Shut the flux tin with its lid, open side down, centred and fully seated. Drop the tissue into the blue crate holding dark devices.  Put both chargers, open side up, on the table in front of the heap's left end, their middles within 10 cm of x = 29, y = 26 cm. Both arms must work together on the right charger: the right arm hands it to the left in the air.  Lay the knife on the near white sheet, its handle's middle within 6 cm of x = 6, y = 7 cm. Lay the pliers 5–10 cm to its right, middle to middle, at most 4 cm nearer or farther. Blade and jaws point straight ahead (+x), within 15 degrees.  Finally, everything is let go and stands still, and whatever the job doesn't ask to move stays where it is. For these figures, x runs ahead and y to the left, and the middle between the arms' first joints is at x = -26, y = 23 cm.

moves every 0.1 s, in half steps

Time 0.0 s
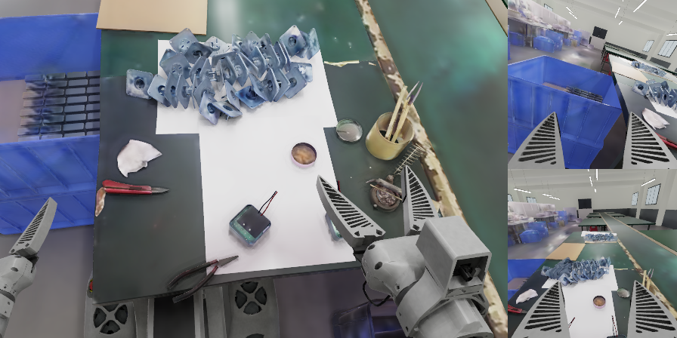C562 R549615311484535592599500517119e573636178 L402676316487535593593471524119e438639156

L499496506496506501471
L500490514492512503471
L499468536497524496487e428594555
L493454554502532486500e398630597
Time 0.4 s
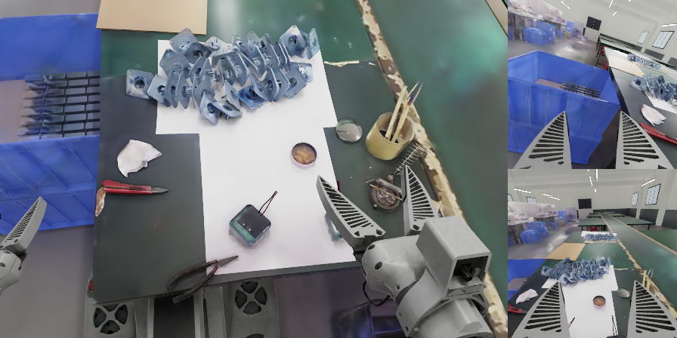C562 R549615311484535592599500517119e573636178 L400674319497540592594471516089e429649163

L491432582511544479500
L490418602518550472500
L521414614513554480500e304562682
L551420614507554493500e297496658
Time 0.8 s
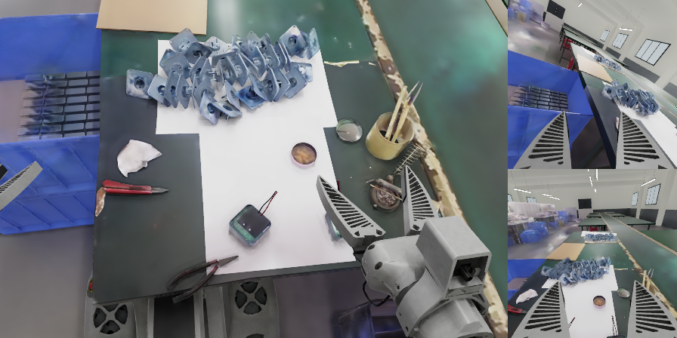C562 R549615311484535592599500517119e573636178 L404662337535531588587455481089e398666193

L587452590496548512500
L603476572489540525500
L620488556484538532500e357396634
L612492551485536534500e377374653
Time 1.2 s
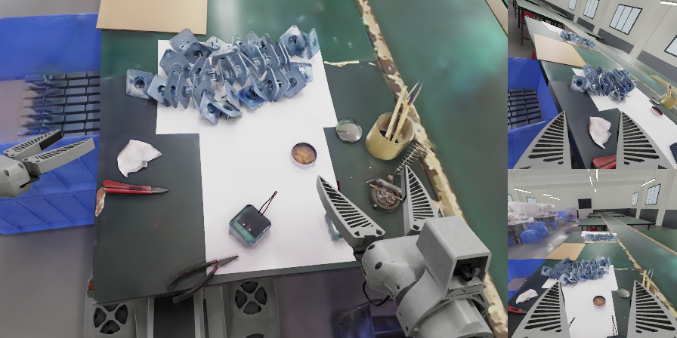C562 R549615311484535592599500517119e573636178 L430660349555546570583463458089e368652221

L600492550487536535500
L596488549489538535500
L576478549494538531500e470360663
L567470545496538528500e492362648
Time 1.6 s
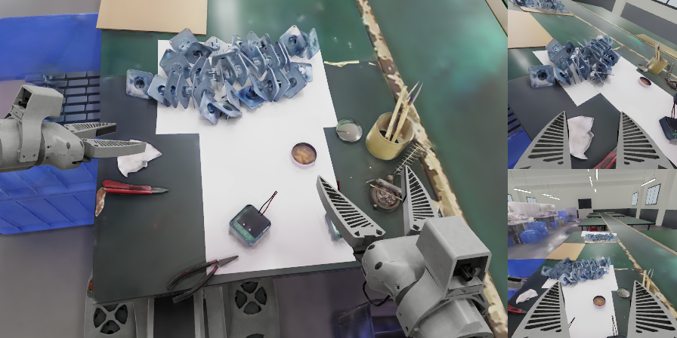C562 R549615311484535592599500517119e573636178 L453665353561565545574473438089e358628252

L545468542497534526500
L536466535497532526500
L513472522492524529500e528344591
L494474515490516533500
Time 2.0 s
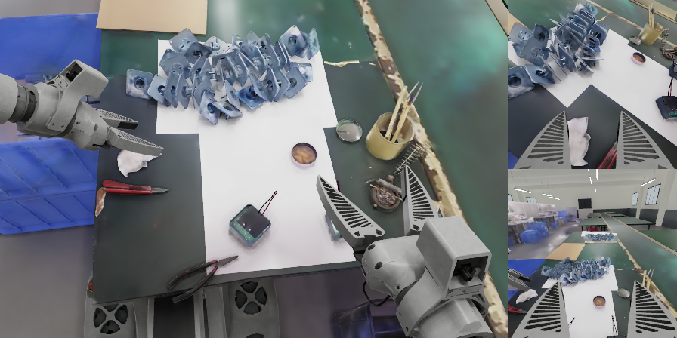C562 R549615311484535592599500517119e573636178 L459668354554581525564480426089e363602274

L460470509491504539500
L440476496490496547500
L437476502492490547500e575338530
L452472510494488542500
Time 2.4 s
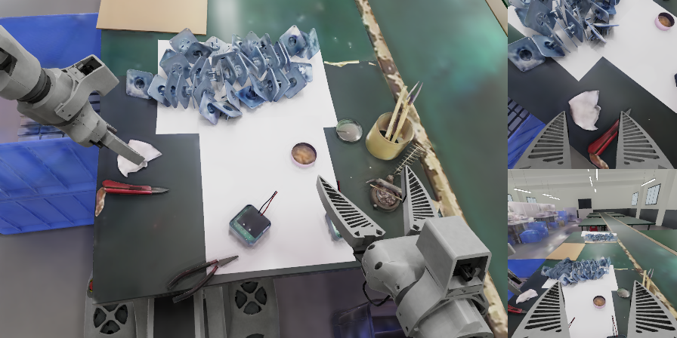C562 R549615311484535592599500517119e573636178 L448670350526595514571491430089e375573284

L489476519496488532500
L513488520494488527500
L518488517498494516500e578442517
L512486514503500504500e534466501
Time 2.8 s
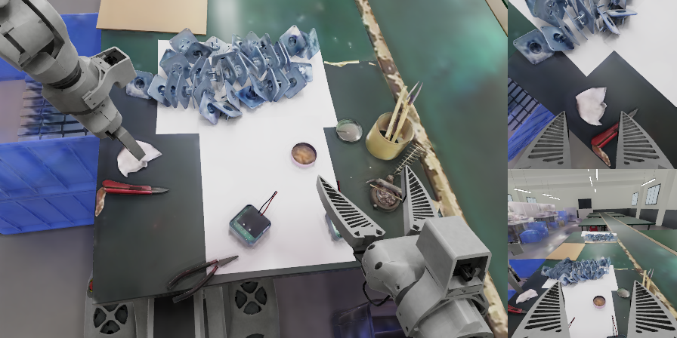C562 R549615311484535592599500517119e573636178 L448669352511599512576499435089e391560289

L505490509
L502496502
hold
L501526504493498507500
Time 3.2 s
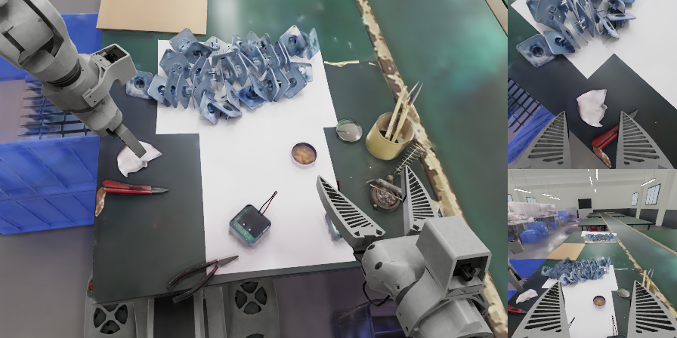C562 R549615311484535592599500517119e573636178 L449668353511599513576500435089e392558289

L503554504484496516500
L508574499480496515500e608520549
L512580498482498514500e610524539
L507562505493500509500
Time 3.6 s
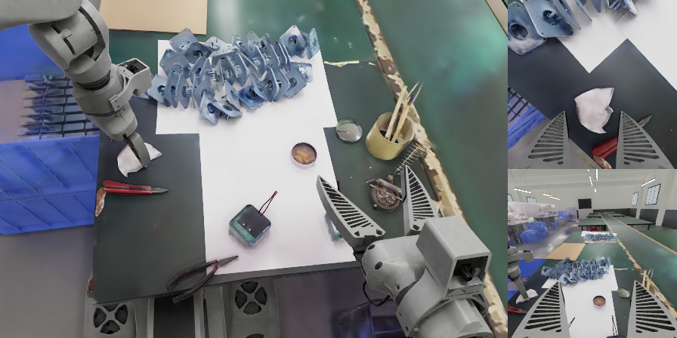C562 R549615311484535592599500517119e573636178 L448683354500600501578501438089e410562297

L512548502
L504526499
L500512498e510496499
Le510492497
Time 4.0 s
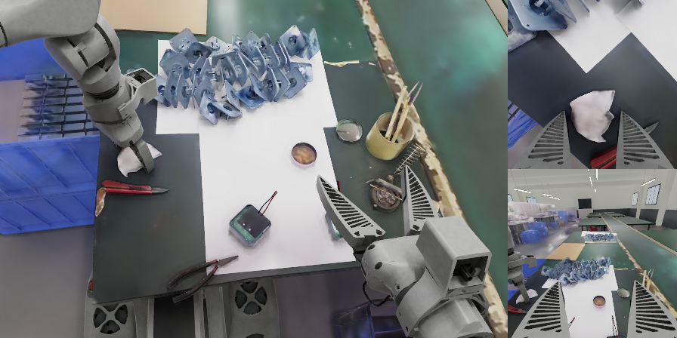C562 R549615311484535592599500517119e573636178 L449688354499600500578501438089e413564298

L501496504
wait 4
L500502500
L500504500
L500506500
L500506500e523484495
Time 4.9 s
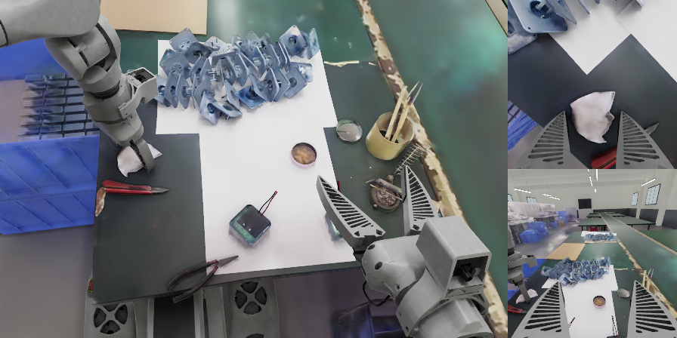C562 R549615311484535592599500517119e573636178 L449688354499600500578501438089e414563298

L502508500e529478492
L500500500500500500500
hold
hold
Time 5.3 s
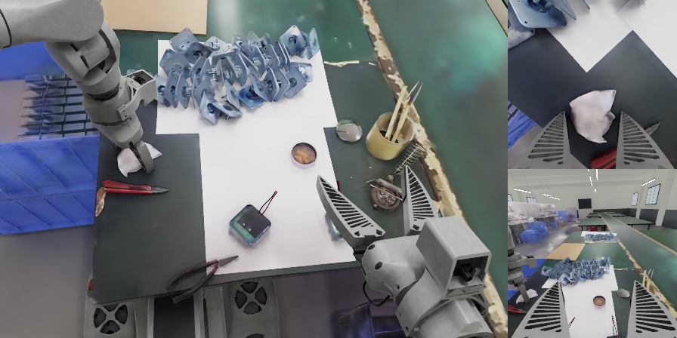C562 R549615311484535592599500517119e573636178 L449689353499600500578500438089e417561297

hold
L500500500500500500492
L500502500500500500492
L502488500500500500484
L502476500500500500484e524472487
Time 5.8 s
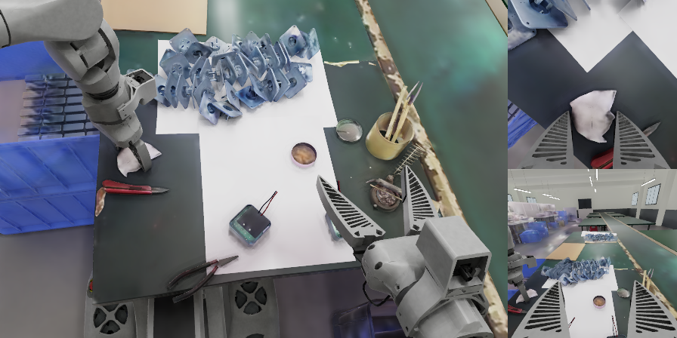C562 R549615311484535592599500517119e573636178 L448688353499600499579500438074e417560297

L502470500500500500484e531466482
L504468503502502500484
L504476501502502500484
L502484498500500500484
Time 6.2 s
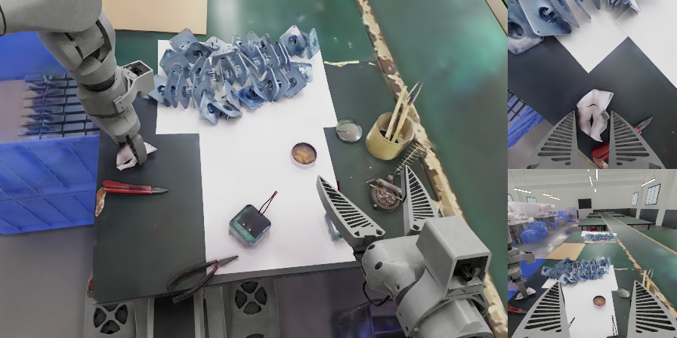C562 R549615311484535592599500517119e573636178 L448682354499600500578501438054e421555294

L502490498500500500484e528484490
L502492498500500500484e532482488
L504494499500502502484
L502498498500502500484
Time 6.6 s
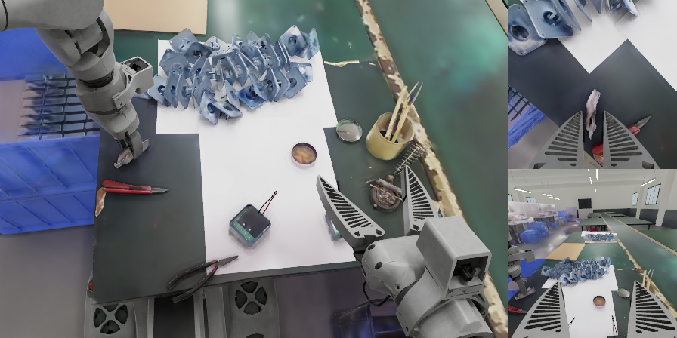C562 R549615311484535592599500517119e573636178 L448680354499600501579501438029e425553293

L503500496498500500484
L507500493498500500484e513496496
L507502493498500500486e513496496
L505504493498502500488
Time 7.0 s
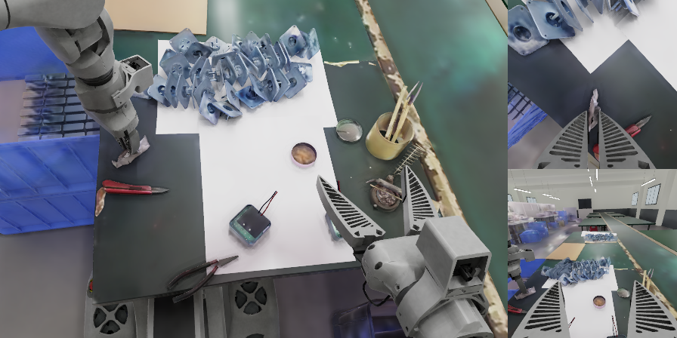C562 R549615311484535592599500517119e573636178 L448680354499600500579501438015e426552292

L505506493498502498490
L505506495498500500490
L503502494498500500491
L503502496500500500495
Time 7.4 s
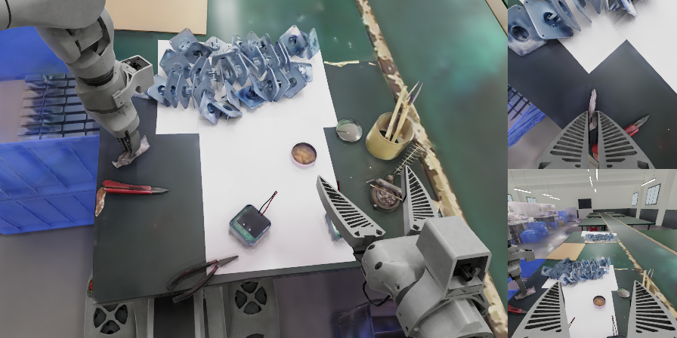C562 R549615311484535592599500517119e573636178 L448680354499600500579501438012e426552292

L501502496500500500495
L501504496500502500492
L503504496498500500493
L500468498500500500495
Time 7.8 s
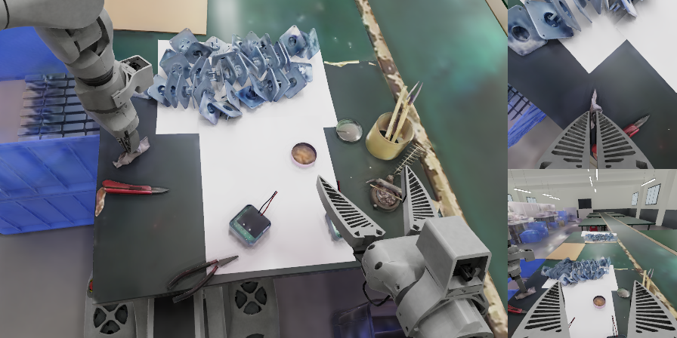C562 R549615311484535592599500517119e573636178 L448679354499600500579501438007e425551292

L498436502502500500495
L461432553517490496493
L426450599532480490493
L405472618538474487493e415476474
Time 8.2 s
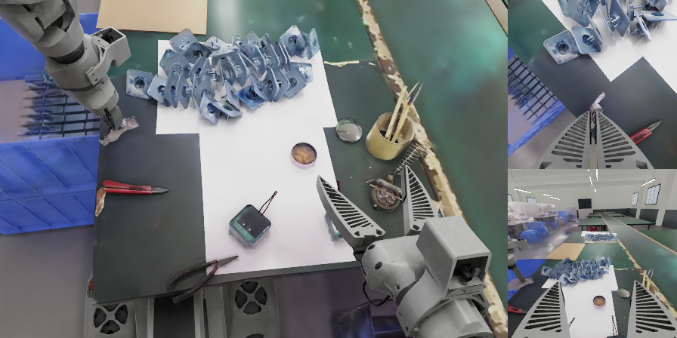C562 R549615311484535592599500517119e573636178 L438669366502599513584506446007e417547288

L409484619538474485493e408490480
L404496614537476483493
L395510605535476482493
L383530591528480484493
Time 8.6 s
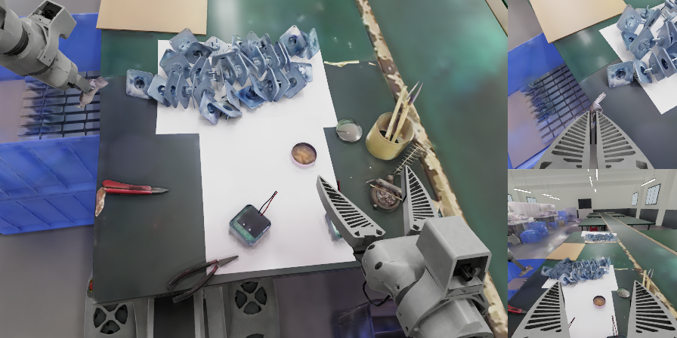C562 R549615311484535592599500517119e573636178 L418669388508592538592508462007e399549285

L382540581524484485493
L377550574522484485493
L377552572522484485493e423580504
L382552565520486487493e435584505
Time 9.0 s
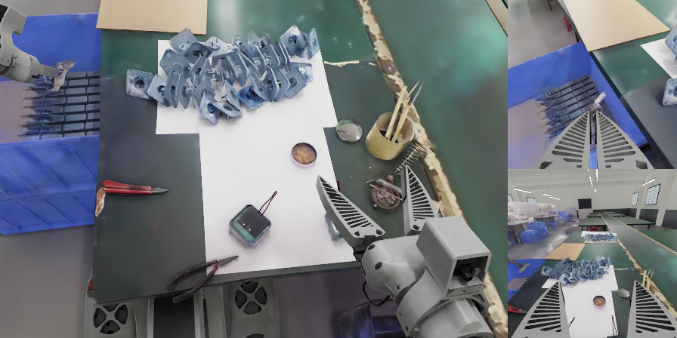C562 R549615311484535592599500517119e573636178 L395677404512583554596505472007e385561286

L385556557516486486493
L407548546513490490493
L426536539511492491493
L463520521507496495493
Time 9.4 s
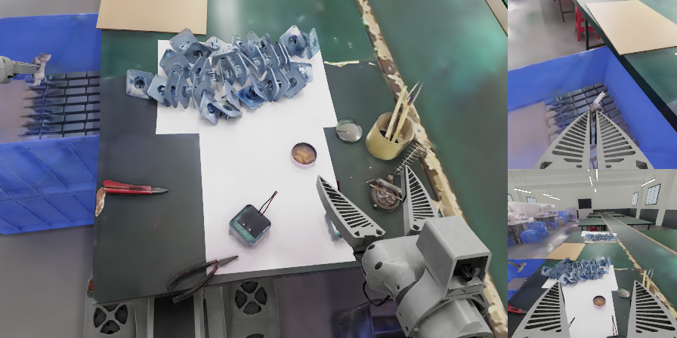C562 R549615311484535592599500517119e573636178 L378685413514577562598500478007e380573288

L485510506
hold
hold
hold
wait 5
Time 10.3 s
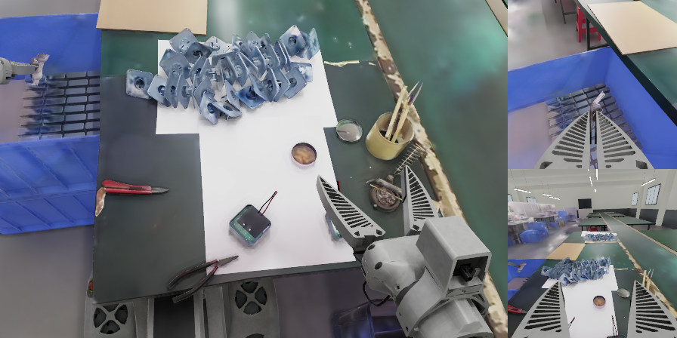C562 R549615311484535592599500517119e573636178 L377685413514577563598499479007e380575288

L500500500500500500540
L500500500500500500540
L500500500500500500540
L500500500500500500540
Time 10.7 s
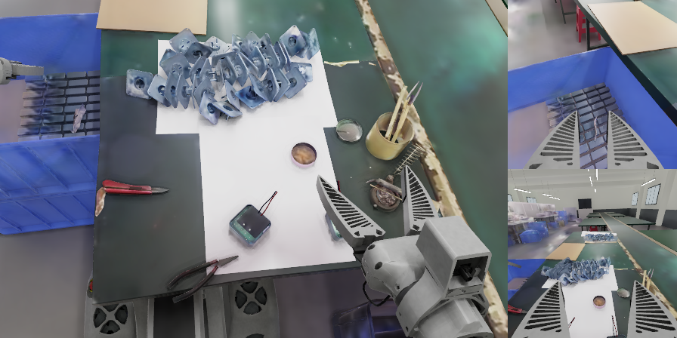C562 R549615311484535592599500517119e573636178 L377685413514577563598499479057e380574288

L525494481495510507540
L551490463490522513530
L585472441488536515513
L605460425484548514505
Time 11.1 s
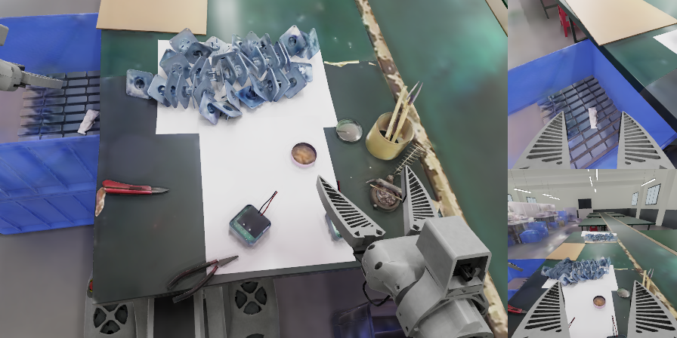C562 R549615311484535592599500517119e573636178 L389684404519582554592505460093e381567286

L616452419484552514500
L614452420486552514500e511444475
L614458416488554513500e509454477
L610468414488554511500
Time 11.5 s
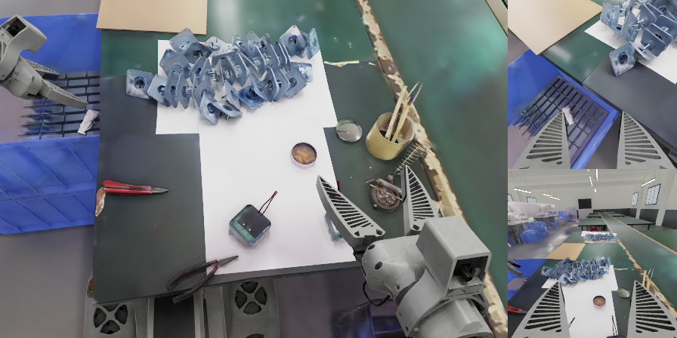C562 R549615311484535592599500517119e573636178 L412676387528589537570508429094e384557283

L614474414490554513500
L620476419492556513500
L622480419494556511500
L624484420495556509500e530480502
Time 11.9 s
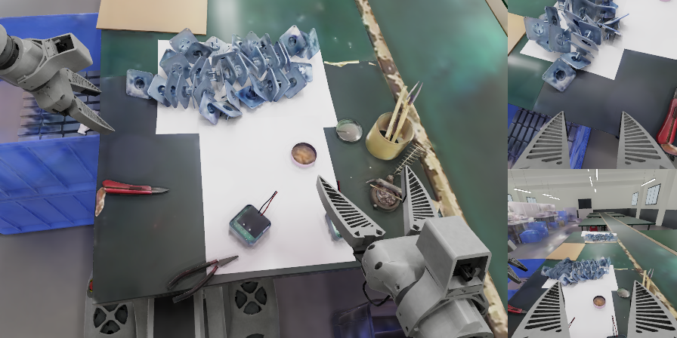C562 R549615311484535592599500517119e573636178 L436672371531593520536508407094e391550282

L622488418493556507500e529488508
L616496415491554507500
L618500415491554505500
L622498416494556503500
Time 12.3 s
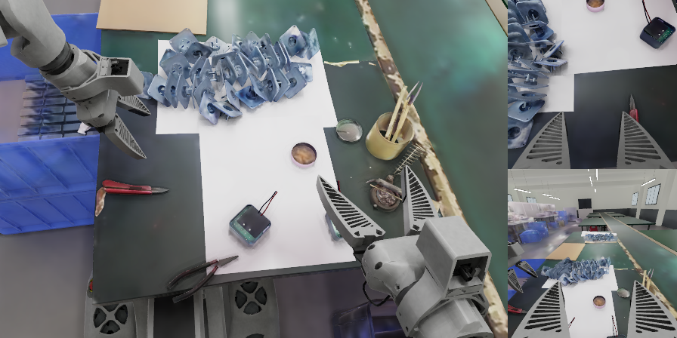C562 R549615311484535592599500517119e573636178 L460670355533594504498505400094e399548284

L620500415492556499500e541512526
L618500415490554497500e540522532
L614504414489552494500
L616504415489552492500
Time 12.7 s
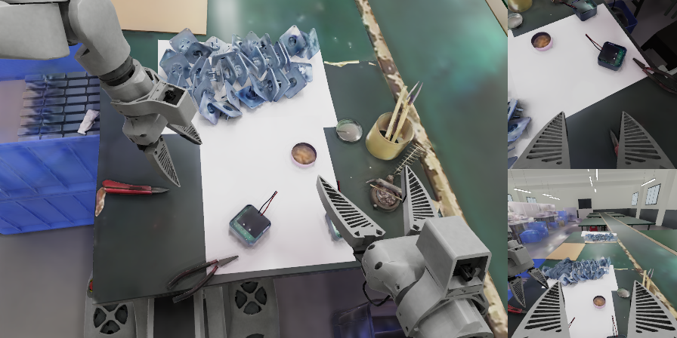C562 R549615311484535592599500517119e573636178 L484668338534593486461500408094e408551290

L611502422491548491500
L600502429491544489500
L581500440491536491500
L565500450493528491500
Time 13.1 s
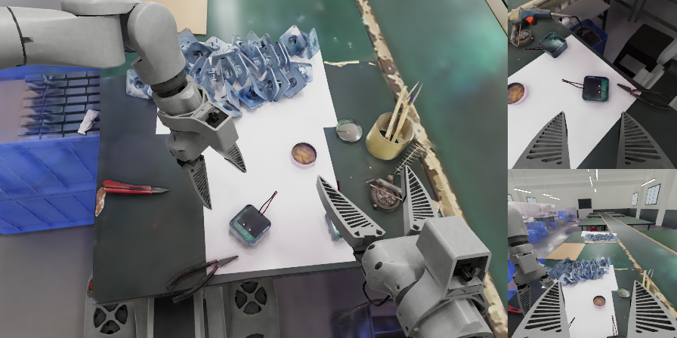C562 R549615311484535592599500517119e573636178 L503667325535589471437499423094e418556295

L534500474497516496500e515518512
L509502491
hold
hold
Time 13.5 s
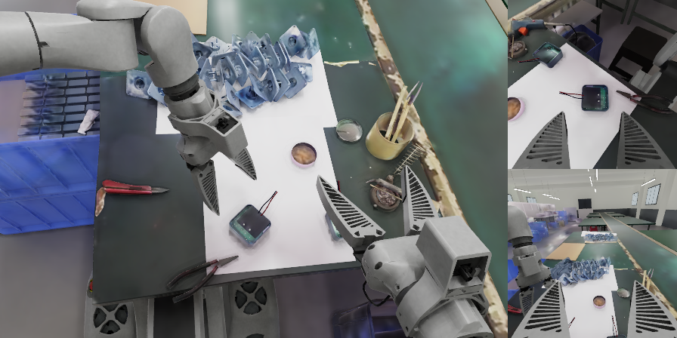C562 R549615311484535592599500517119e573636178 L506667323534588469433500426094e420559296

L506528489
L513556476
L519576466
L523580465
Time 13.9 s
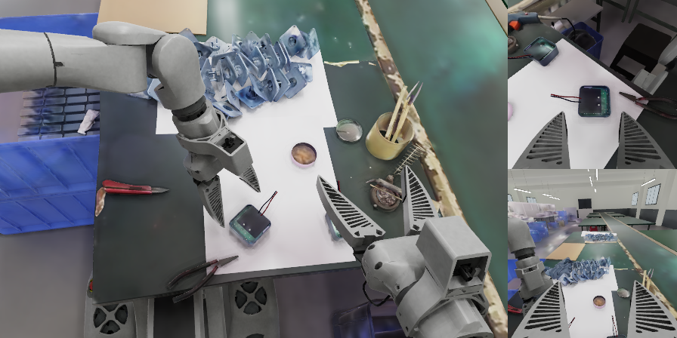C562 R549615311484535592599500517119e573636178 L509678319535589469433500426094e421562298

L520566470
L515550478
L508526489
L501512496
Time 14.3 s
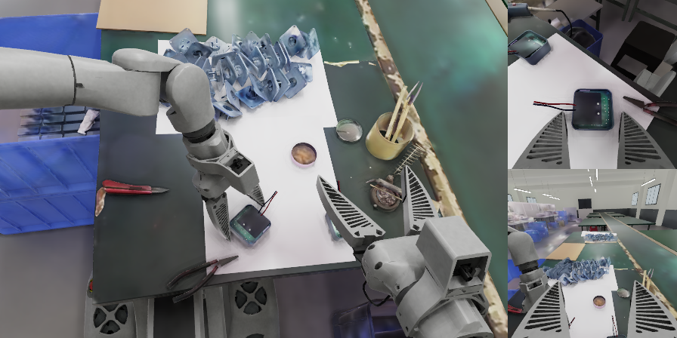C562 R549615311484535592599500517119e573636178 L512686315534588468433500426094e423565299

L498504500e492506503
L498504502
hold
hold
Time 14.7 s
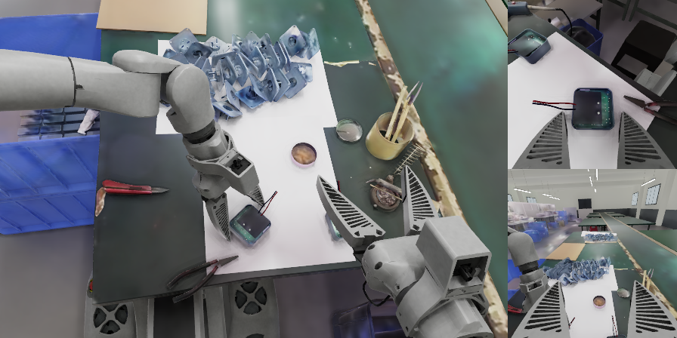C562 R549615311484535592599500517119e573636178 L512686315534589469433500426094e423566300

hold
hold
hold
R500500500500500500477 L500498500500500498460
R500500500500500500477 L500498500500500498460
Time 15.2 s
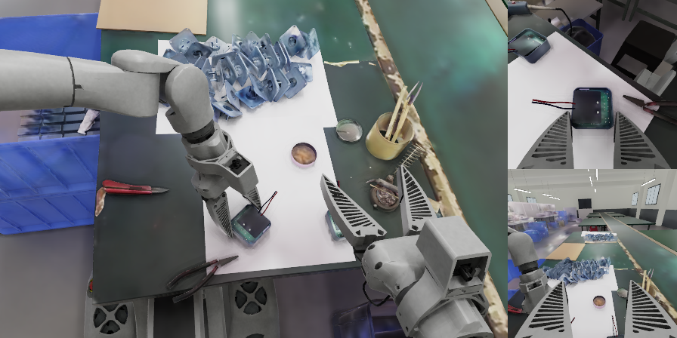C562 R549615311484535592599500517100e573636178 L511686315534588468433499426075e423566300

R500500500500500500490 L502500500500500500460
L502500500502502500460
L502500500500502500460
L500500500500500500460
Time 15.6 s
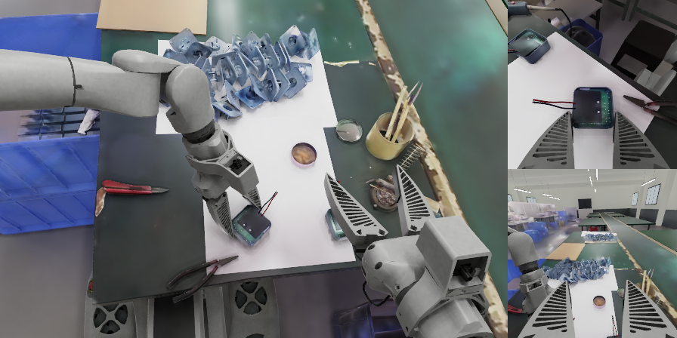C562 R549615311484535592599500517095e573636178 L512686315534589468433500426074e423566300

hold
hold
hold
L500470500
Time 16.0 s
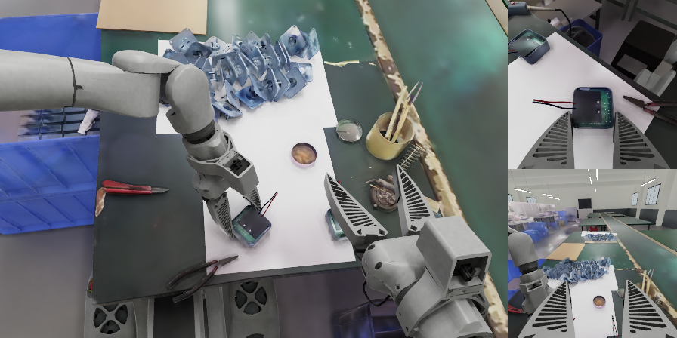C562 R549615311484535592599500517095e573636178 L512685315534589468433500426074e422565299

L500438500
L474420527502484502490
L446418555503470504490
L420448586505454505490
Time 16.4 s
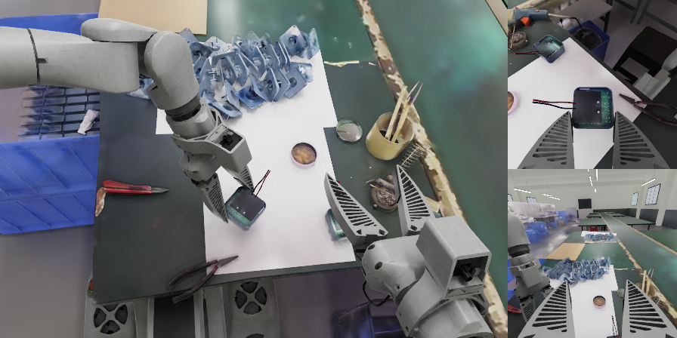C562 R549615311484535592599500517095e573636178 L505672322537590475443500418074e415557295

L406480600503444504490
R513530496488498496500 L399496606501440504490e416502483
R523560491479494493500e523462493 L401498604502440500490e417512485
R538602485463490487500e544442500 L400506602500440498490
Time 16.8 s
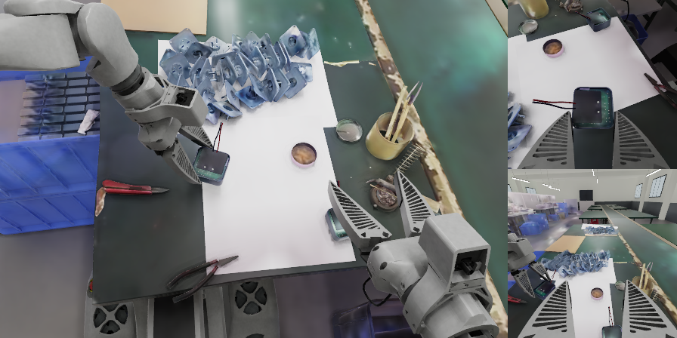C562 R553622311484544588598498519095e577632179 L487671343542591493481501402074e401556291

R545628480453488486500 L400504600499440496490
R547640478448484485500 L408514597499446492490
R548640476447482487500e574414536 L411528591499450490490e436546493
R543626478451482487500e562418537 L442556553499468494490e453556506
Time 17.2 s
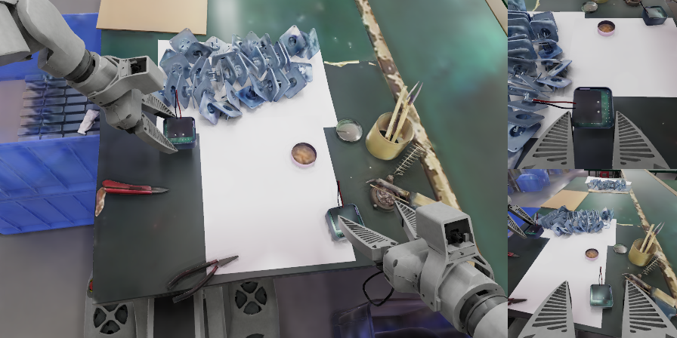C562 R564649307482572567595497530095e590619185 L470674361546588508515501401074e390561289

R539618477455484490500 L471578520498482498490
R531596482465486493500 L492570501498494500490
R524576483471488494500e532438531 L499552496
R513542490484492498500e515446508 L500526498
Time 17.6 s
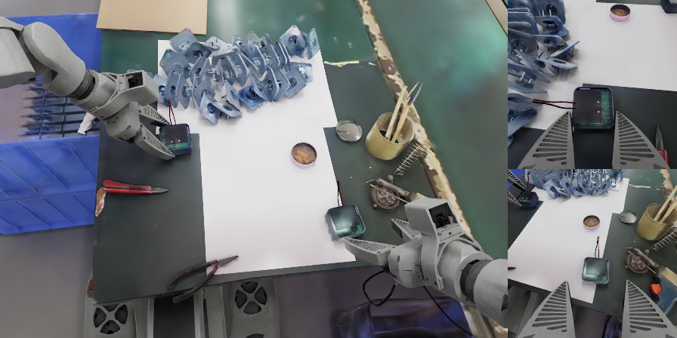C562 R570666304481586548593500538095e598609192 L468685363546588510521500402074e388568291

R503518494492496499500 L500512500
hold
hold
R495514507500504502500 L500502500500500500524
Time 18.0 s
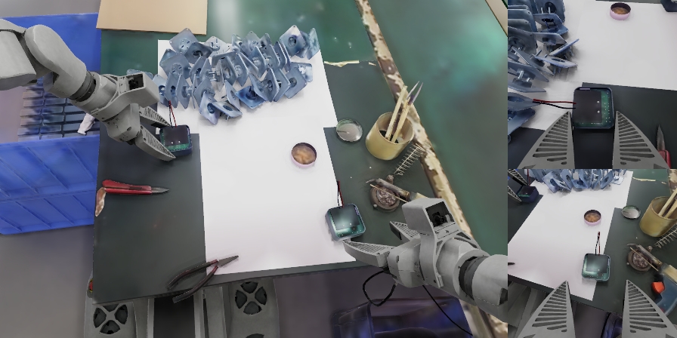C562 R570668304481587546592500538095e599606193 L468686363546588510521500402074e388568291

R492526513500510502500 L500502500500500500524
R487546522502514500500e502486502 L486476498500500500522
R484558530502516500500e505492509 L474452495
R480562528500512502500 L466436495
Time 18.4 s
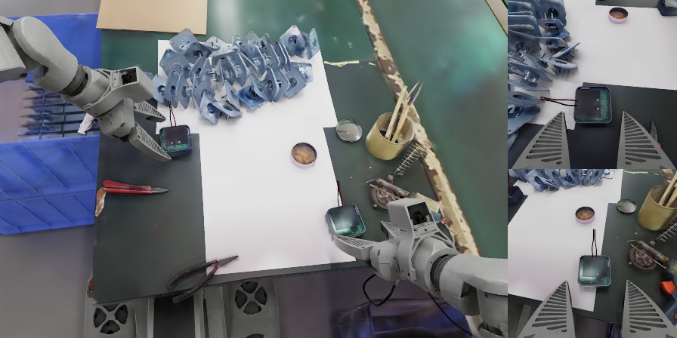C562 R568677309485586548596500529095e599606193 L465680362546588510520500402095e386566289

R484556530500508502500 L464438495
R486544526 L478460497
R491532521e510536528 L490484499
R498516514e506532519 L497498496e492506499
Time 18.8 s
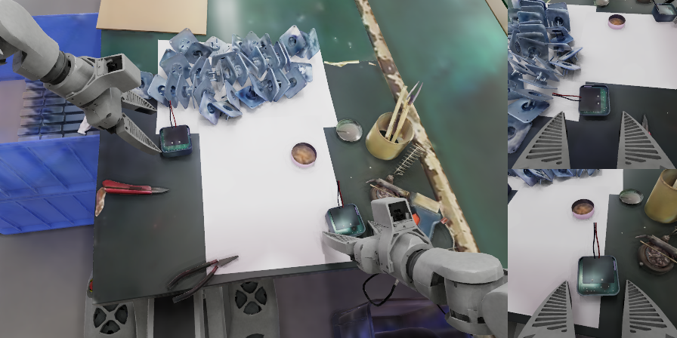C562 R566686313485586548596502526095e601609197 L462674362546588511521501402095e384563286

R503500510 L499500496e492508499
L499504494
L499504494
L501500496
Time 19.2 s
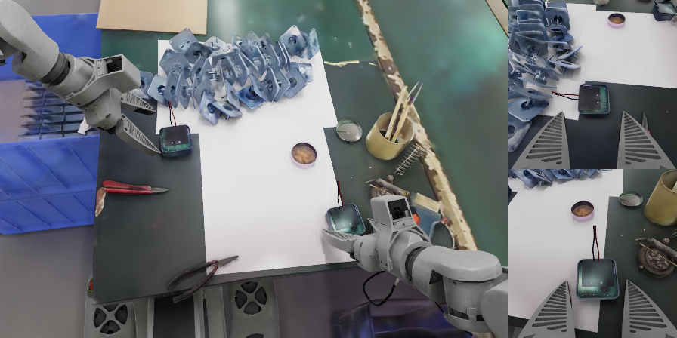C562 R566686314485586549596502526095e601611198 L461674362546588510521501402095e383563286

hold
hold
hold
R500502500500500498460 L500500500500500500505
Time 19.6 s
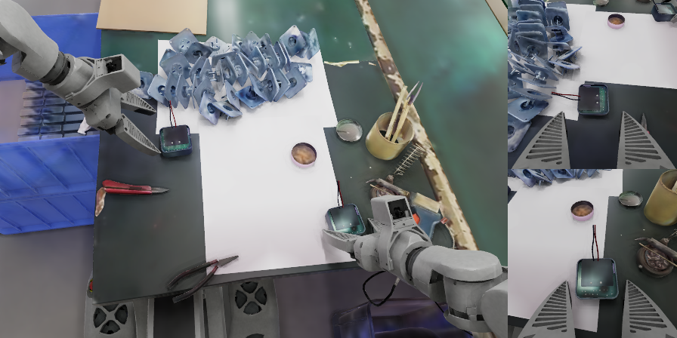C562 R566686314486586549596501526086e601611198 L461674361546588510521500402096e383564286

R500502500500500498460 L500500500500500500505
R496500499500500500460
R498500498500500500460
R498500498500500500460
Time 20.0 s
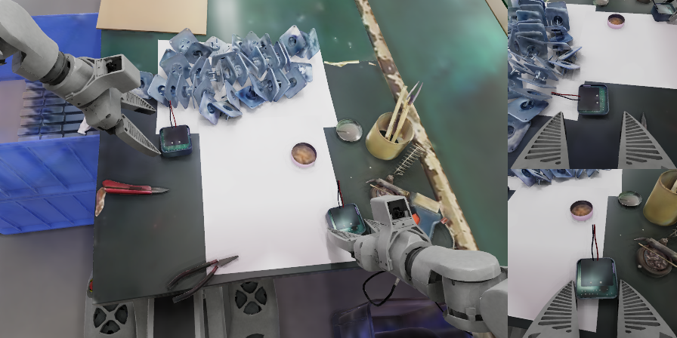C562 R566686314486586549596501526075e601610199 L461674361546588510521500402099e383564286

R498500500500500500460
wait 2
R496468499 L526484489502514498500
R494438501500498500490 L554470477502526498500
R455428518504474499490 L592448464507540495500
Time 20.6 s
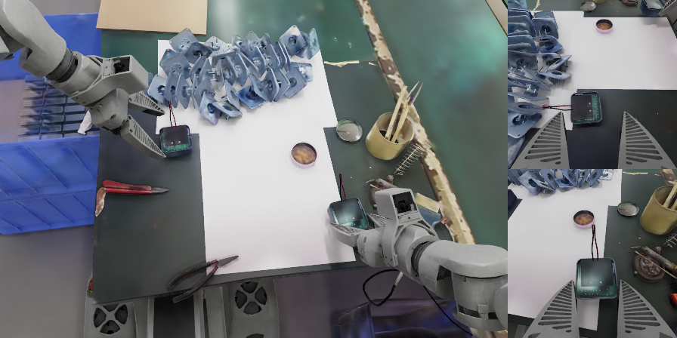C562 R564678315485586549596500530075e603609201 L468670358548588505509501400099e386562287

R417430535510450497490 L613436457509548493500
R390434554521438497490 L622430452511554491500
R381440561527436498490 L622432452511554491500e545502524
R382448555527440498490e512498546 L623432452512554487500e547508526
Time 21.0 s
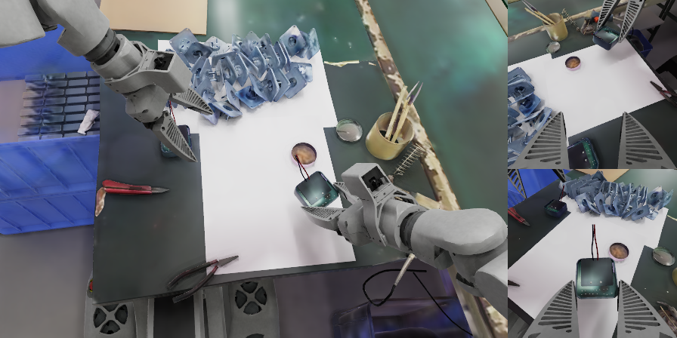C562 R545666324467580551576491564075e607612214 L492656348553585493473509404099e394560291

R390450552528446500490e509484536 L622442448510552487500
R413468533520458499490 L620454448510548485500
R429478521516468500490 L622466448510544485500
R460486513510484499490 L596512458505528491500
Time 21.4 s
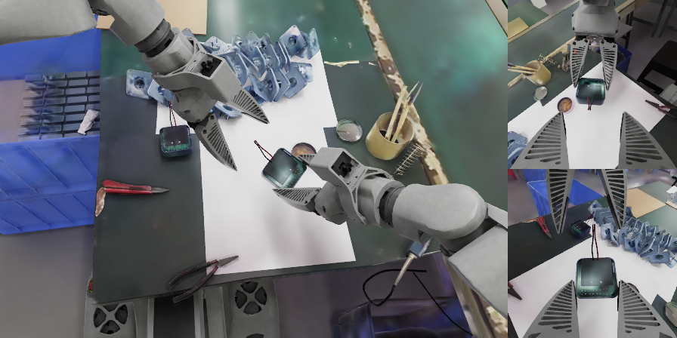C562 R530660331455573551557480579075e608611219 L514648338557580482446519418099e405562296

R482494502502494500490 L577548468503514496500
R494498499 L551554481
R496500497 L536544487
L517524494
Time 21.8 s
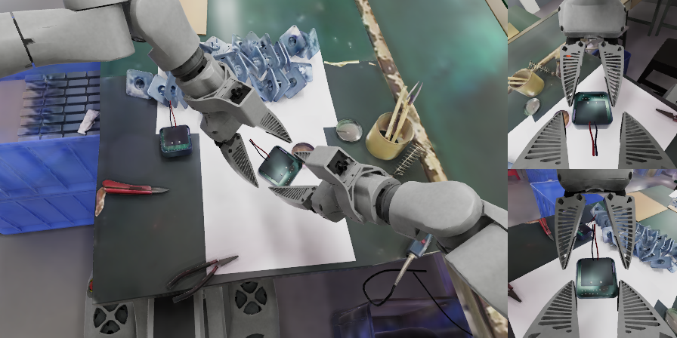C562 R529659332454573551556479580075e608611220 L524656335557580480443520420099e411566299

L506510499
hold
hold
hold
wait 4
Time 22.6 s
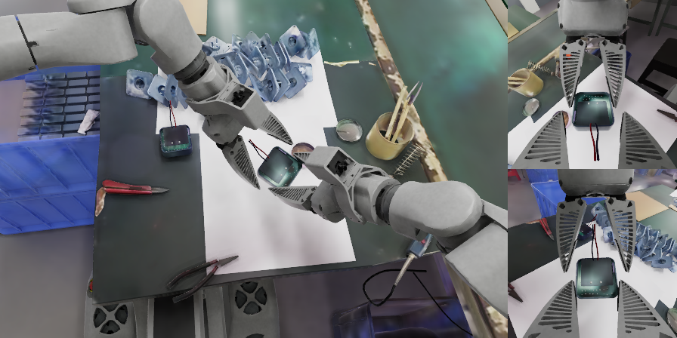C562 R529659331454573551556479580074e608610220 L524656334557580480443520420099e412567299

L500504502500500500460
L499506504500500500460
L500504502500500500460
L500502502500500500460
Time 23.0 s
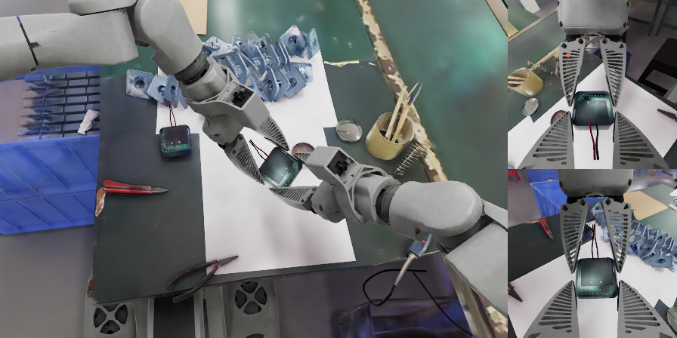C562 R529659331454573551556479580074e608610220 L524657335557580480443520420073e412567299

L500502502500500500460
L500500502502500500460
hold
hold
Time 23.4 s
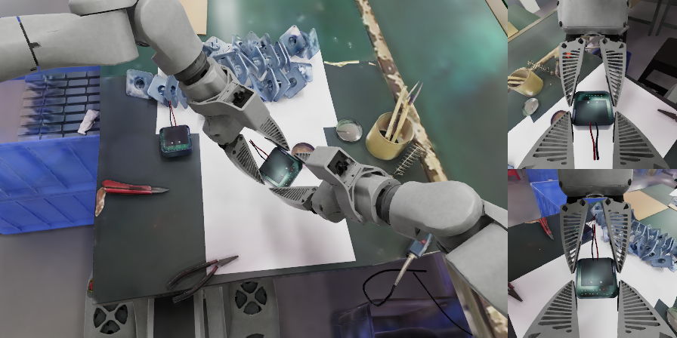C562 R529659331454573551556479580074e608610220 L524657335557580480443520420073e412567299

hold
hold
R498498500502500500523
R498498500502500500523
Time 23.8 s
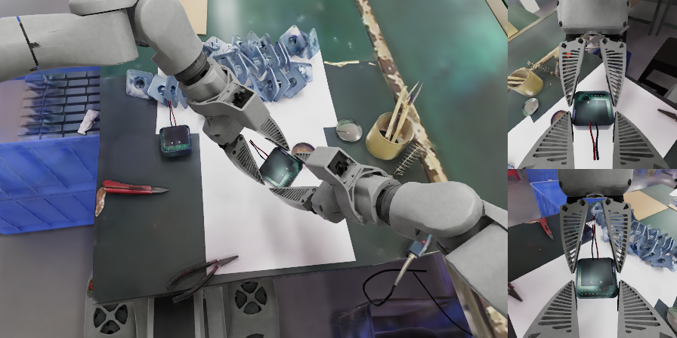C562 R529659331454573551556479580083e608610220 L524657335557580480443521420073e412567299

R498500500500500500522
R502500502500500500505
R504500503 L474490513
R504500501 L450482530
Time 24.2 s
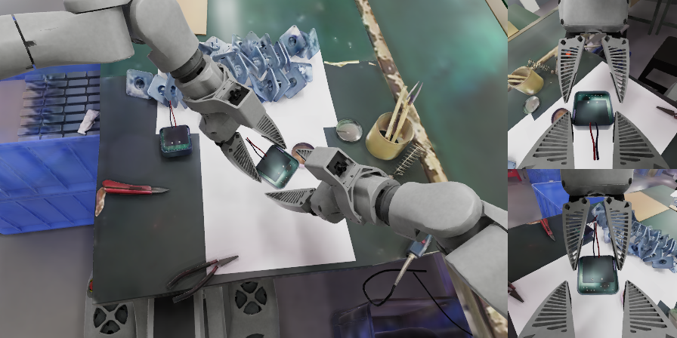C562 R528659331453573551556480580095e608611219 L521656337556580480443521421073e409567299

R504500503 L411488547496488497490
L384498549494476497490
R496498528510506513500 L367512545492466497490
R491496553521512527500 L367518541491460495490
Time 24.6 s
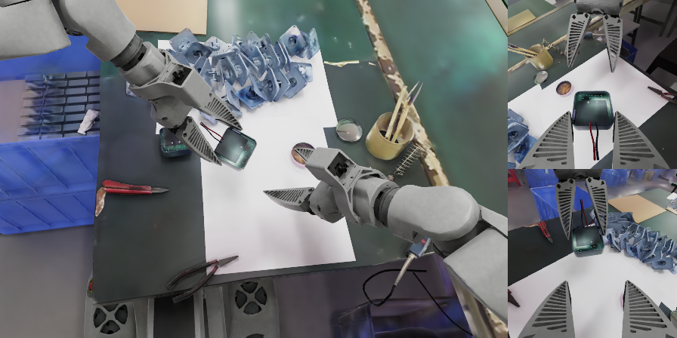C562 R527660334451568554559480578095e607613216 L499658346560579487457518411073e394568294

R485484585534520547500 L366524538489458492490
R476476604542522560500 L366526538487456490490
R475466610544520562500 L368526537487456490490e403546443
R477462610544514560500 L366528536485458488490e411552442
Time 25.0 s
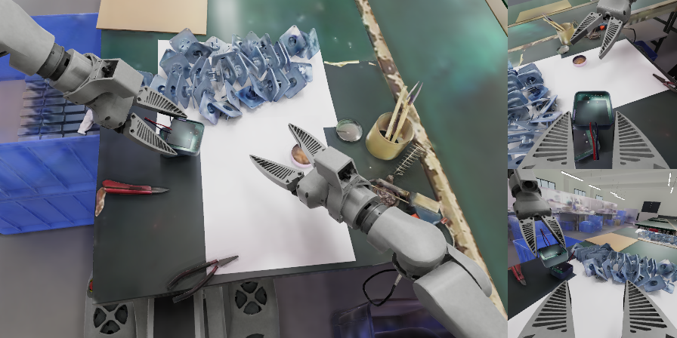C562 R521660352439529574575490565095e600628209 L473662354567575500486513402073e375573284

R481462612541508556500 L362538534483460488490
R486458617538504549500 L363538532483460488490
R498454637528500530500 L379542530486464486490
R509448655520498515500 L389552528486468484490
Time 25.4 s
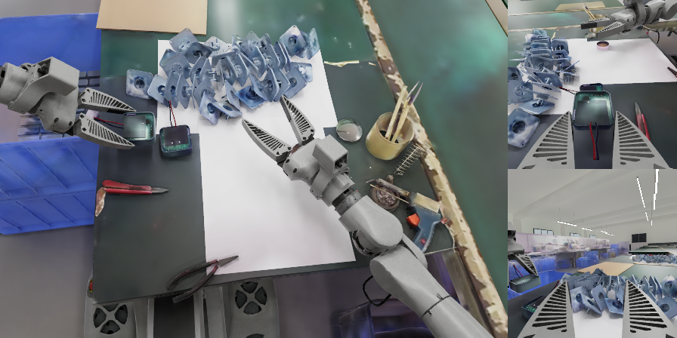C562 R518659374437498578578502563095e598642227 L448671361571569511513503401073e364581275

R523454658500490486500 L431568515489480488490e481556489
R537458658485486464500 L467580506495490495490e494554503
R537478628476484454500e515438645 L493574493
R539484602478486457500e492460634 L499556496
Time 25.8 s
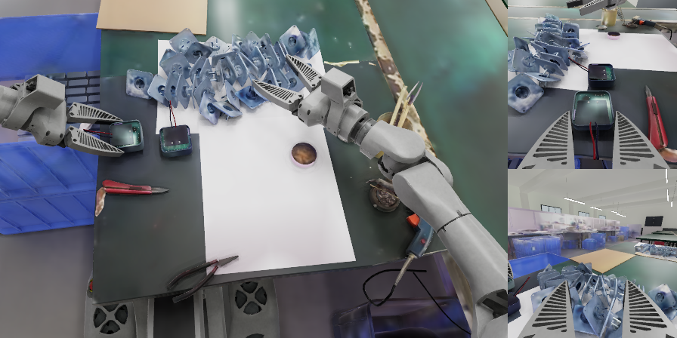C562 R523659399431522569570495571095e600636256 L441683363573567514520499402073e362589274

R543472586481486463500 L502526498
R546464579482484465500 L502512498
R562460567481482463500e446470646 L502506498
R573462556475478460500e432456658 L500506498
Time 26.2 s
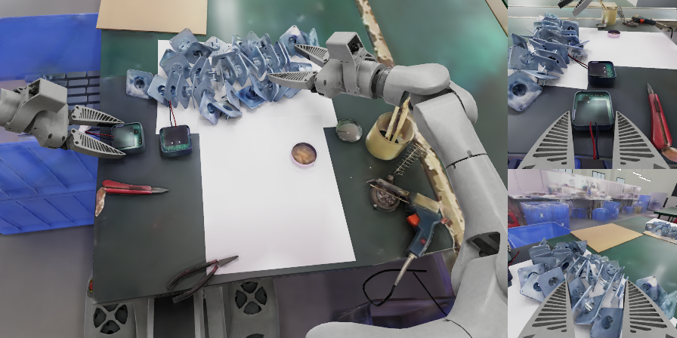C562 R533664408433550555558490581095e594631277 L441685363573567514519500402073e363591275

R595470515467480457500e446430634 L500506498
R614476475464480455500e457410607 L500506498
R620470446463494457500e493408556 L500506498
R604470431469506463500 L500506498
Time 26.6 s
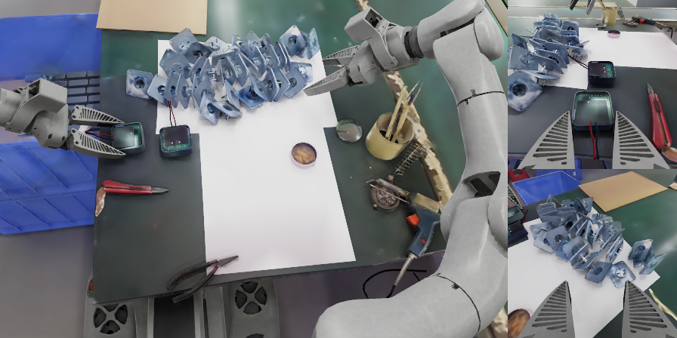C562 R553669399449581529547498588095e589618293 L441685363573567514519500402073e363591275

R591482423471518464500 L500506498
R587474425473528462500 L500506498
R573464437480528465500 L500506498
R562466448486524470500 L500506498
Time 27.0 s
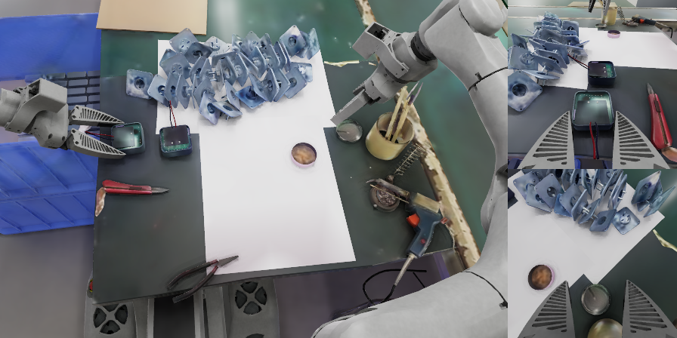C562 R570672381477596514561503579095e594603290 L441685363573567514519500402073e363591275

R548472460491514479500 L500506498
R536474475494504487500 L500506498
R517478494 L500506498
R499476508 L500506498
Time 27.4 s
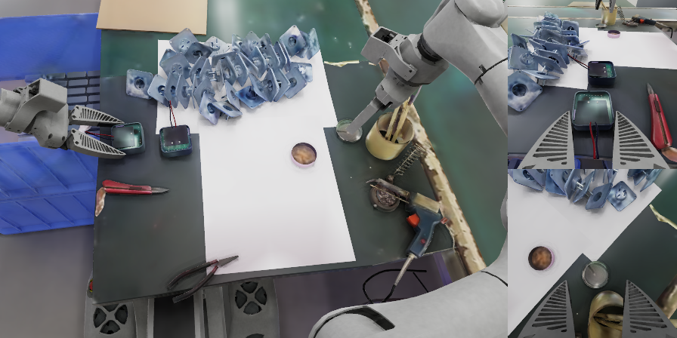C562 R578670376486599510564501577095e595596288 L441685363573567514519500402073e363591275

R493488505 L500506498
R494496501 L500506498
R494498499 L500506498
R494500499 L500506498
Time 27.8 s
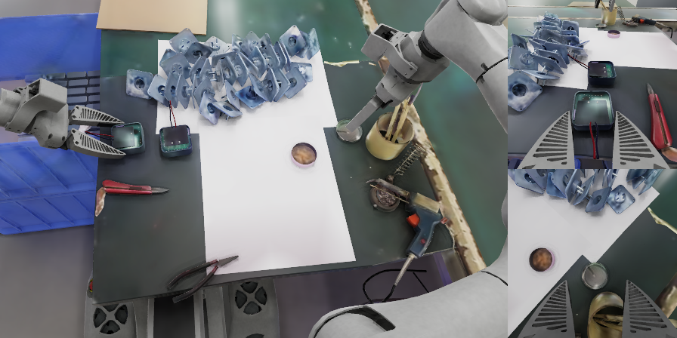C562 R577670376486598511564501577095e595596289 L441685363573567514519500402073e363591275

L500506498
L500506498
R496528501493500491491 L500506498498500500524
R494554503487500480491 L500506498498500500524
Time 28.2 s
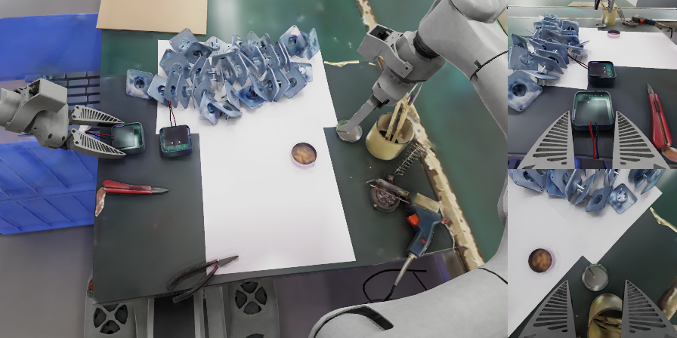C562 R576672377489599508564501577089e593596291 L441685363573567514519499402083e363590275

R494578501483502478495 L481486493500500500523
R498584502485502480500 L461464489
R500572498489502488500e474504529 L449452491
R501556496495500495500e488498511 L448450493
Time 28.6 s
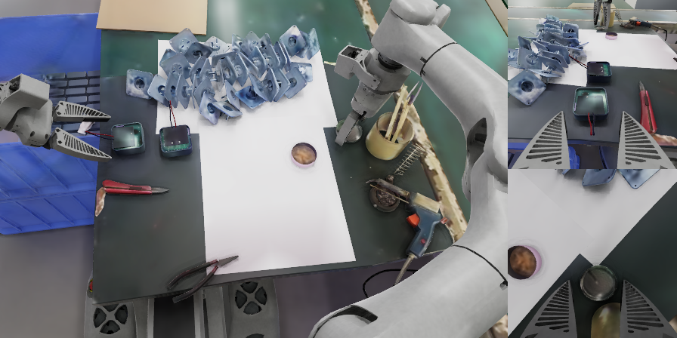C562 R575687376499600499565501576086e587597299 L434679360573567513519499402095e361589272

R501516508 L468468498
R499502506 L488486502
L498496500
hold
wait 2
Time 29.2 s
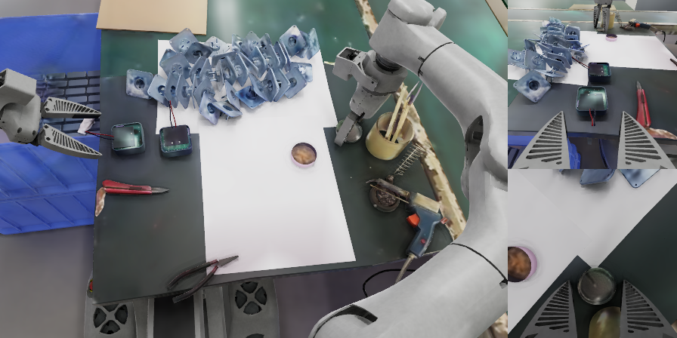C562 R575688377500600500564501577086e586597299 L431677360573567514520499402095e360587270

R500500500500500500473
R500500500500500500473
R500500500500500500487
R500500500500500500494
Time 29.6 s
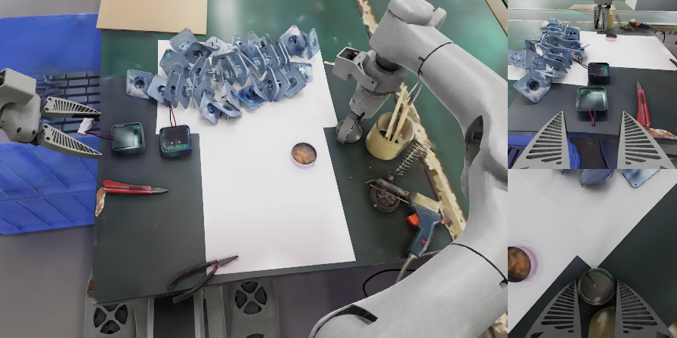C562 R575688377500600500564500577065e586596299 L431677360573567514519499402095e360587270

R500500500500500500494
R500500500500500500494
R500500500500500500504
hold
R500468500
R500438500
R475402507506496513500
R447386507509490525500
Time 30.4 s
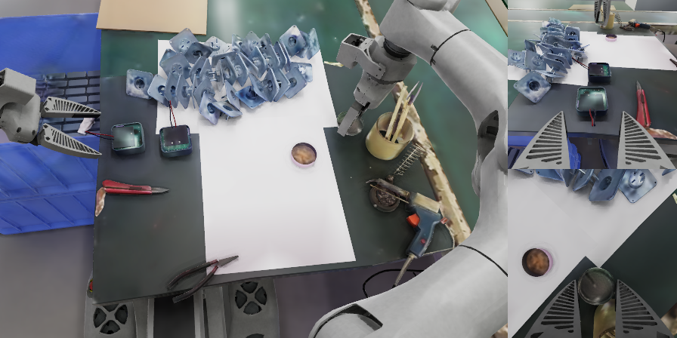C562 R571676376493600500562504578065e588592297 L431676360573567514519499402095e360587270

R410398508514482542500e527468465
R382416510519478553500
R376432508523476558500
R374442505525476558500
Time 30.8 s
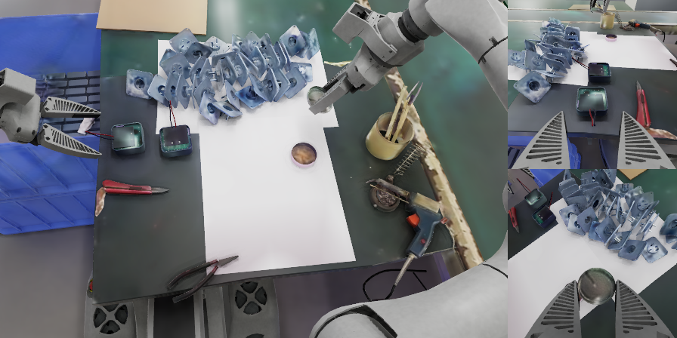C562 R547659378456590509545513588065e593591290 L431676360573567514519499402095e360587270

R375454499525478558500 L513482506491488489500
R375456497527480558500 L525462511485476478500
R377456498529482556500 L538440517475464464500
R377456500531484557500 L548428521468460453500
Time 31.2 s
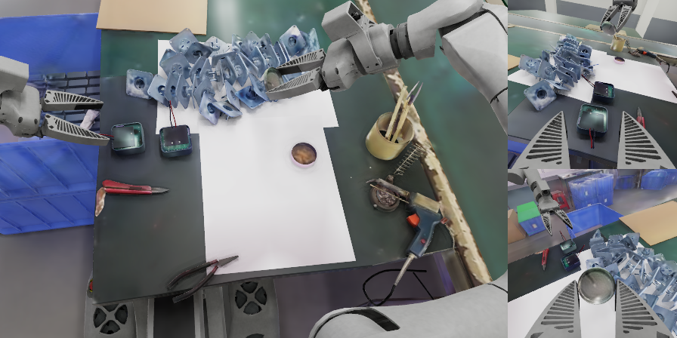C562 R520647379423561516527509596065e598600282 L437666364582554521535482408095e358588268

R375454499533486555500 L550424521463460449500
R375456497533486555500 L550428519459464446500
R372460493535488555500 L552426519457470444500
R372464493535492553500e486564514 L552428519455474444500
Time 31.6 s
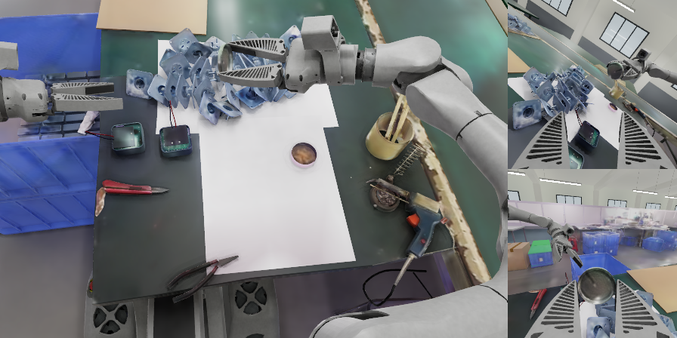C562 R495633380404521520519491598065e598609280 L447647369592526531540443428095e358590267

R382468490530494548500e476568527 L552430519453480443500
R393490486522496543500 L554430517453486441500
R415496489518498533500 L562434522457492444500
R430484493516498528500 L569438523461496446500
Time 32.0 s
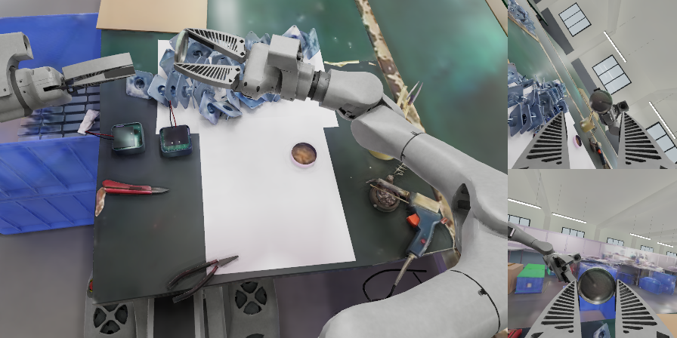C562 R476627379402491520521480596065e593619286 L458631375593497537515413453095e360594271

R462492497510498515500 L579462525474500466500e523536537
R482504496 L583486525486502486500e525532538
L568506517493502495500
L555508511
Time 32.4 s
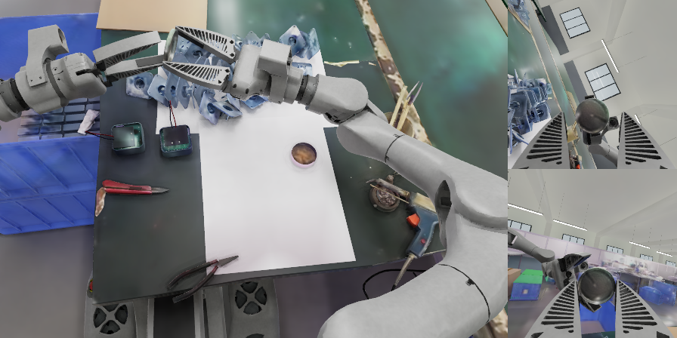C562 R473627379403486519522478595065e591622289 L471626379592490537506408461095e364598277

L527502510
L512500504
hold
hold
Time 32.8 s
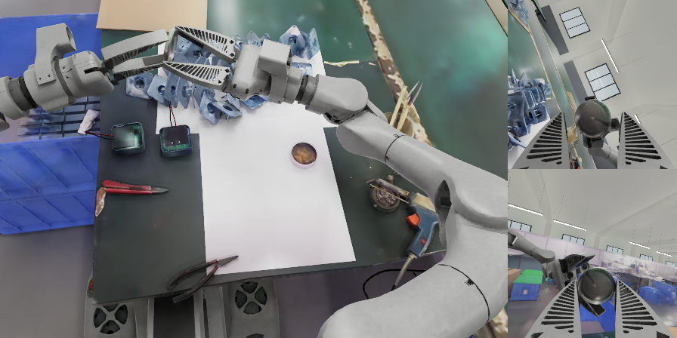C562 R472627379403486519522478595065e591622289 L473626380592490537506408461095e365599279

hold
hold
hold
hold
L506502501498500500466
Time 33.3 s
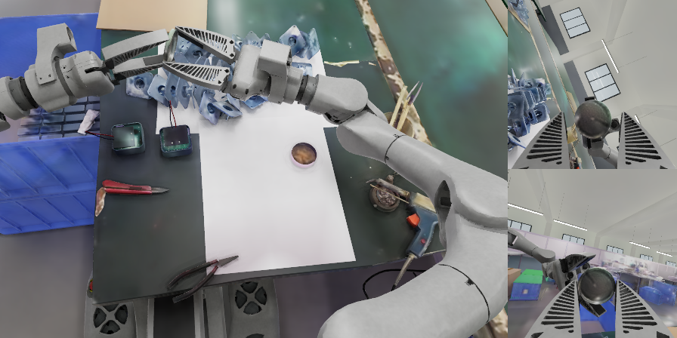C562 R472627379403486519522478595065e591622289 L474626380592490537505408461087e365599279

L510502501498500500466
L508500501500500500482
L504502499500502500495
L504502499500502500495
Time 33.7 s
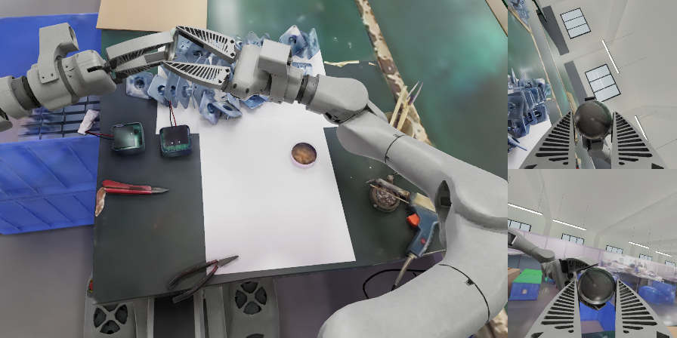C562 R473627379403486519522478595065e591622289 L474626381592490537505408462067e365599279

L504502497500502500495
R499500496 L503502496500500502505
R499500496 L503502496
R499500496 L503502496
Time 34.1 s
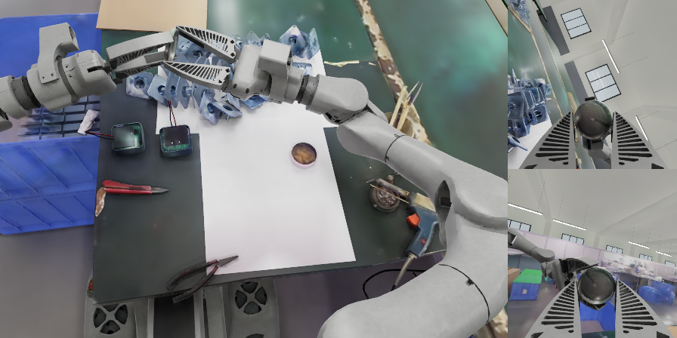C562 R473627379403486519522478595065e591622289 L474626381592490538506408462067e365599279

R499498496 L503502496
R499498496 L503502496
R499498496500500500526 L503500496
R498498498500500500526
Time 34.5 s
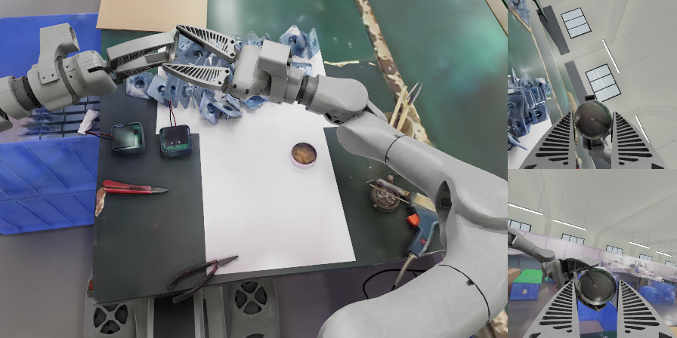C562 R473627379403486519522478595080e591622288 L475626381592490537506408462067e365599279

R531504492498500500518
R564510488
R610512509488506482500
R635518528478510465500
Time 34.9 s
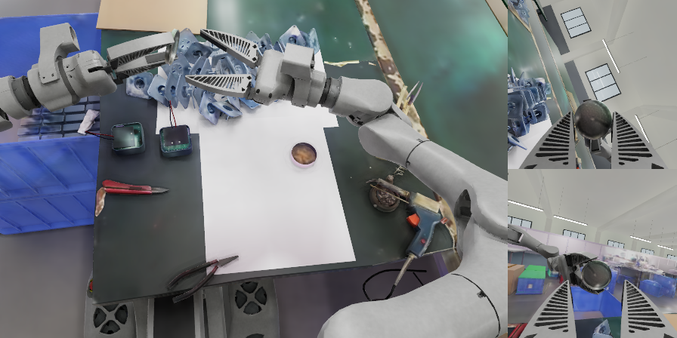C562 R487630378402495520521481596089e595619283 L475626380592490537506408462067e365599279

R651508545472516454500 L524522487510500513500
R649502550472518450500 L548540474520498529500
R648496554473524448500e514462486 L577558456534500547500
R650498554474528450500e503468506 L594570446543502558500
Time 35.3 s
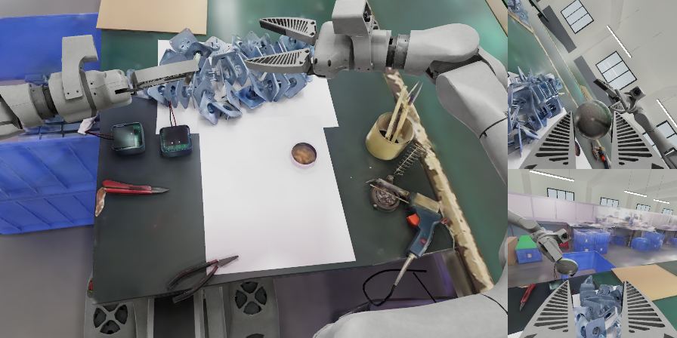C562 R515630388411533530528490595089e600608278 L486638374593508537528420447067e364597277

R649530544468532451500 L603572441546508561500
R647524546472534452500 L605570439544512560500e517496521
R629494548482532457500 L609568436542520560500e533494541
R617494542485530462500 L613580428538524560500
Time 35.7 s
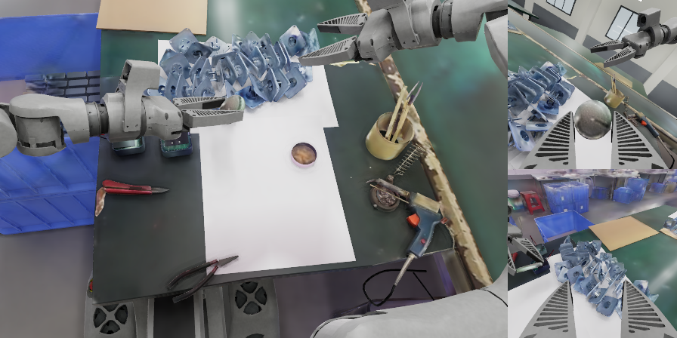C562 R544637397435566538546494589089e598602283 L506654363585537536550459424066e369595282

R592492535490526468500 L612580430536530559500
R575492528493522475500e484488530 L614576433536534559500
R539494513496512487500e489498519 L598570449530530546500
R510516499494504497500 L584566463522524535500e597498557
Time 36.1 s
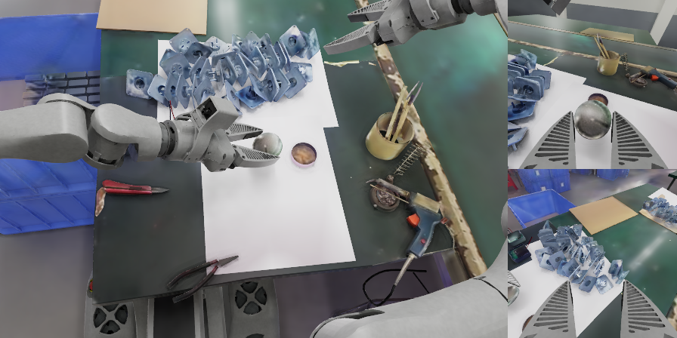C562 R556634401450575543555489583089e596599288 L525670352574559532543495410066e385590296

R503514496 L554560485509512519500e566522537
R502510498 L539554495503506506500
R502508498 L518534502
R502508498 L508512497
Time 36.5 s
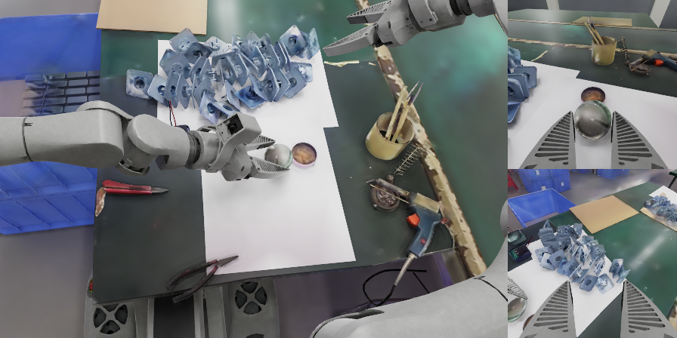C562 R556635401450576542555490583089e595599288 L531678352571563531539500408066e394594300

R502506498 L504500499
R502504500
hold
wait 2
L523500509498498500490
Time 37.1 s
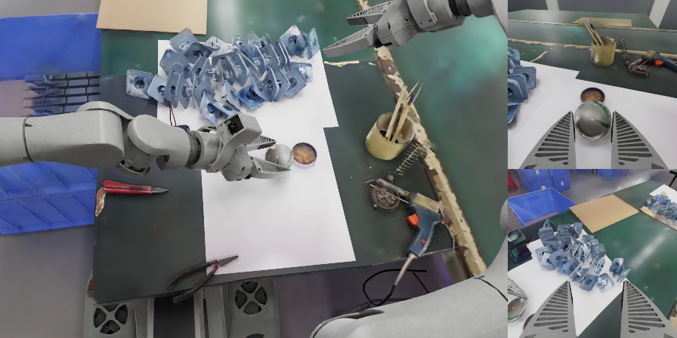C562 R556636401450576542555490583089e595599288 L532678352572563531539500408066e395594301

L544500518
L556502520
L556508518
L549510513
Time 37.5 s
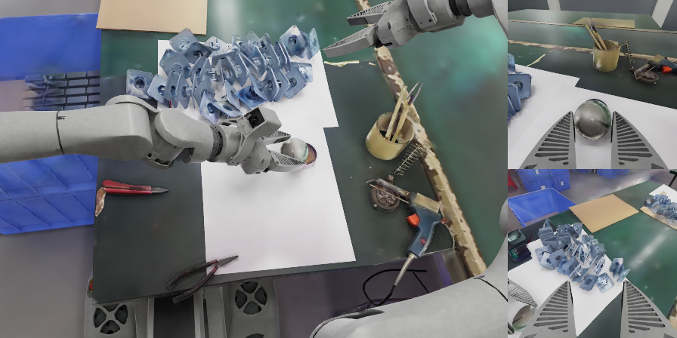C562 R556636401450576542555490583089e595599288 L541679356571563531540500409066e404595304

L541512510e535522509
L526512505e522522505
L514520500
L506512499
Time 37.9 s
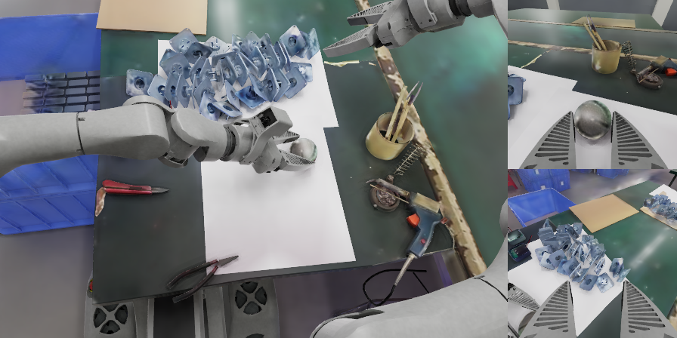C562 R556636401450576542555490583089e595599288 L546681358572563531540499408066e409598305

L502506498
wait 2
L500504500
L500506500
L500506500
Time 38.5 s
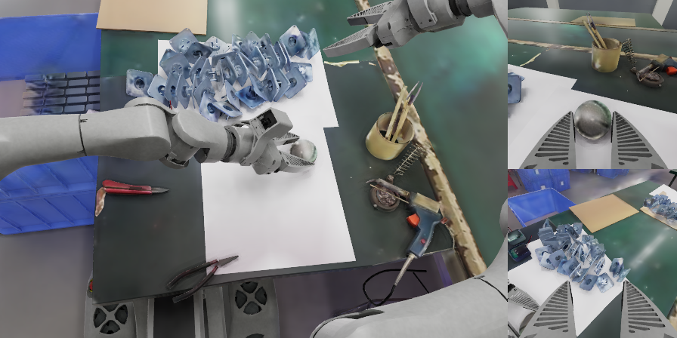C562 R556636401450576542555490583089e595599288 L546683358571563531540499408066e409599305

L500506500
L498508500
L498508500
L498508500
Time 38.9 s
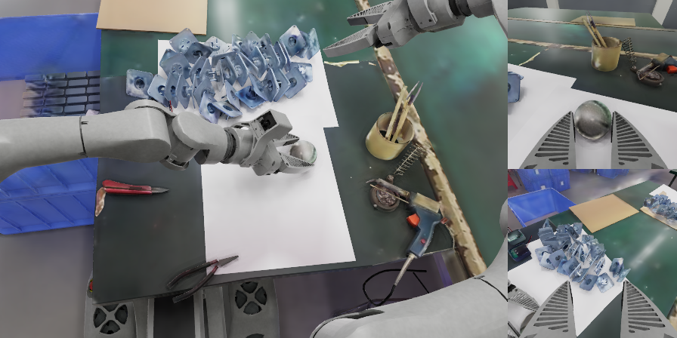C562 R556636401450576542555490583089e595599288 L546683358572563531540499408066e409599305

L498508500
L500500500
hold
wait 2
L498496500500500500507
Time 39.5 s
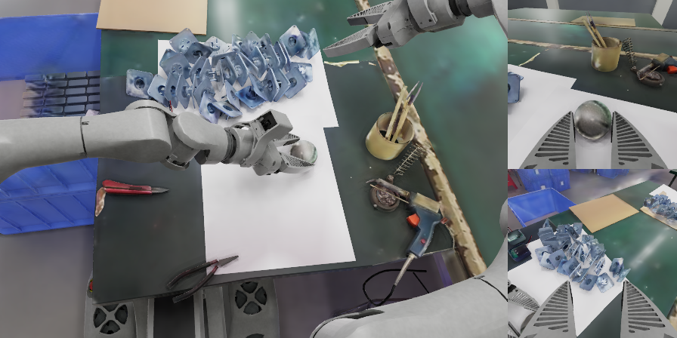C562 R556636401450576542555490583089e595599288 L547684358572562531540500408066e409599305

L500490500
L504492503
L508494503
L510498503
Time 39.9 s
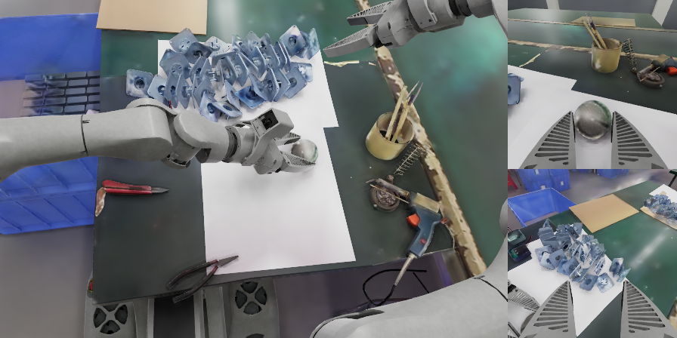C562 R556636401450576542555490583089e595599288 L547683358572562531540500408066e410599305

L510498503
L508502503
L506506501
L504510499
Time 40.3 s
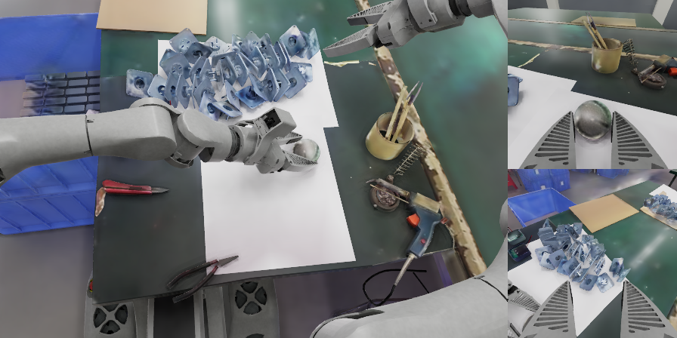C562 R556636401450576542555490583089e595599288 L548683359572562531540499408066e411599305

L502514498
L500520498
L498524498
L496514497
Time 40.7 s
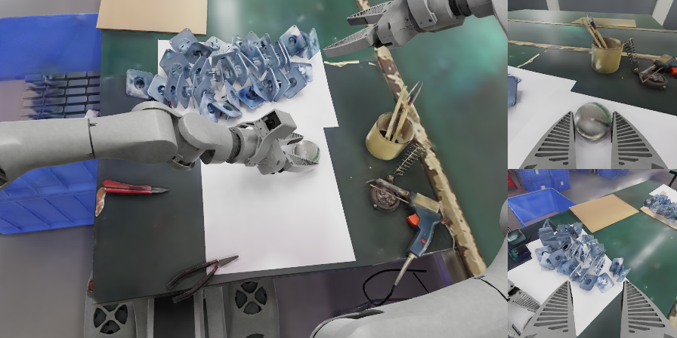C562 R556636401450576542555490583089e595599288 L549684359572562531540500408066e412601305

L497506496
L497506496
L497506496
L497506496
L497506496
L497506496
L497506496
L497506496
L497506496
L497504496498500502525
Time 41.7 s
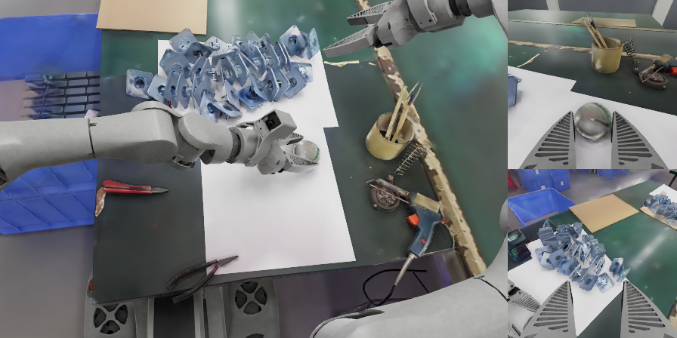C562 R556636401450576542555490583089e595599288 L549685359572562531540500408071e411600305

L497500496498500502525
L475478489500500500516
L454456482
L434446465516516514500
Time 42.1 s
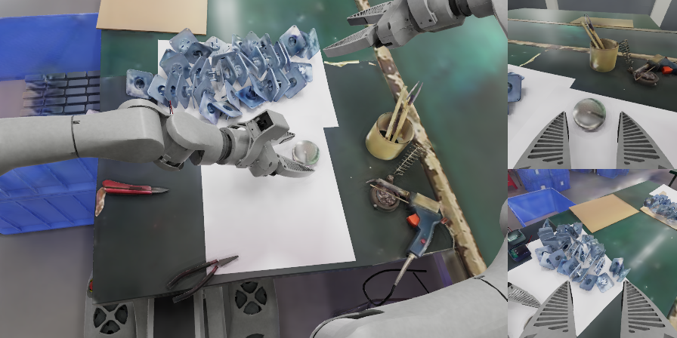C562 R556636401450576542555490583089e595599288 L543681354572563530538501407090e406596304

L426446450531534528500
L439450445540546536500e470412482
L452460451543552538500e490414483
L463468449541556538500
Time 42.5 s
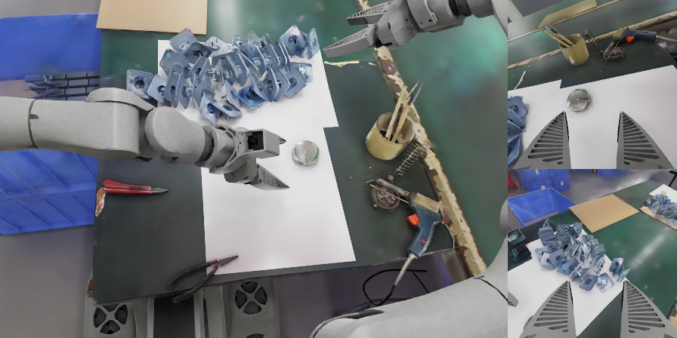C562 R556636401450576542555490583089e595599288 L532674343564573525502531405090e401580301

L463470447539556538500
L463470445537558537500
L465472445535562537500
L465474443532564535500e512426469
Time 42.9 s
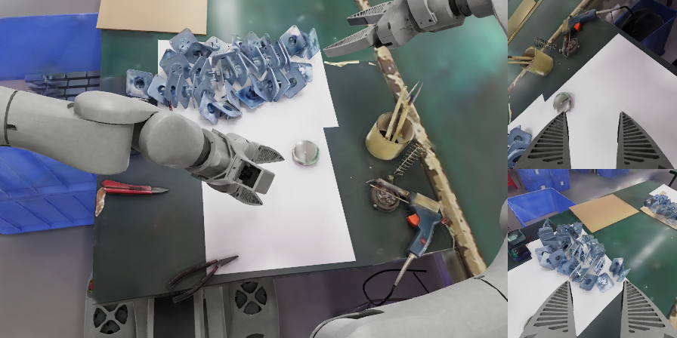C562 R556636401450576542555490583089e595599288 L523670331552583520455547424090e404563296

L464478441530564534500e512438469
L460490436525564536500
L458494436523566535500
L458496436520570535500
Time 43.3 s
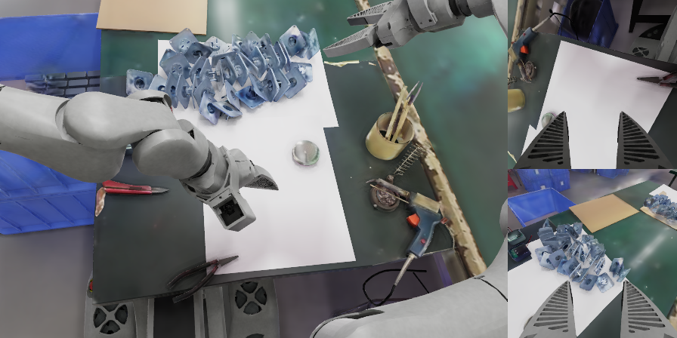C562 R556636401450576542555490583089e595599288 L514669319538591514417540462090e407552290

L456498436518570535500
L454498437516570530500e512484489
L452500437514572530500e506494497
L452502435508574527500
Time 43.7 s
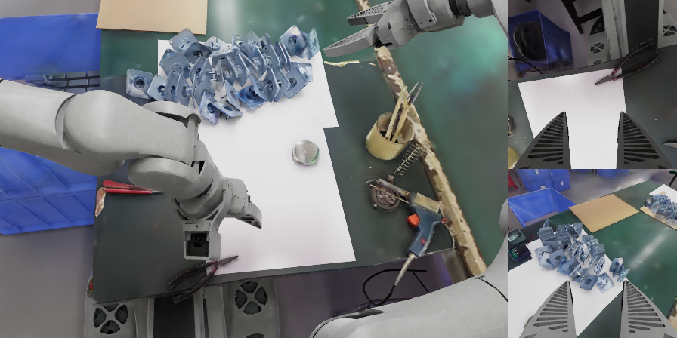C562 R556636401450576542555490583089e595599288 L504669307522597508403521512090e410548288

L454504437507574525500
L452500439505576523500
L452500439503576523500
L455498446499570520500
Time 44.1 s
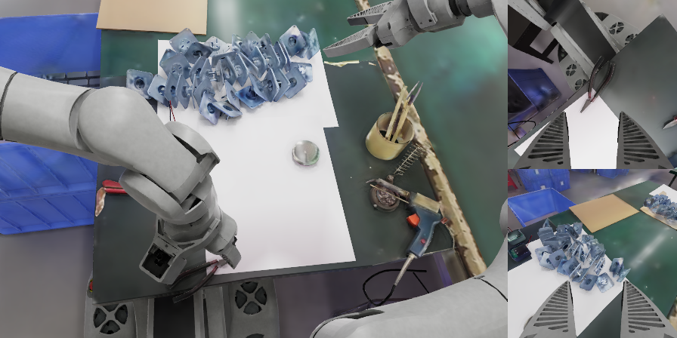C562 R556636401450576542555490583089e595599288 L495669295510599503420506559090e414547288

L458500450498566518500
L465500461498554516500
L472498466498544512500e533490494
L486498482499524506500e521488491
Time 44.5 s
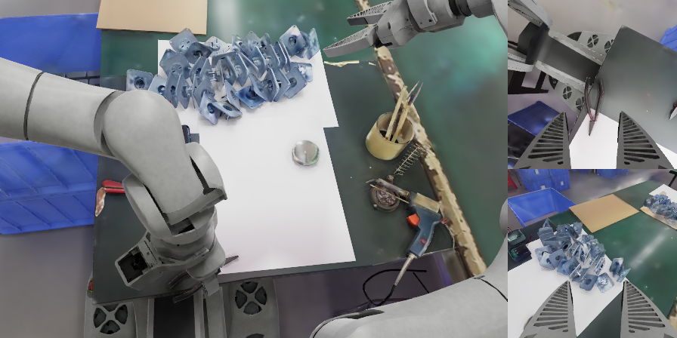C562 R556636401450576542555490583089e595599288 L489669287501600499444501583090e419547288

L495498495499508504500
hold
hold
hold
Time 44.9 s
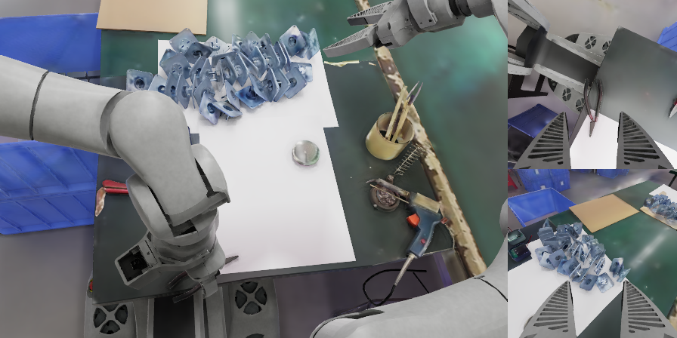C562 R556636401450576542555490583089e595599288 L489669287500600499445500584090e420546288

L496528497500500500478
L494558497500500498478
L497576496500500498490
L499580494
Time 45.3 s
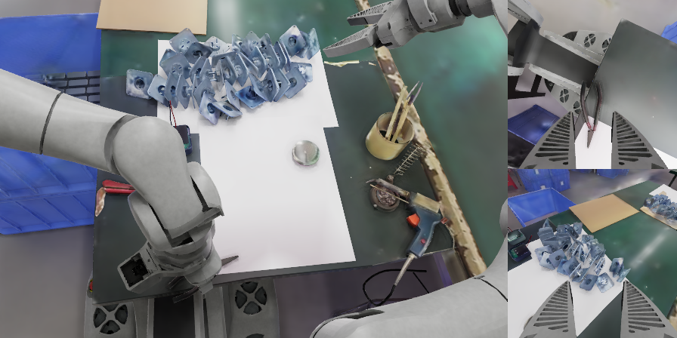C562 R556636401450576542555490583089e595599288 L487680288500600501445500584067e420551292

L503566492
L503550492
L503526494
L503510496
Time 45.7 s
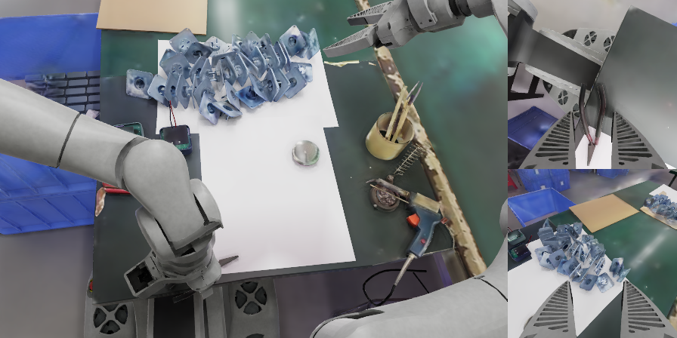C562 R556636401450576542555490583089e595599288 L487688287500600500445500584067e421557295

L502502498
hold
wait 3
L502502500500500500460
L502500500500500500460
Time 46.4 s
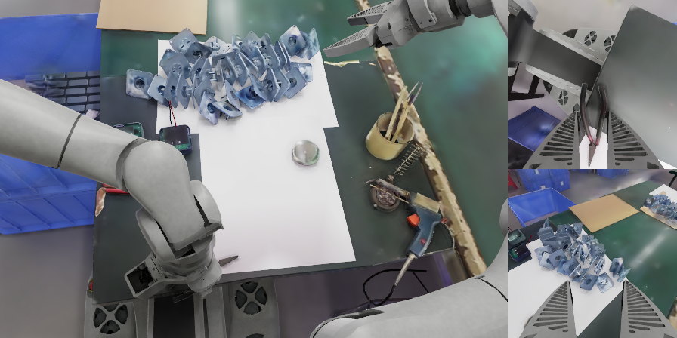C562 R556636401450576542555490583089e595599288 L488688287500600500445500584045e421557295

L502500502500500500460
L500500502500500500460
L500500500500500500460
L500500500500500500460
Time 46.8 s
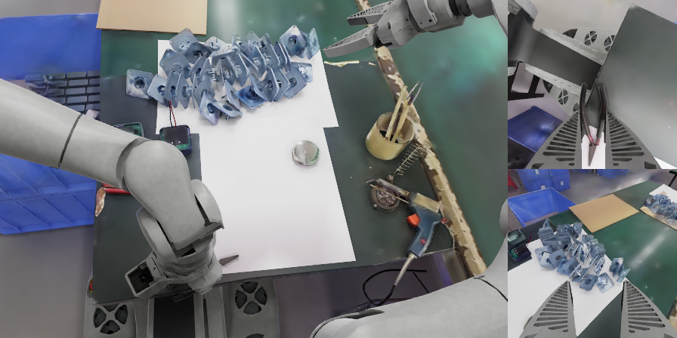C562 R556636401450576542555490583089e595599288 L488688287500600500445500584040e421557295

L500470500
L500438500
L528432530500470500490
L555446558502442500490
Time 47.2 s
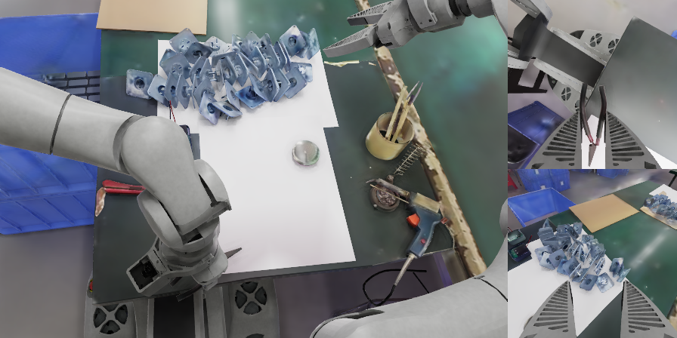C562 R556636401450576542555490583089e595599288 L491678289501600498435502576040e423552292

L574472577504428501490
L576490577504424501490
L579500575502422502490e579498484
L577502573502424502490e581504485
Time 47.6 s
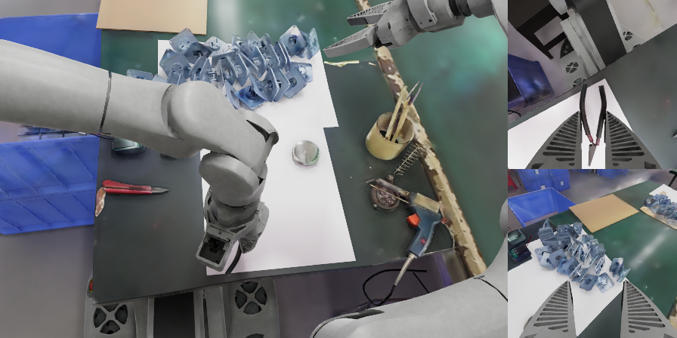C562 R556636401450576542555490583089e595599288 L507676303501600499405501531040e435550289

L575504573502428502490
L572510566502430500490
L552536545500450500490
L531558526500468502490
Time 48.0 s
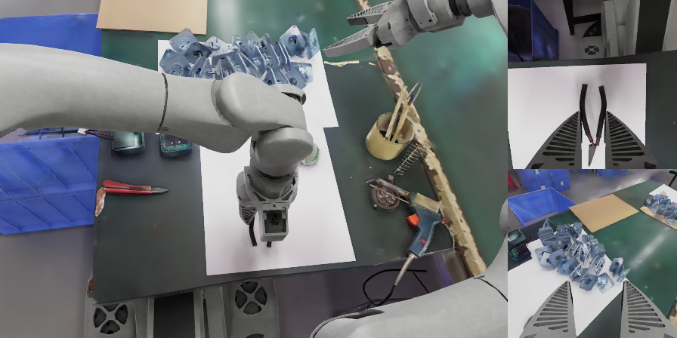C562 R556636401450576542555490583089e595599288 L519680315501600501400501491040e447555289

L515556506498486502490
L508546497
L503524496
L500508498
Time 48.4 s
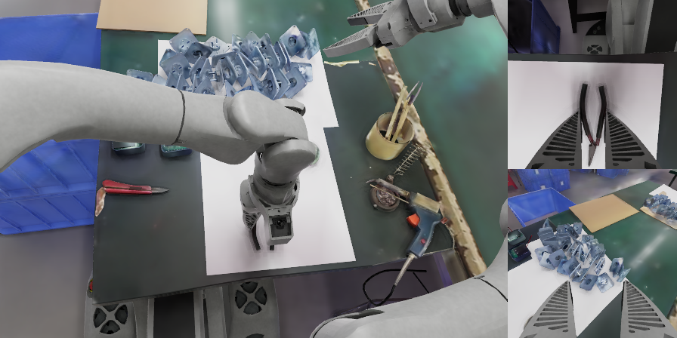C562 R556636401450576542555490583089e595599288 L520688315500600500401500487040e451560290

hold
hold
L500500500500500500524
L500500500500500500524
L500468502500498500523
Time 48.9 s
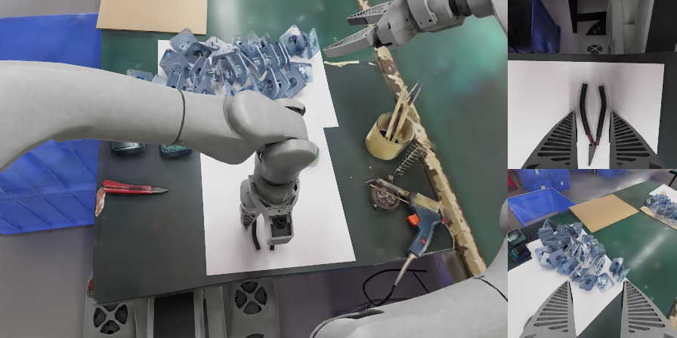C562 R556636401450576542555490583089e595599288 L521687315500600500401500487060e450559290

L500436502500498500505
L452424514500474500500
L406430526502450500500
L373452542502432500500
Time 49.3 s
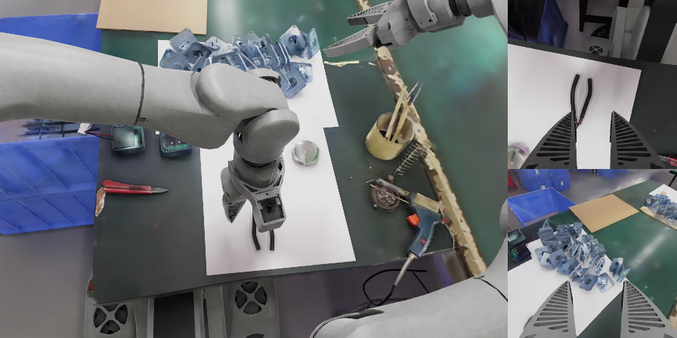C562 R556636401450576542555490583089e595599288 L509675317500600500407500464062e440550288

L361472544502426500500
L357482543502422500500
L359482542502422500500
L359484542502422500500
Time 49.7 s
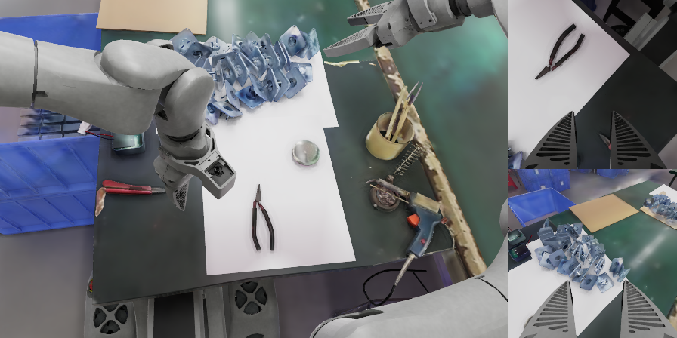C562 R556636401450576542555490583089e595599288 L482672325500600500438500422062e421543285

L359484540500424500500e397498488
L370486537500428498500e400506491
L381492528498432498500
L402492523500446500500
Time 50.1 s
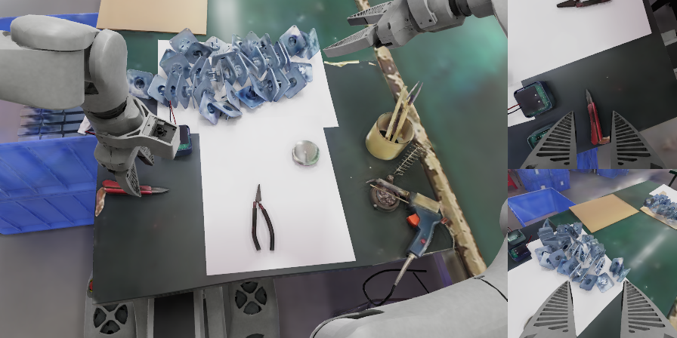C562 R556636401450576542555490583089e595599288 L457670332499600501481500402062e405543282

L423490520500458498500
L458494511500478498500e467508493
L486498502500492500500
hold
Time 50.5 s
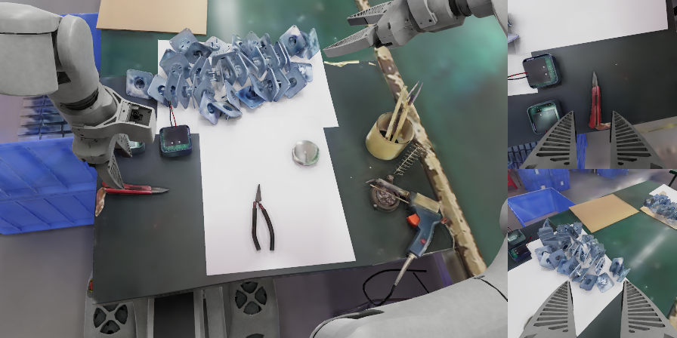C562 R556636401450576542555490583089e595599288 L449669335500600501495501400062e400543281

L501500496
L503500496
L503500496
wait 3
L499528494498498500488
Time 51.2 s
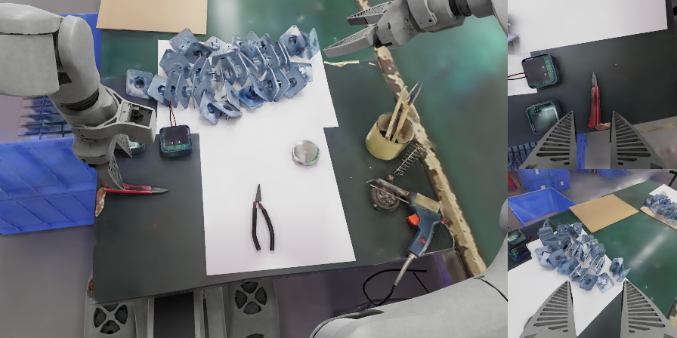C562 R556636401450576542555490583089e595599288 L449670334500600501495501400059e400544282

L499554490498496498488
L498574488498496500493
L496580487498496500500
L497568492e488544529
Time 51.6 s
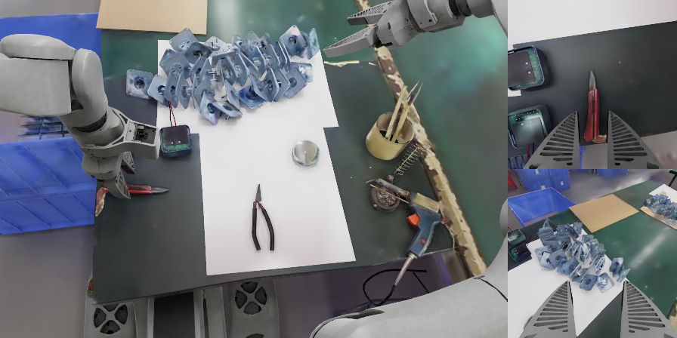C562 R556636401450576542555490583089e595599288 L449683332500600500498500400049e399550286

L497552494e489538523
L498528500
L498510502
L499500506
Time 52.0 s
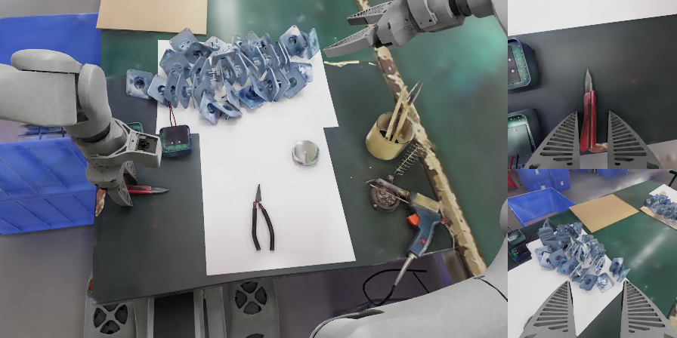C562 R556636401450576542555490583089e595599288 L449688331500600499498499400049e398554289

L499500506
L499500506
L499500506
L499500506
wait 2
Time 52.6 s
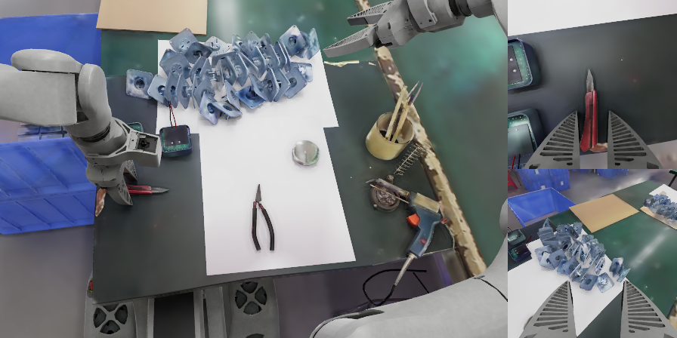C562 R556636401450576542555490583089e595599288 L449688332500600500498500400049e398554289

hold
hold
L500500500500500500460
L500500500500500500460
L500500500500500500469
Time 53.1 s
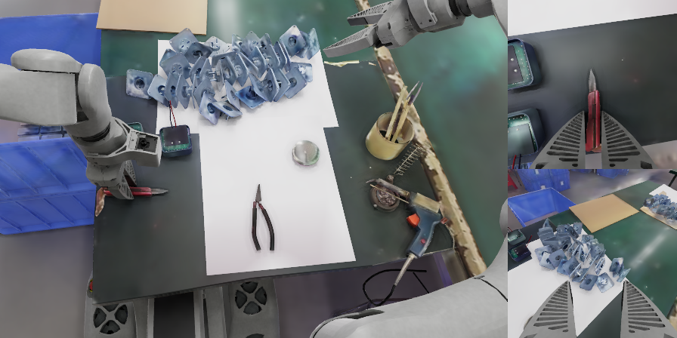C562 R556636401450576542555490583089e595599288 L449688332500600500498500400025e398554289

L500500500500500500476
L500500500500500500476
L500500500500500500476
L500466500
L500432498
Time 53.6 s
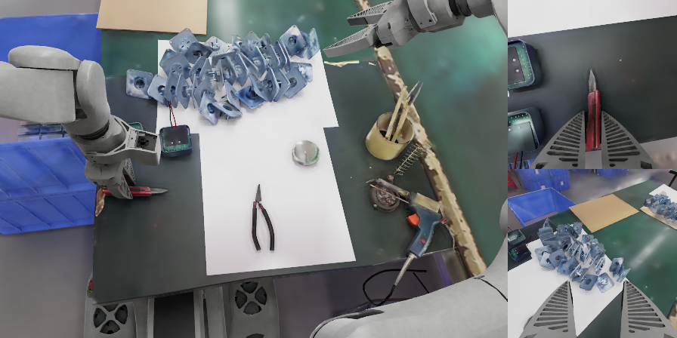C562 R556636401450576542555490583090e595599288 L449684332500600499498499400025e397552287

L512420498506530497490
L525430495513560496490
L534454484517574492490
L535472482521576491490e441494458
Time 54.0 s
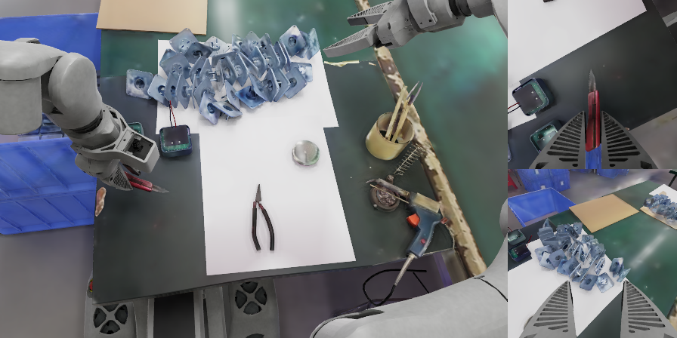C562 R556636401450576542555490583090e595599288 L453674332504600507465508407025e394545280

L535480478525576493490e439504461
L537484477527574496490
L535484478526574499490
L537484481528576504490
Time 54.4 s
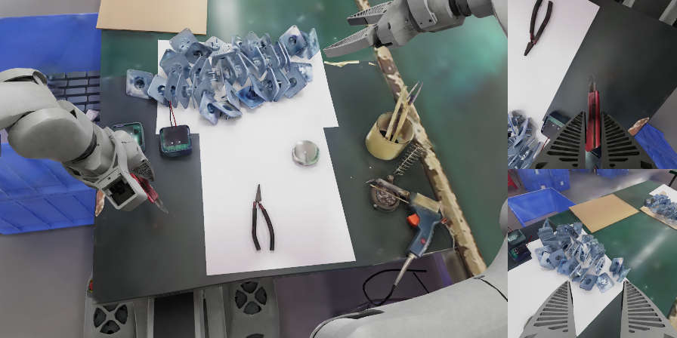C562 R556636401450576542555490583090e595599288 L460670329515596523419526447025e383545272

L537484483527576508490
L537486481525576509490e479510489
L535490482522576513490e486512500
L531496478520574517490
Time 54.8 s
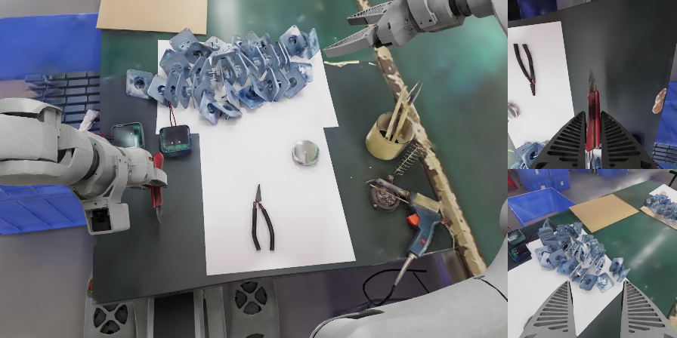C562 R556636401450576542555490583090e595599288 L468667327523592531403523501025e381546270

L533498482519574521490
L532496486519576521490
L532498486517576522490e525498522
L530500486517574524490e529502526
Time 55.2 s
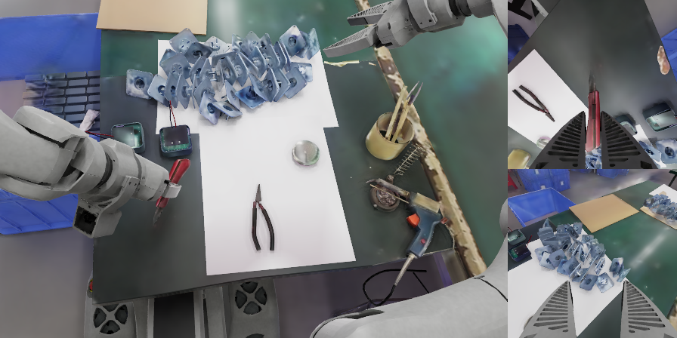C562 R556636401450576542555490583090e595599288 L475665326526591532416505553025e386544273

L528506484513574526490
L528506484513576526490
L528506488513576526490
L526510485510574528490
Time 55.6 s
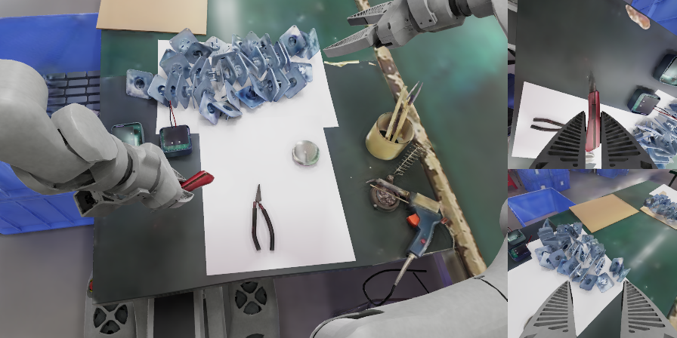C562 R556636401450576542555490583090e595599288 L482665324526592528456486589025e394544278

L526512485508574527490e536526545
L526514483508576527490e532534547
L523522481504574527490
L525522479502574527490
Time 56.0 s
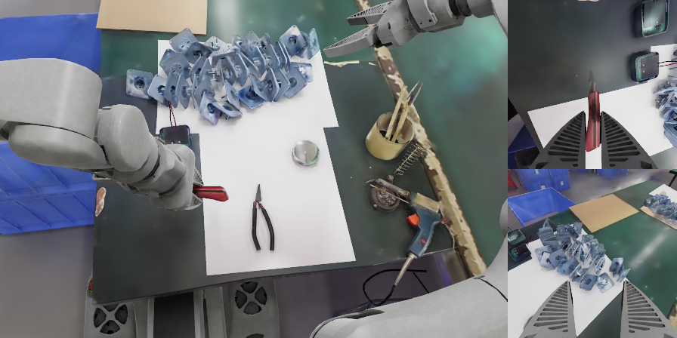C562 R556636401450576542555490583090e595599288 L488666323523595521509476597025e401548285

L527522481500576528490e559486508
L531520480500582530490e575470496
L536516485500588528490e582468493
L536516487499584526490
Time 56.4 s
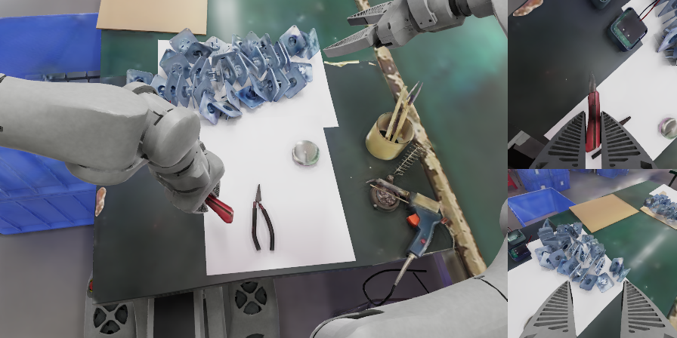C562 R556636401450576542555490583090e595599288 L494671321513599511562483576025e414545287

L534516488495580524490
L534518488493578521490
L534524488492576517490e584508503
L534528486490576515490e587514502
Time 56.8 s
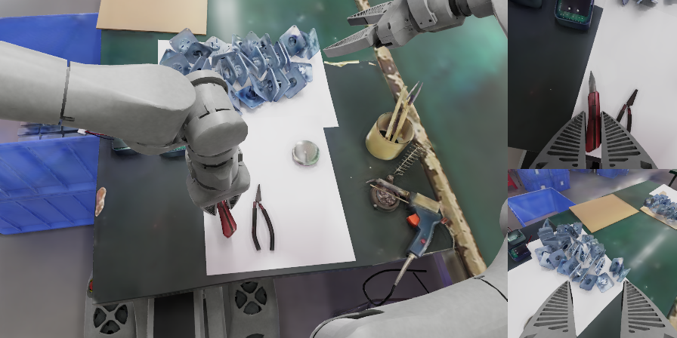C562 R556636401450576542555490583090e595599288 L500675319503600502594497533025e428547288

L527542492495558509490
L519564492497536504490
L507566491498516502490e544518502
L505552493e544504490
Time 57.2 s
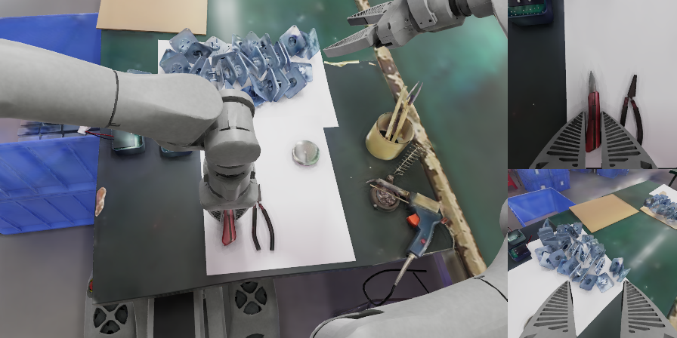C562 R556636401450576542555490583090e595599288 L503686318500600500599500511025e438552290

L504522497
L504504497
hold
hold
L502500498500500498526
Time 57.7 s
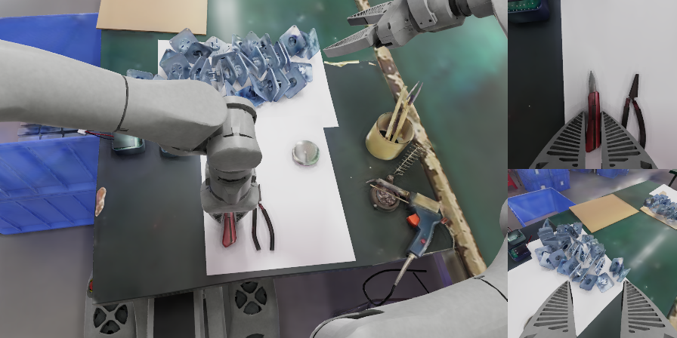C562 R556636401450576542555490583090e595599288 L503688318500600500599500510025e441551288

L502500498500500498526
L498470500500500500524e513472476
L498440500500500500505e511456461
L468410510
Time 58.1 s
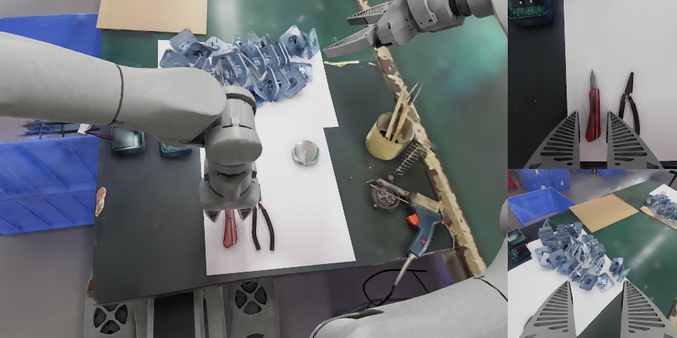C562 R556636401450576542555490583090e595599288 L502680318500600499599500510049e440546284

L434400511
L414410511e444432448
L410426512e453440443
L426438510
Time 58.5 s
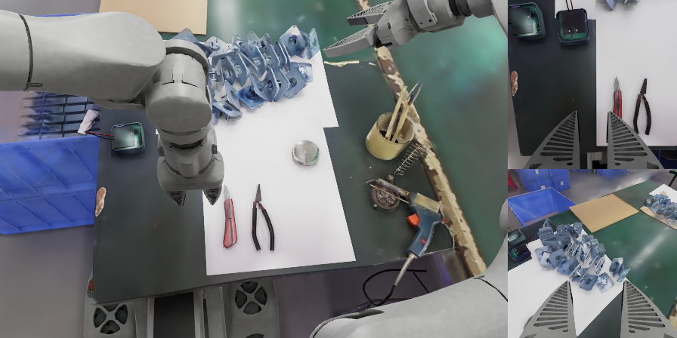C562 R556636401450576542555490583090e595599288 L486665319500600500599500510049e431535276

L443450506
L467474504e489480476
L486490502e508490485
hold
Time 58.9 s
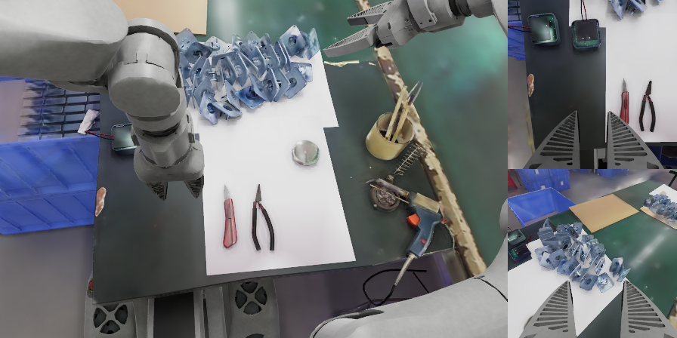C562 R556636401450576542555490583090e595599288 L480660320500600500599500510049e427531271

hold
hold
hold
hold
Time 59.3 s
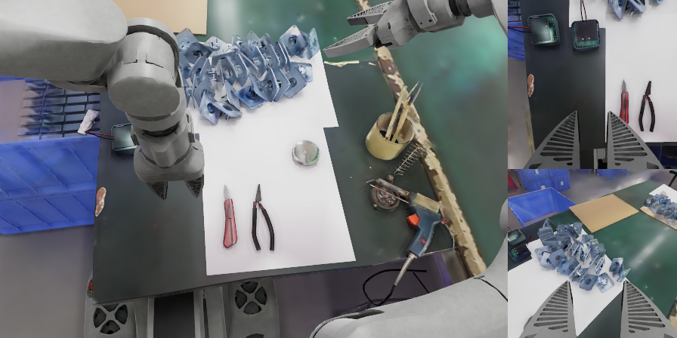C562 R556636401450576542555490583090e595599288 L480660320500600500599500510049e427531271

hold
hold
hold
hold
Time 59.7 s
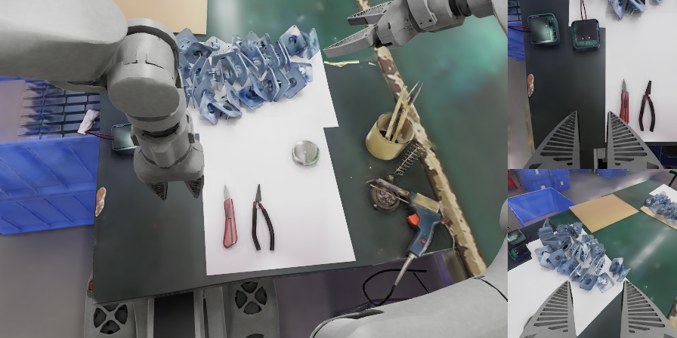C562 R556636401450576542555490583090e595599288 L480660320500600500599500510049e427531271

hold
hold
hold
hold
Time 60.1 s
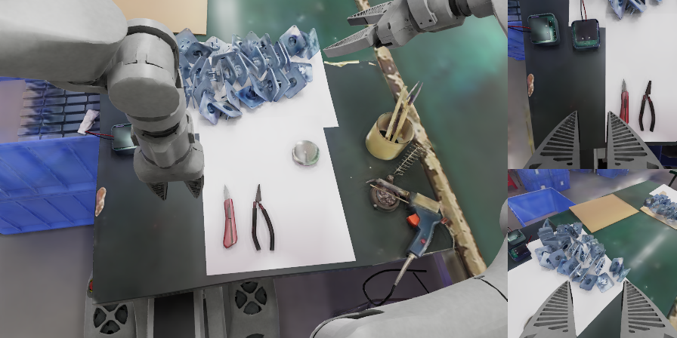C562 R556636401450576542555490583090e595599288 L480660320500600500599500510049e427531271

done
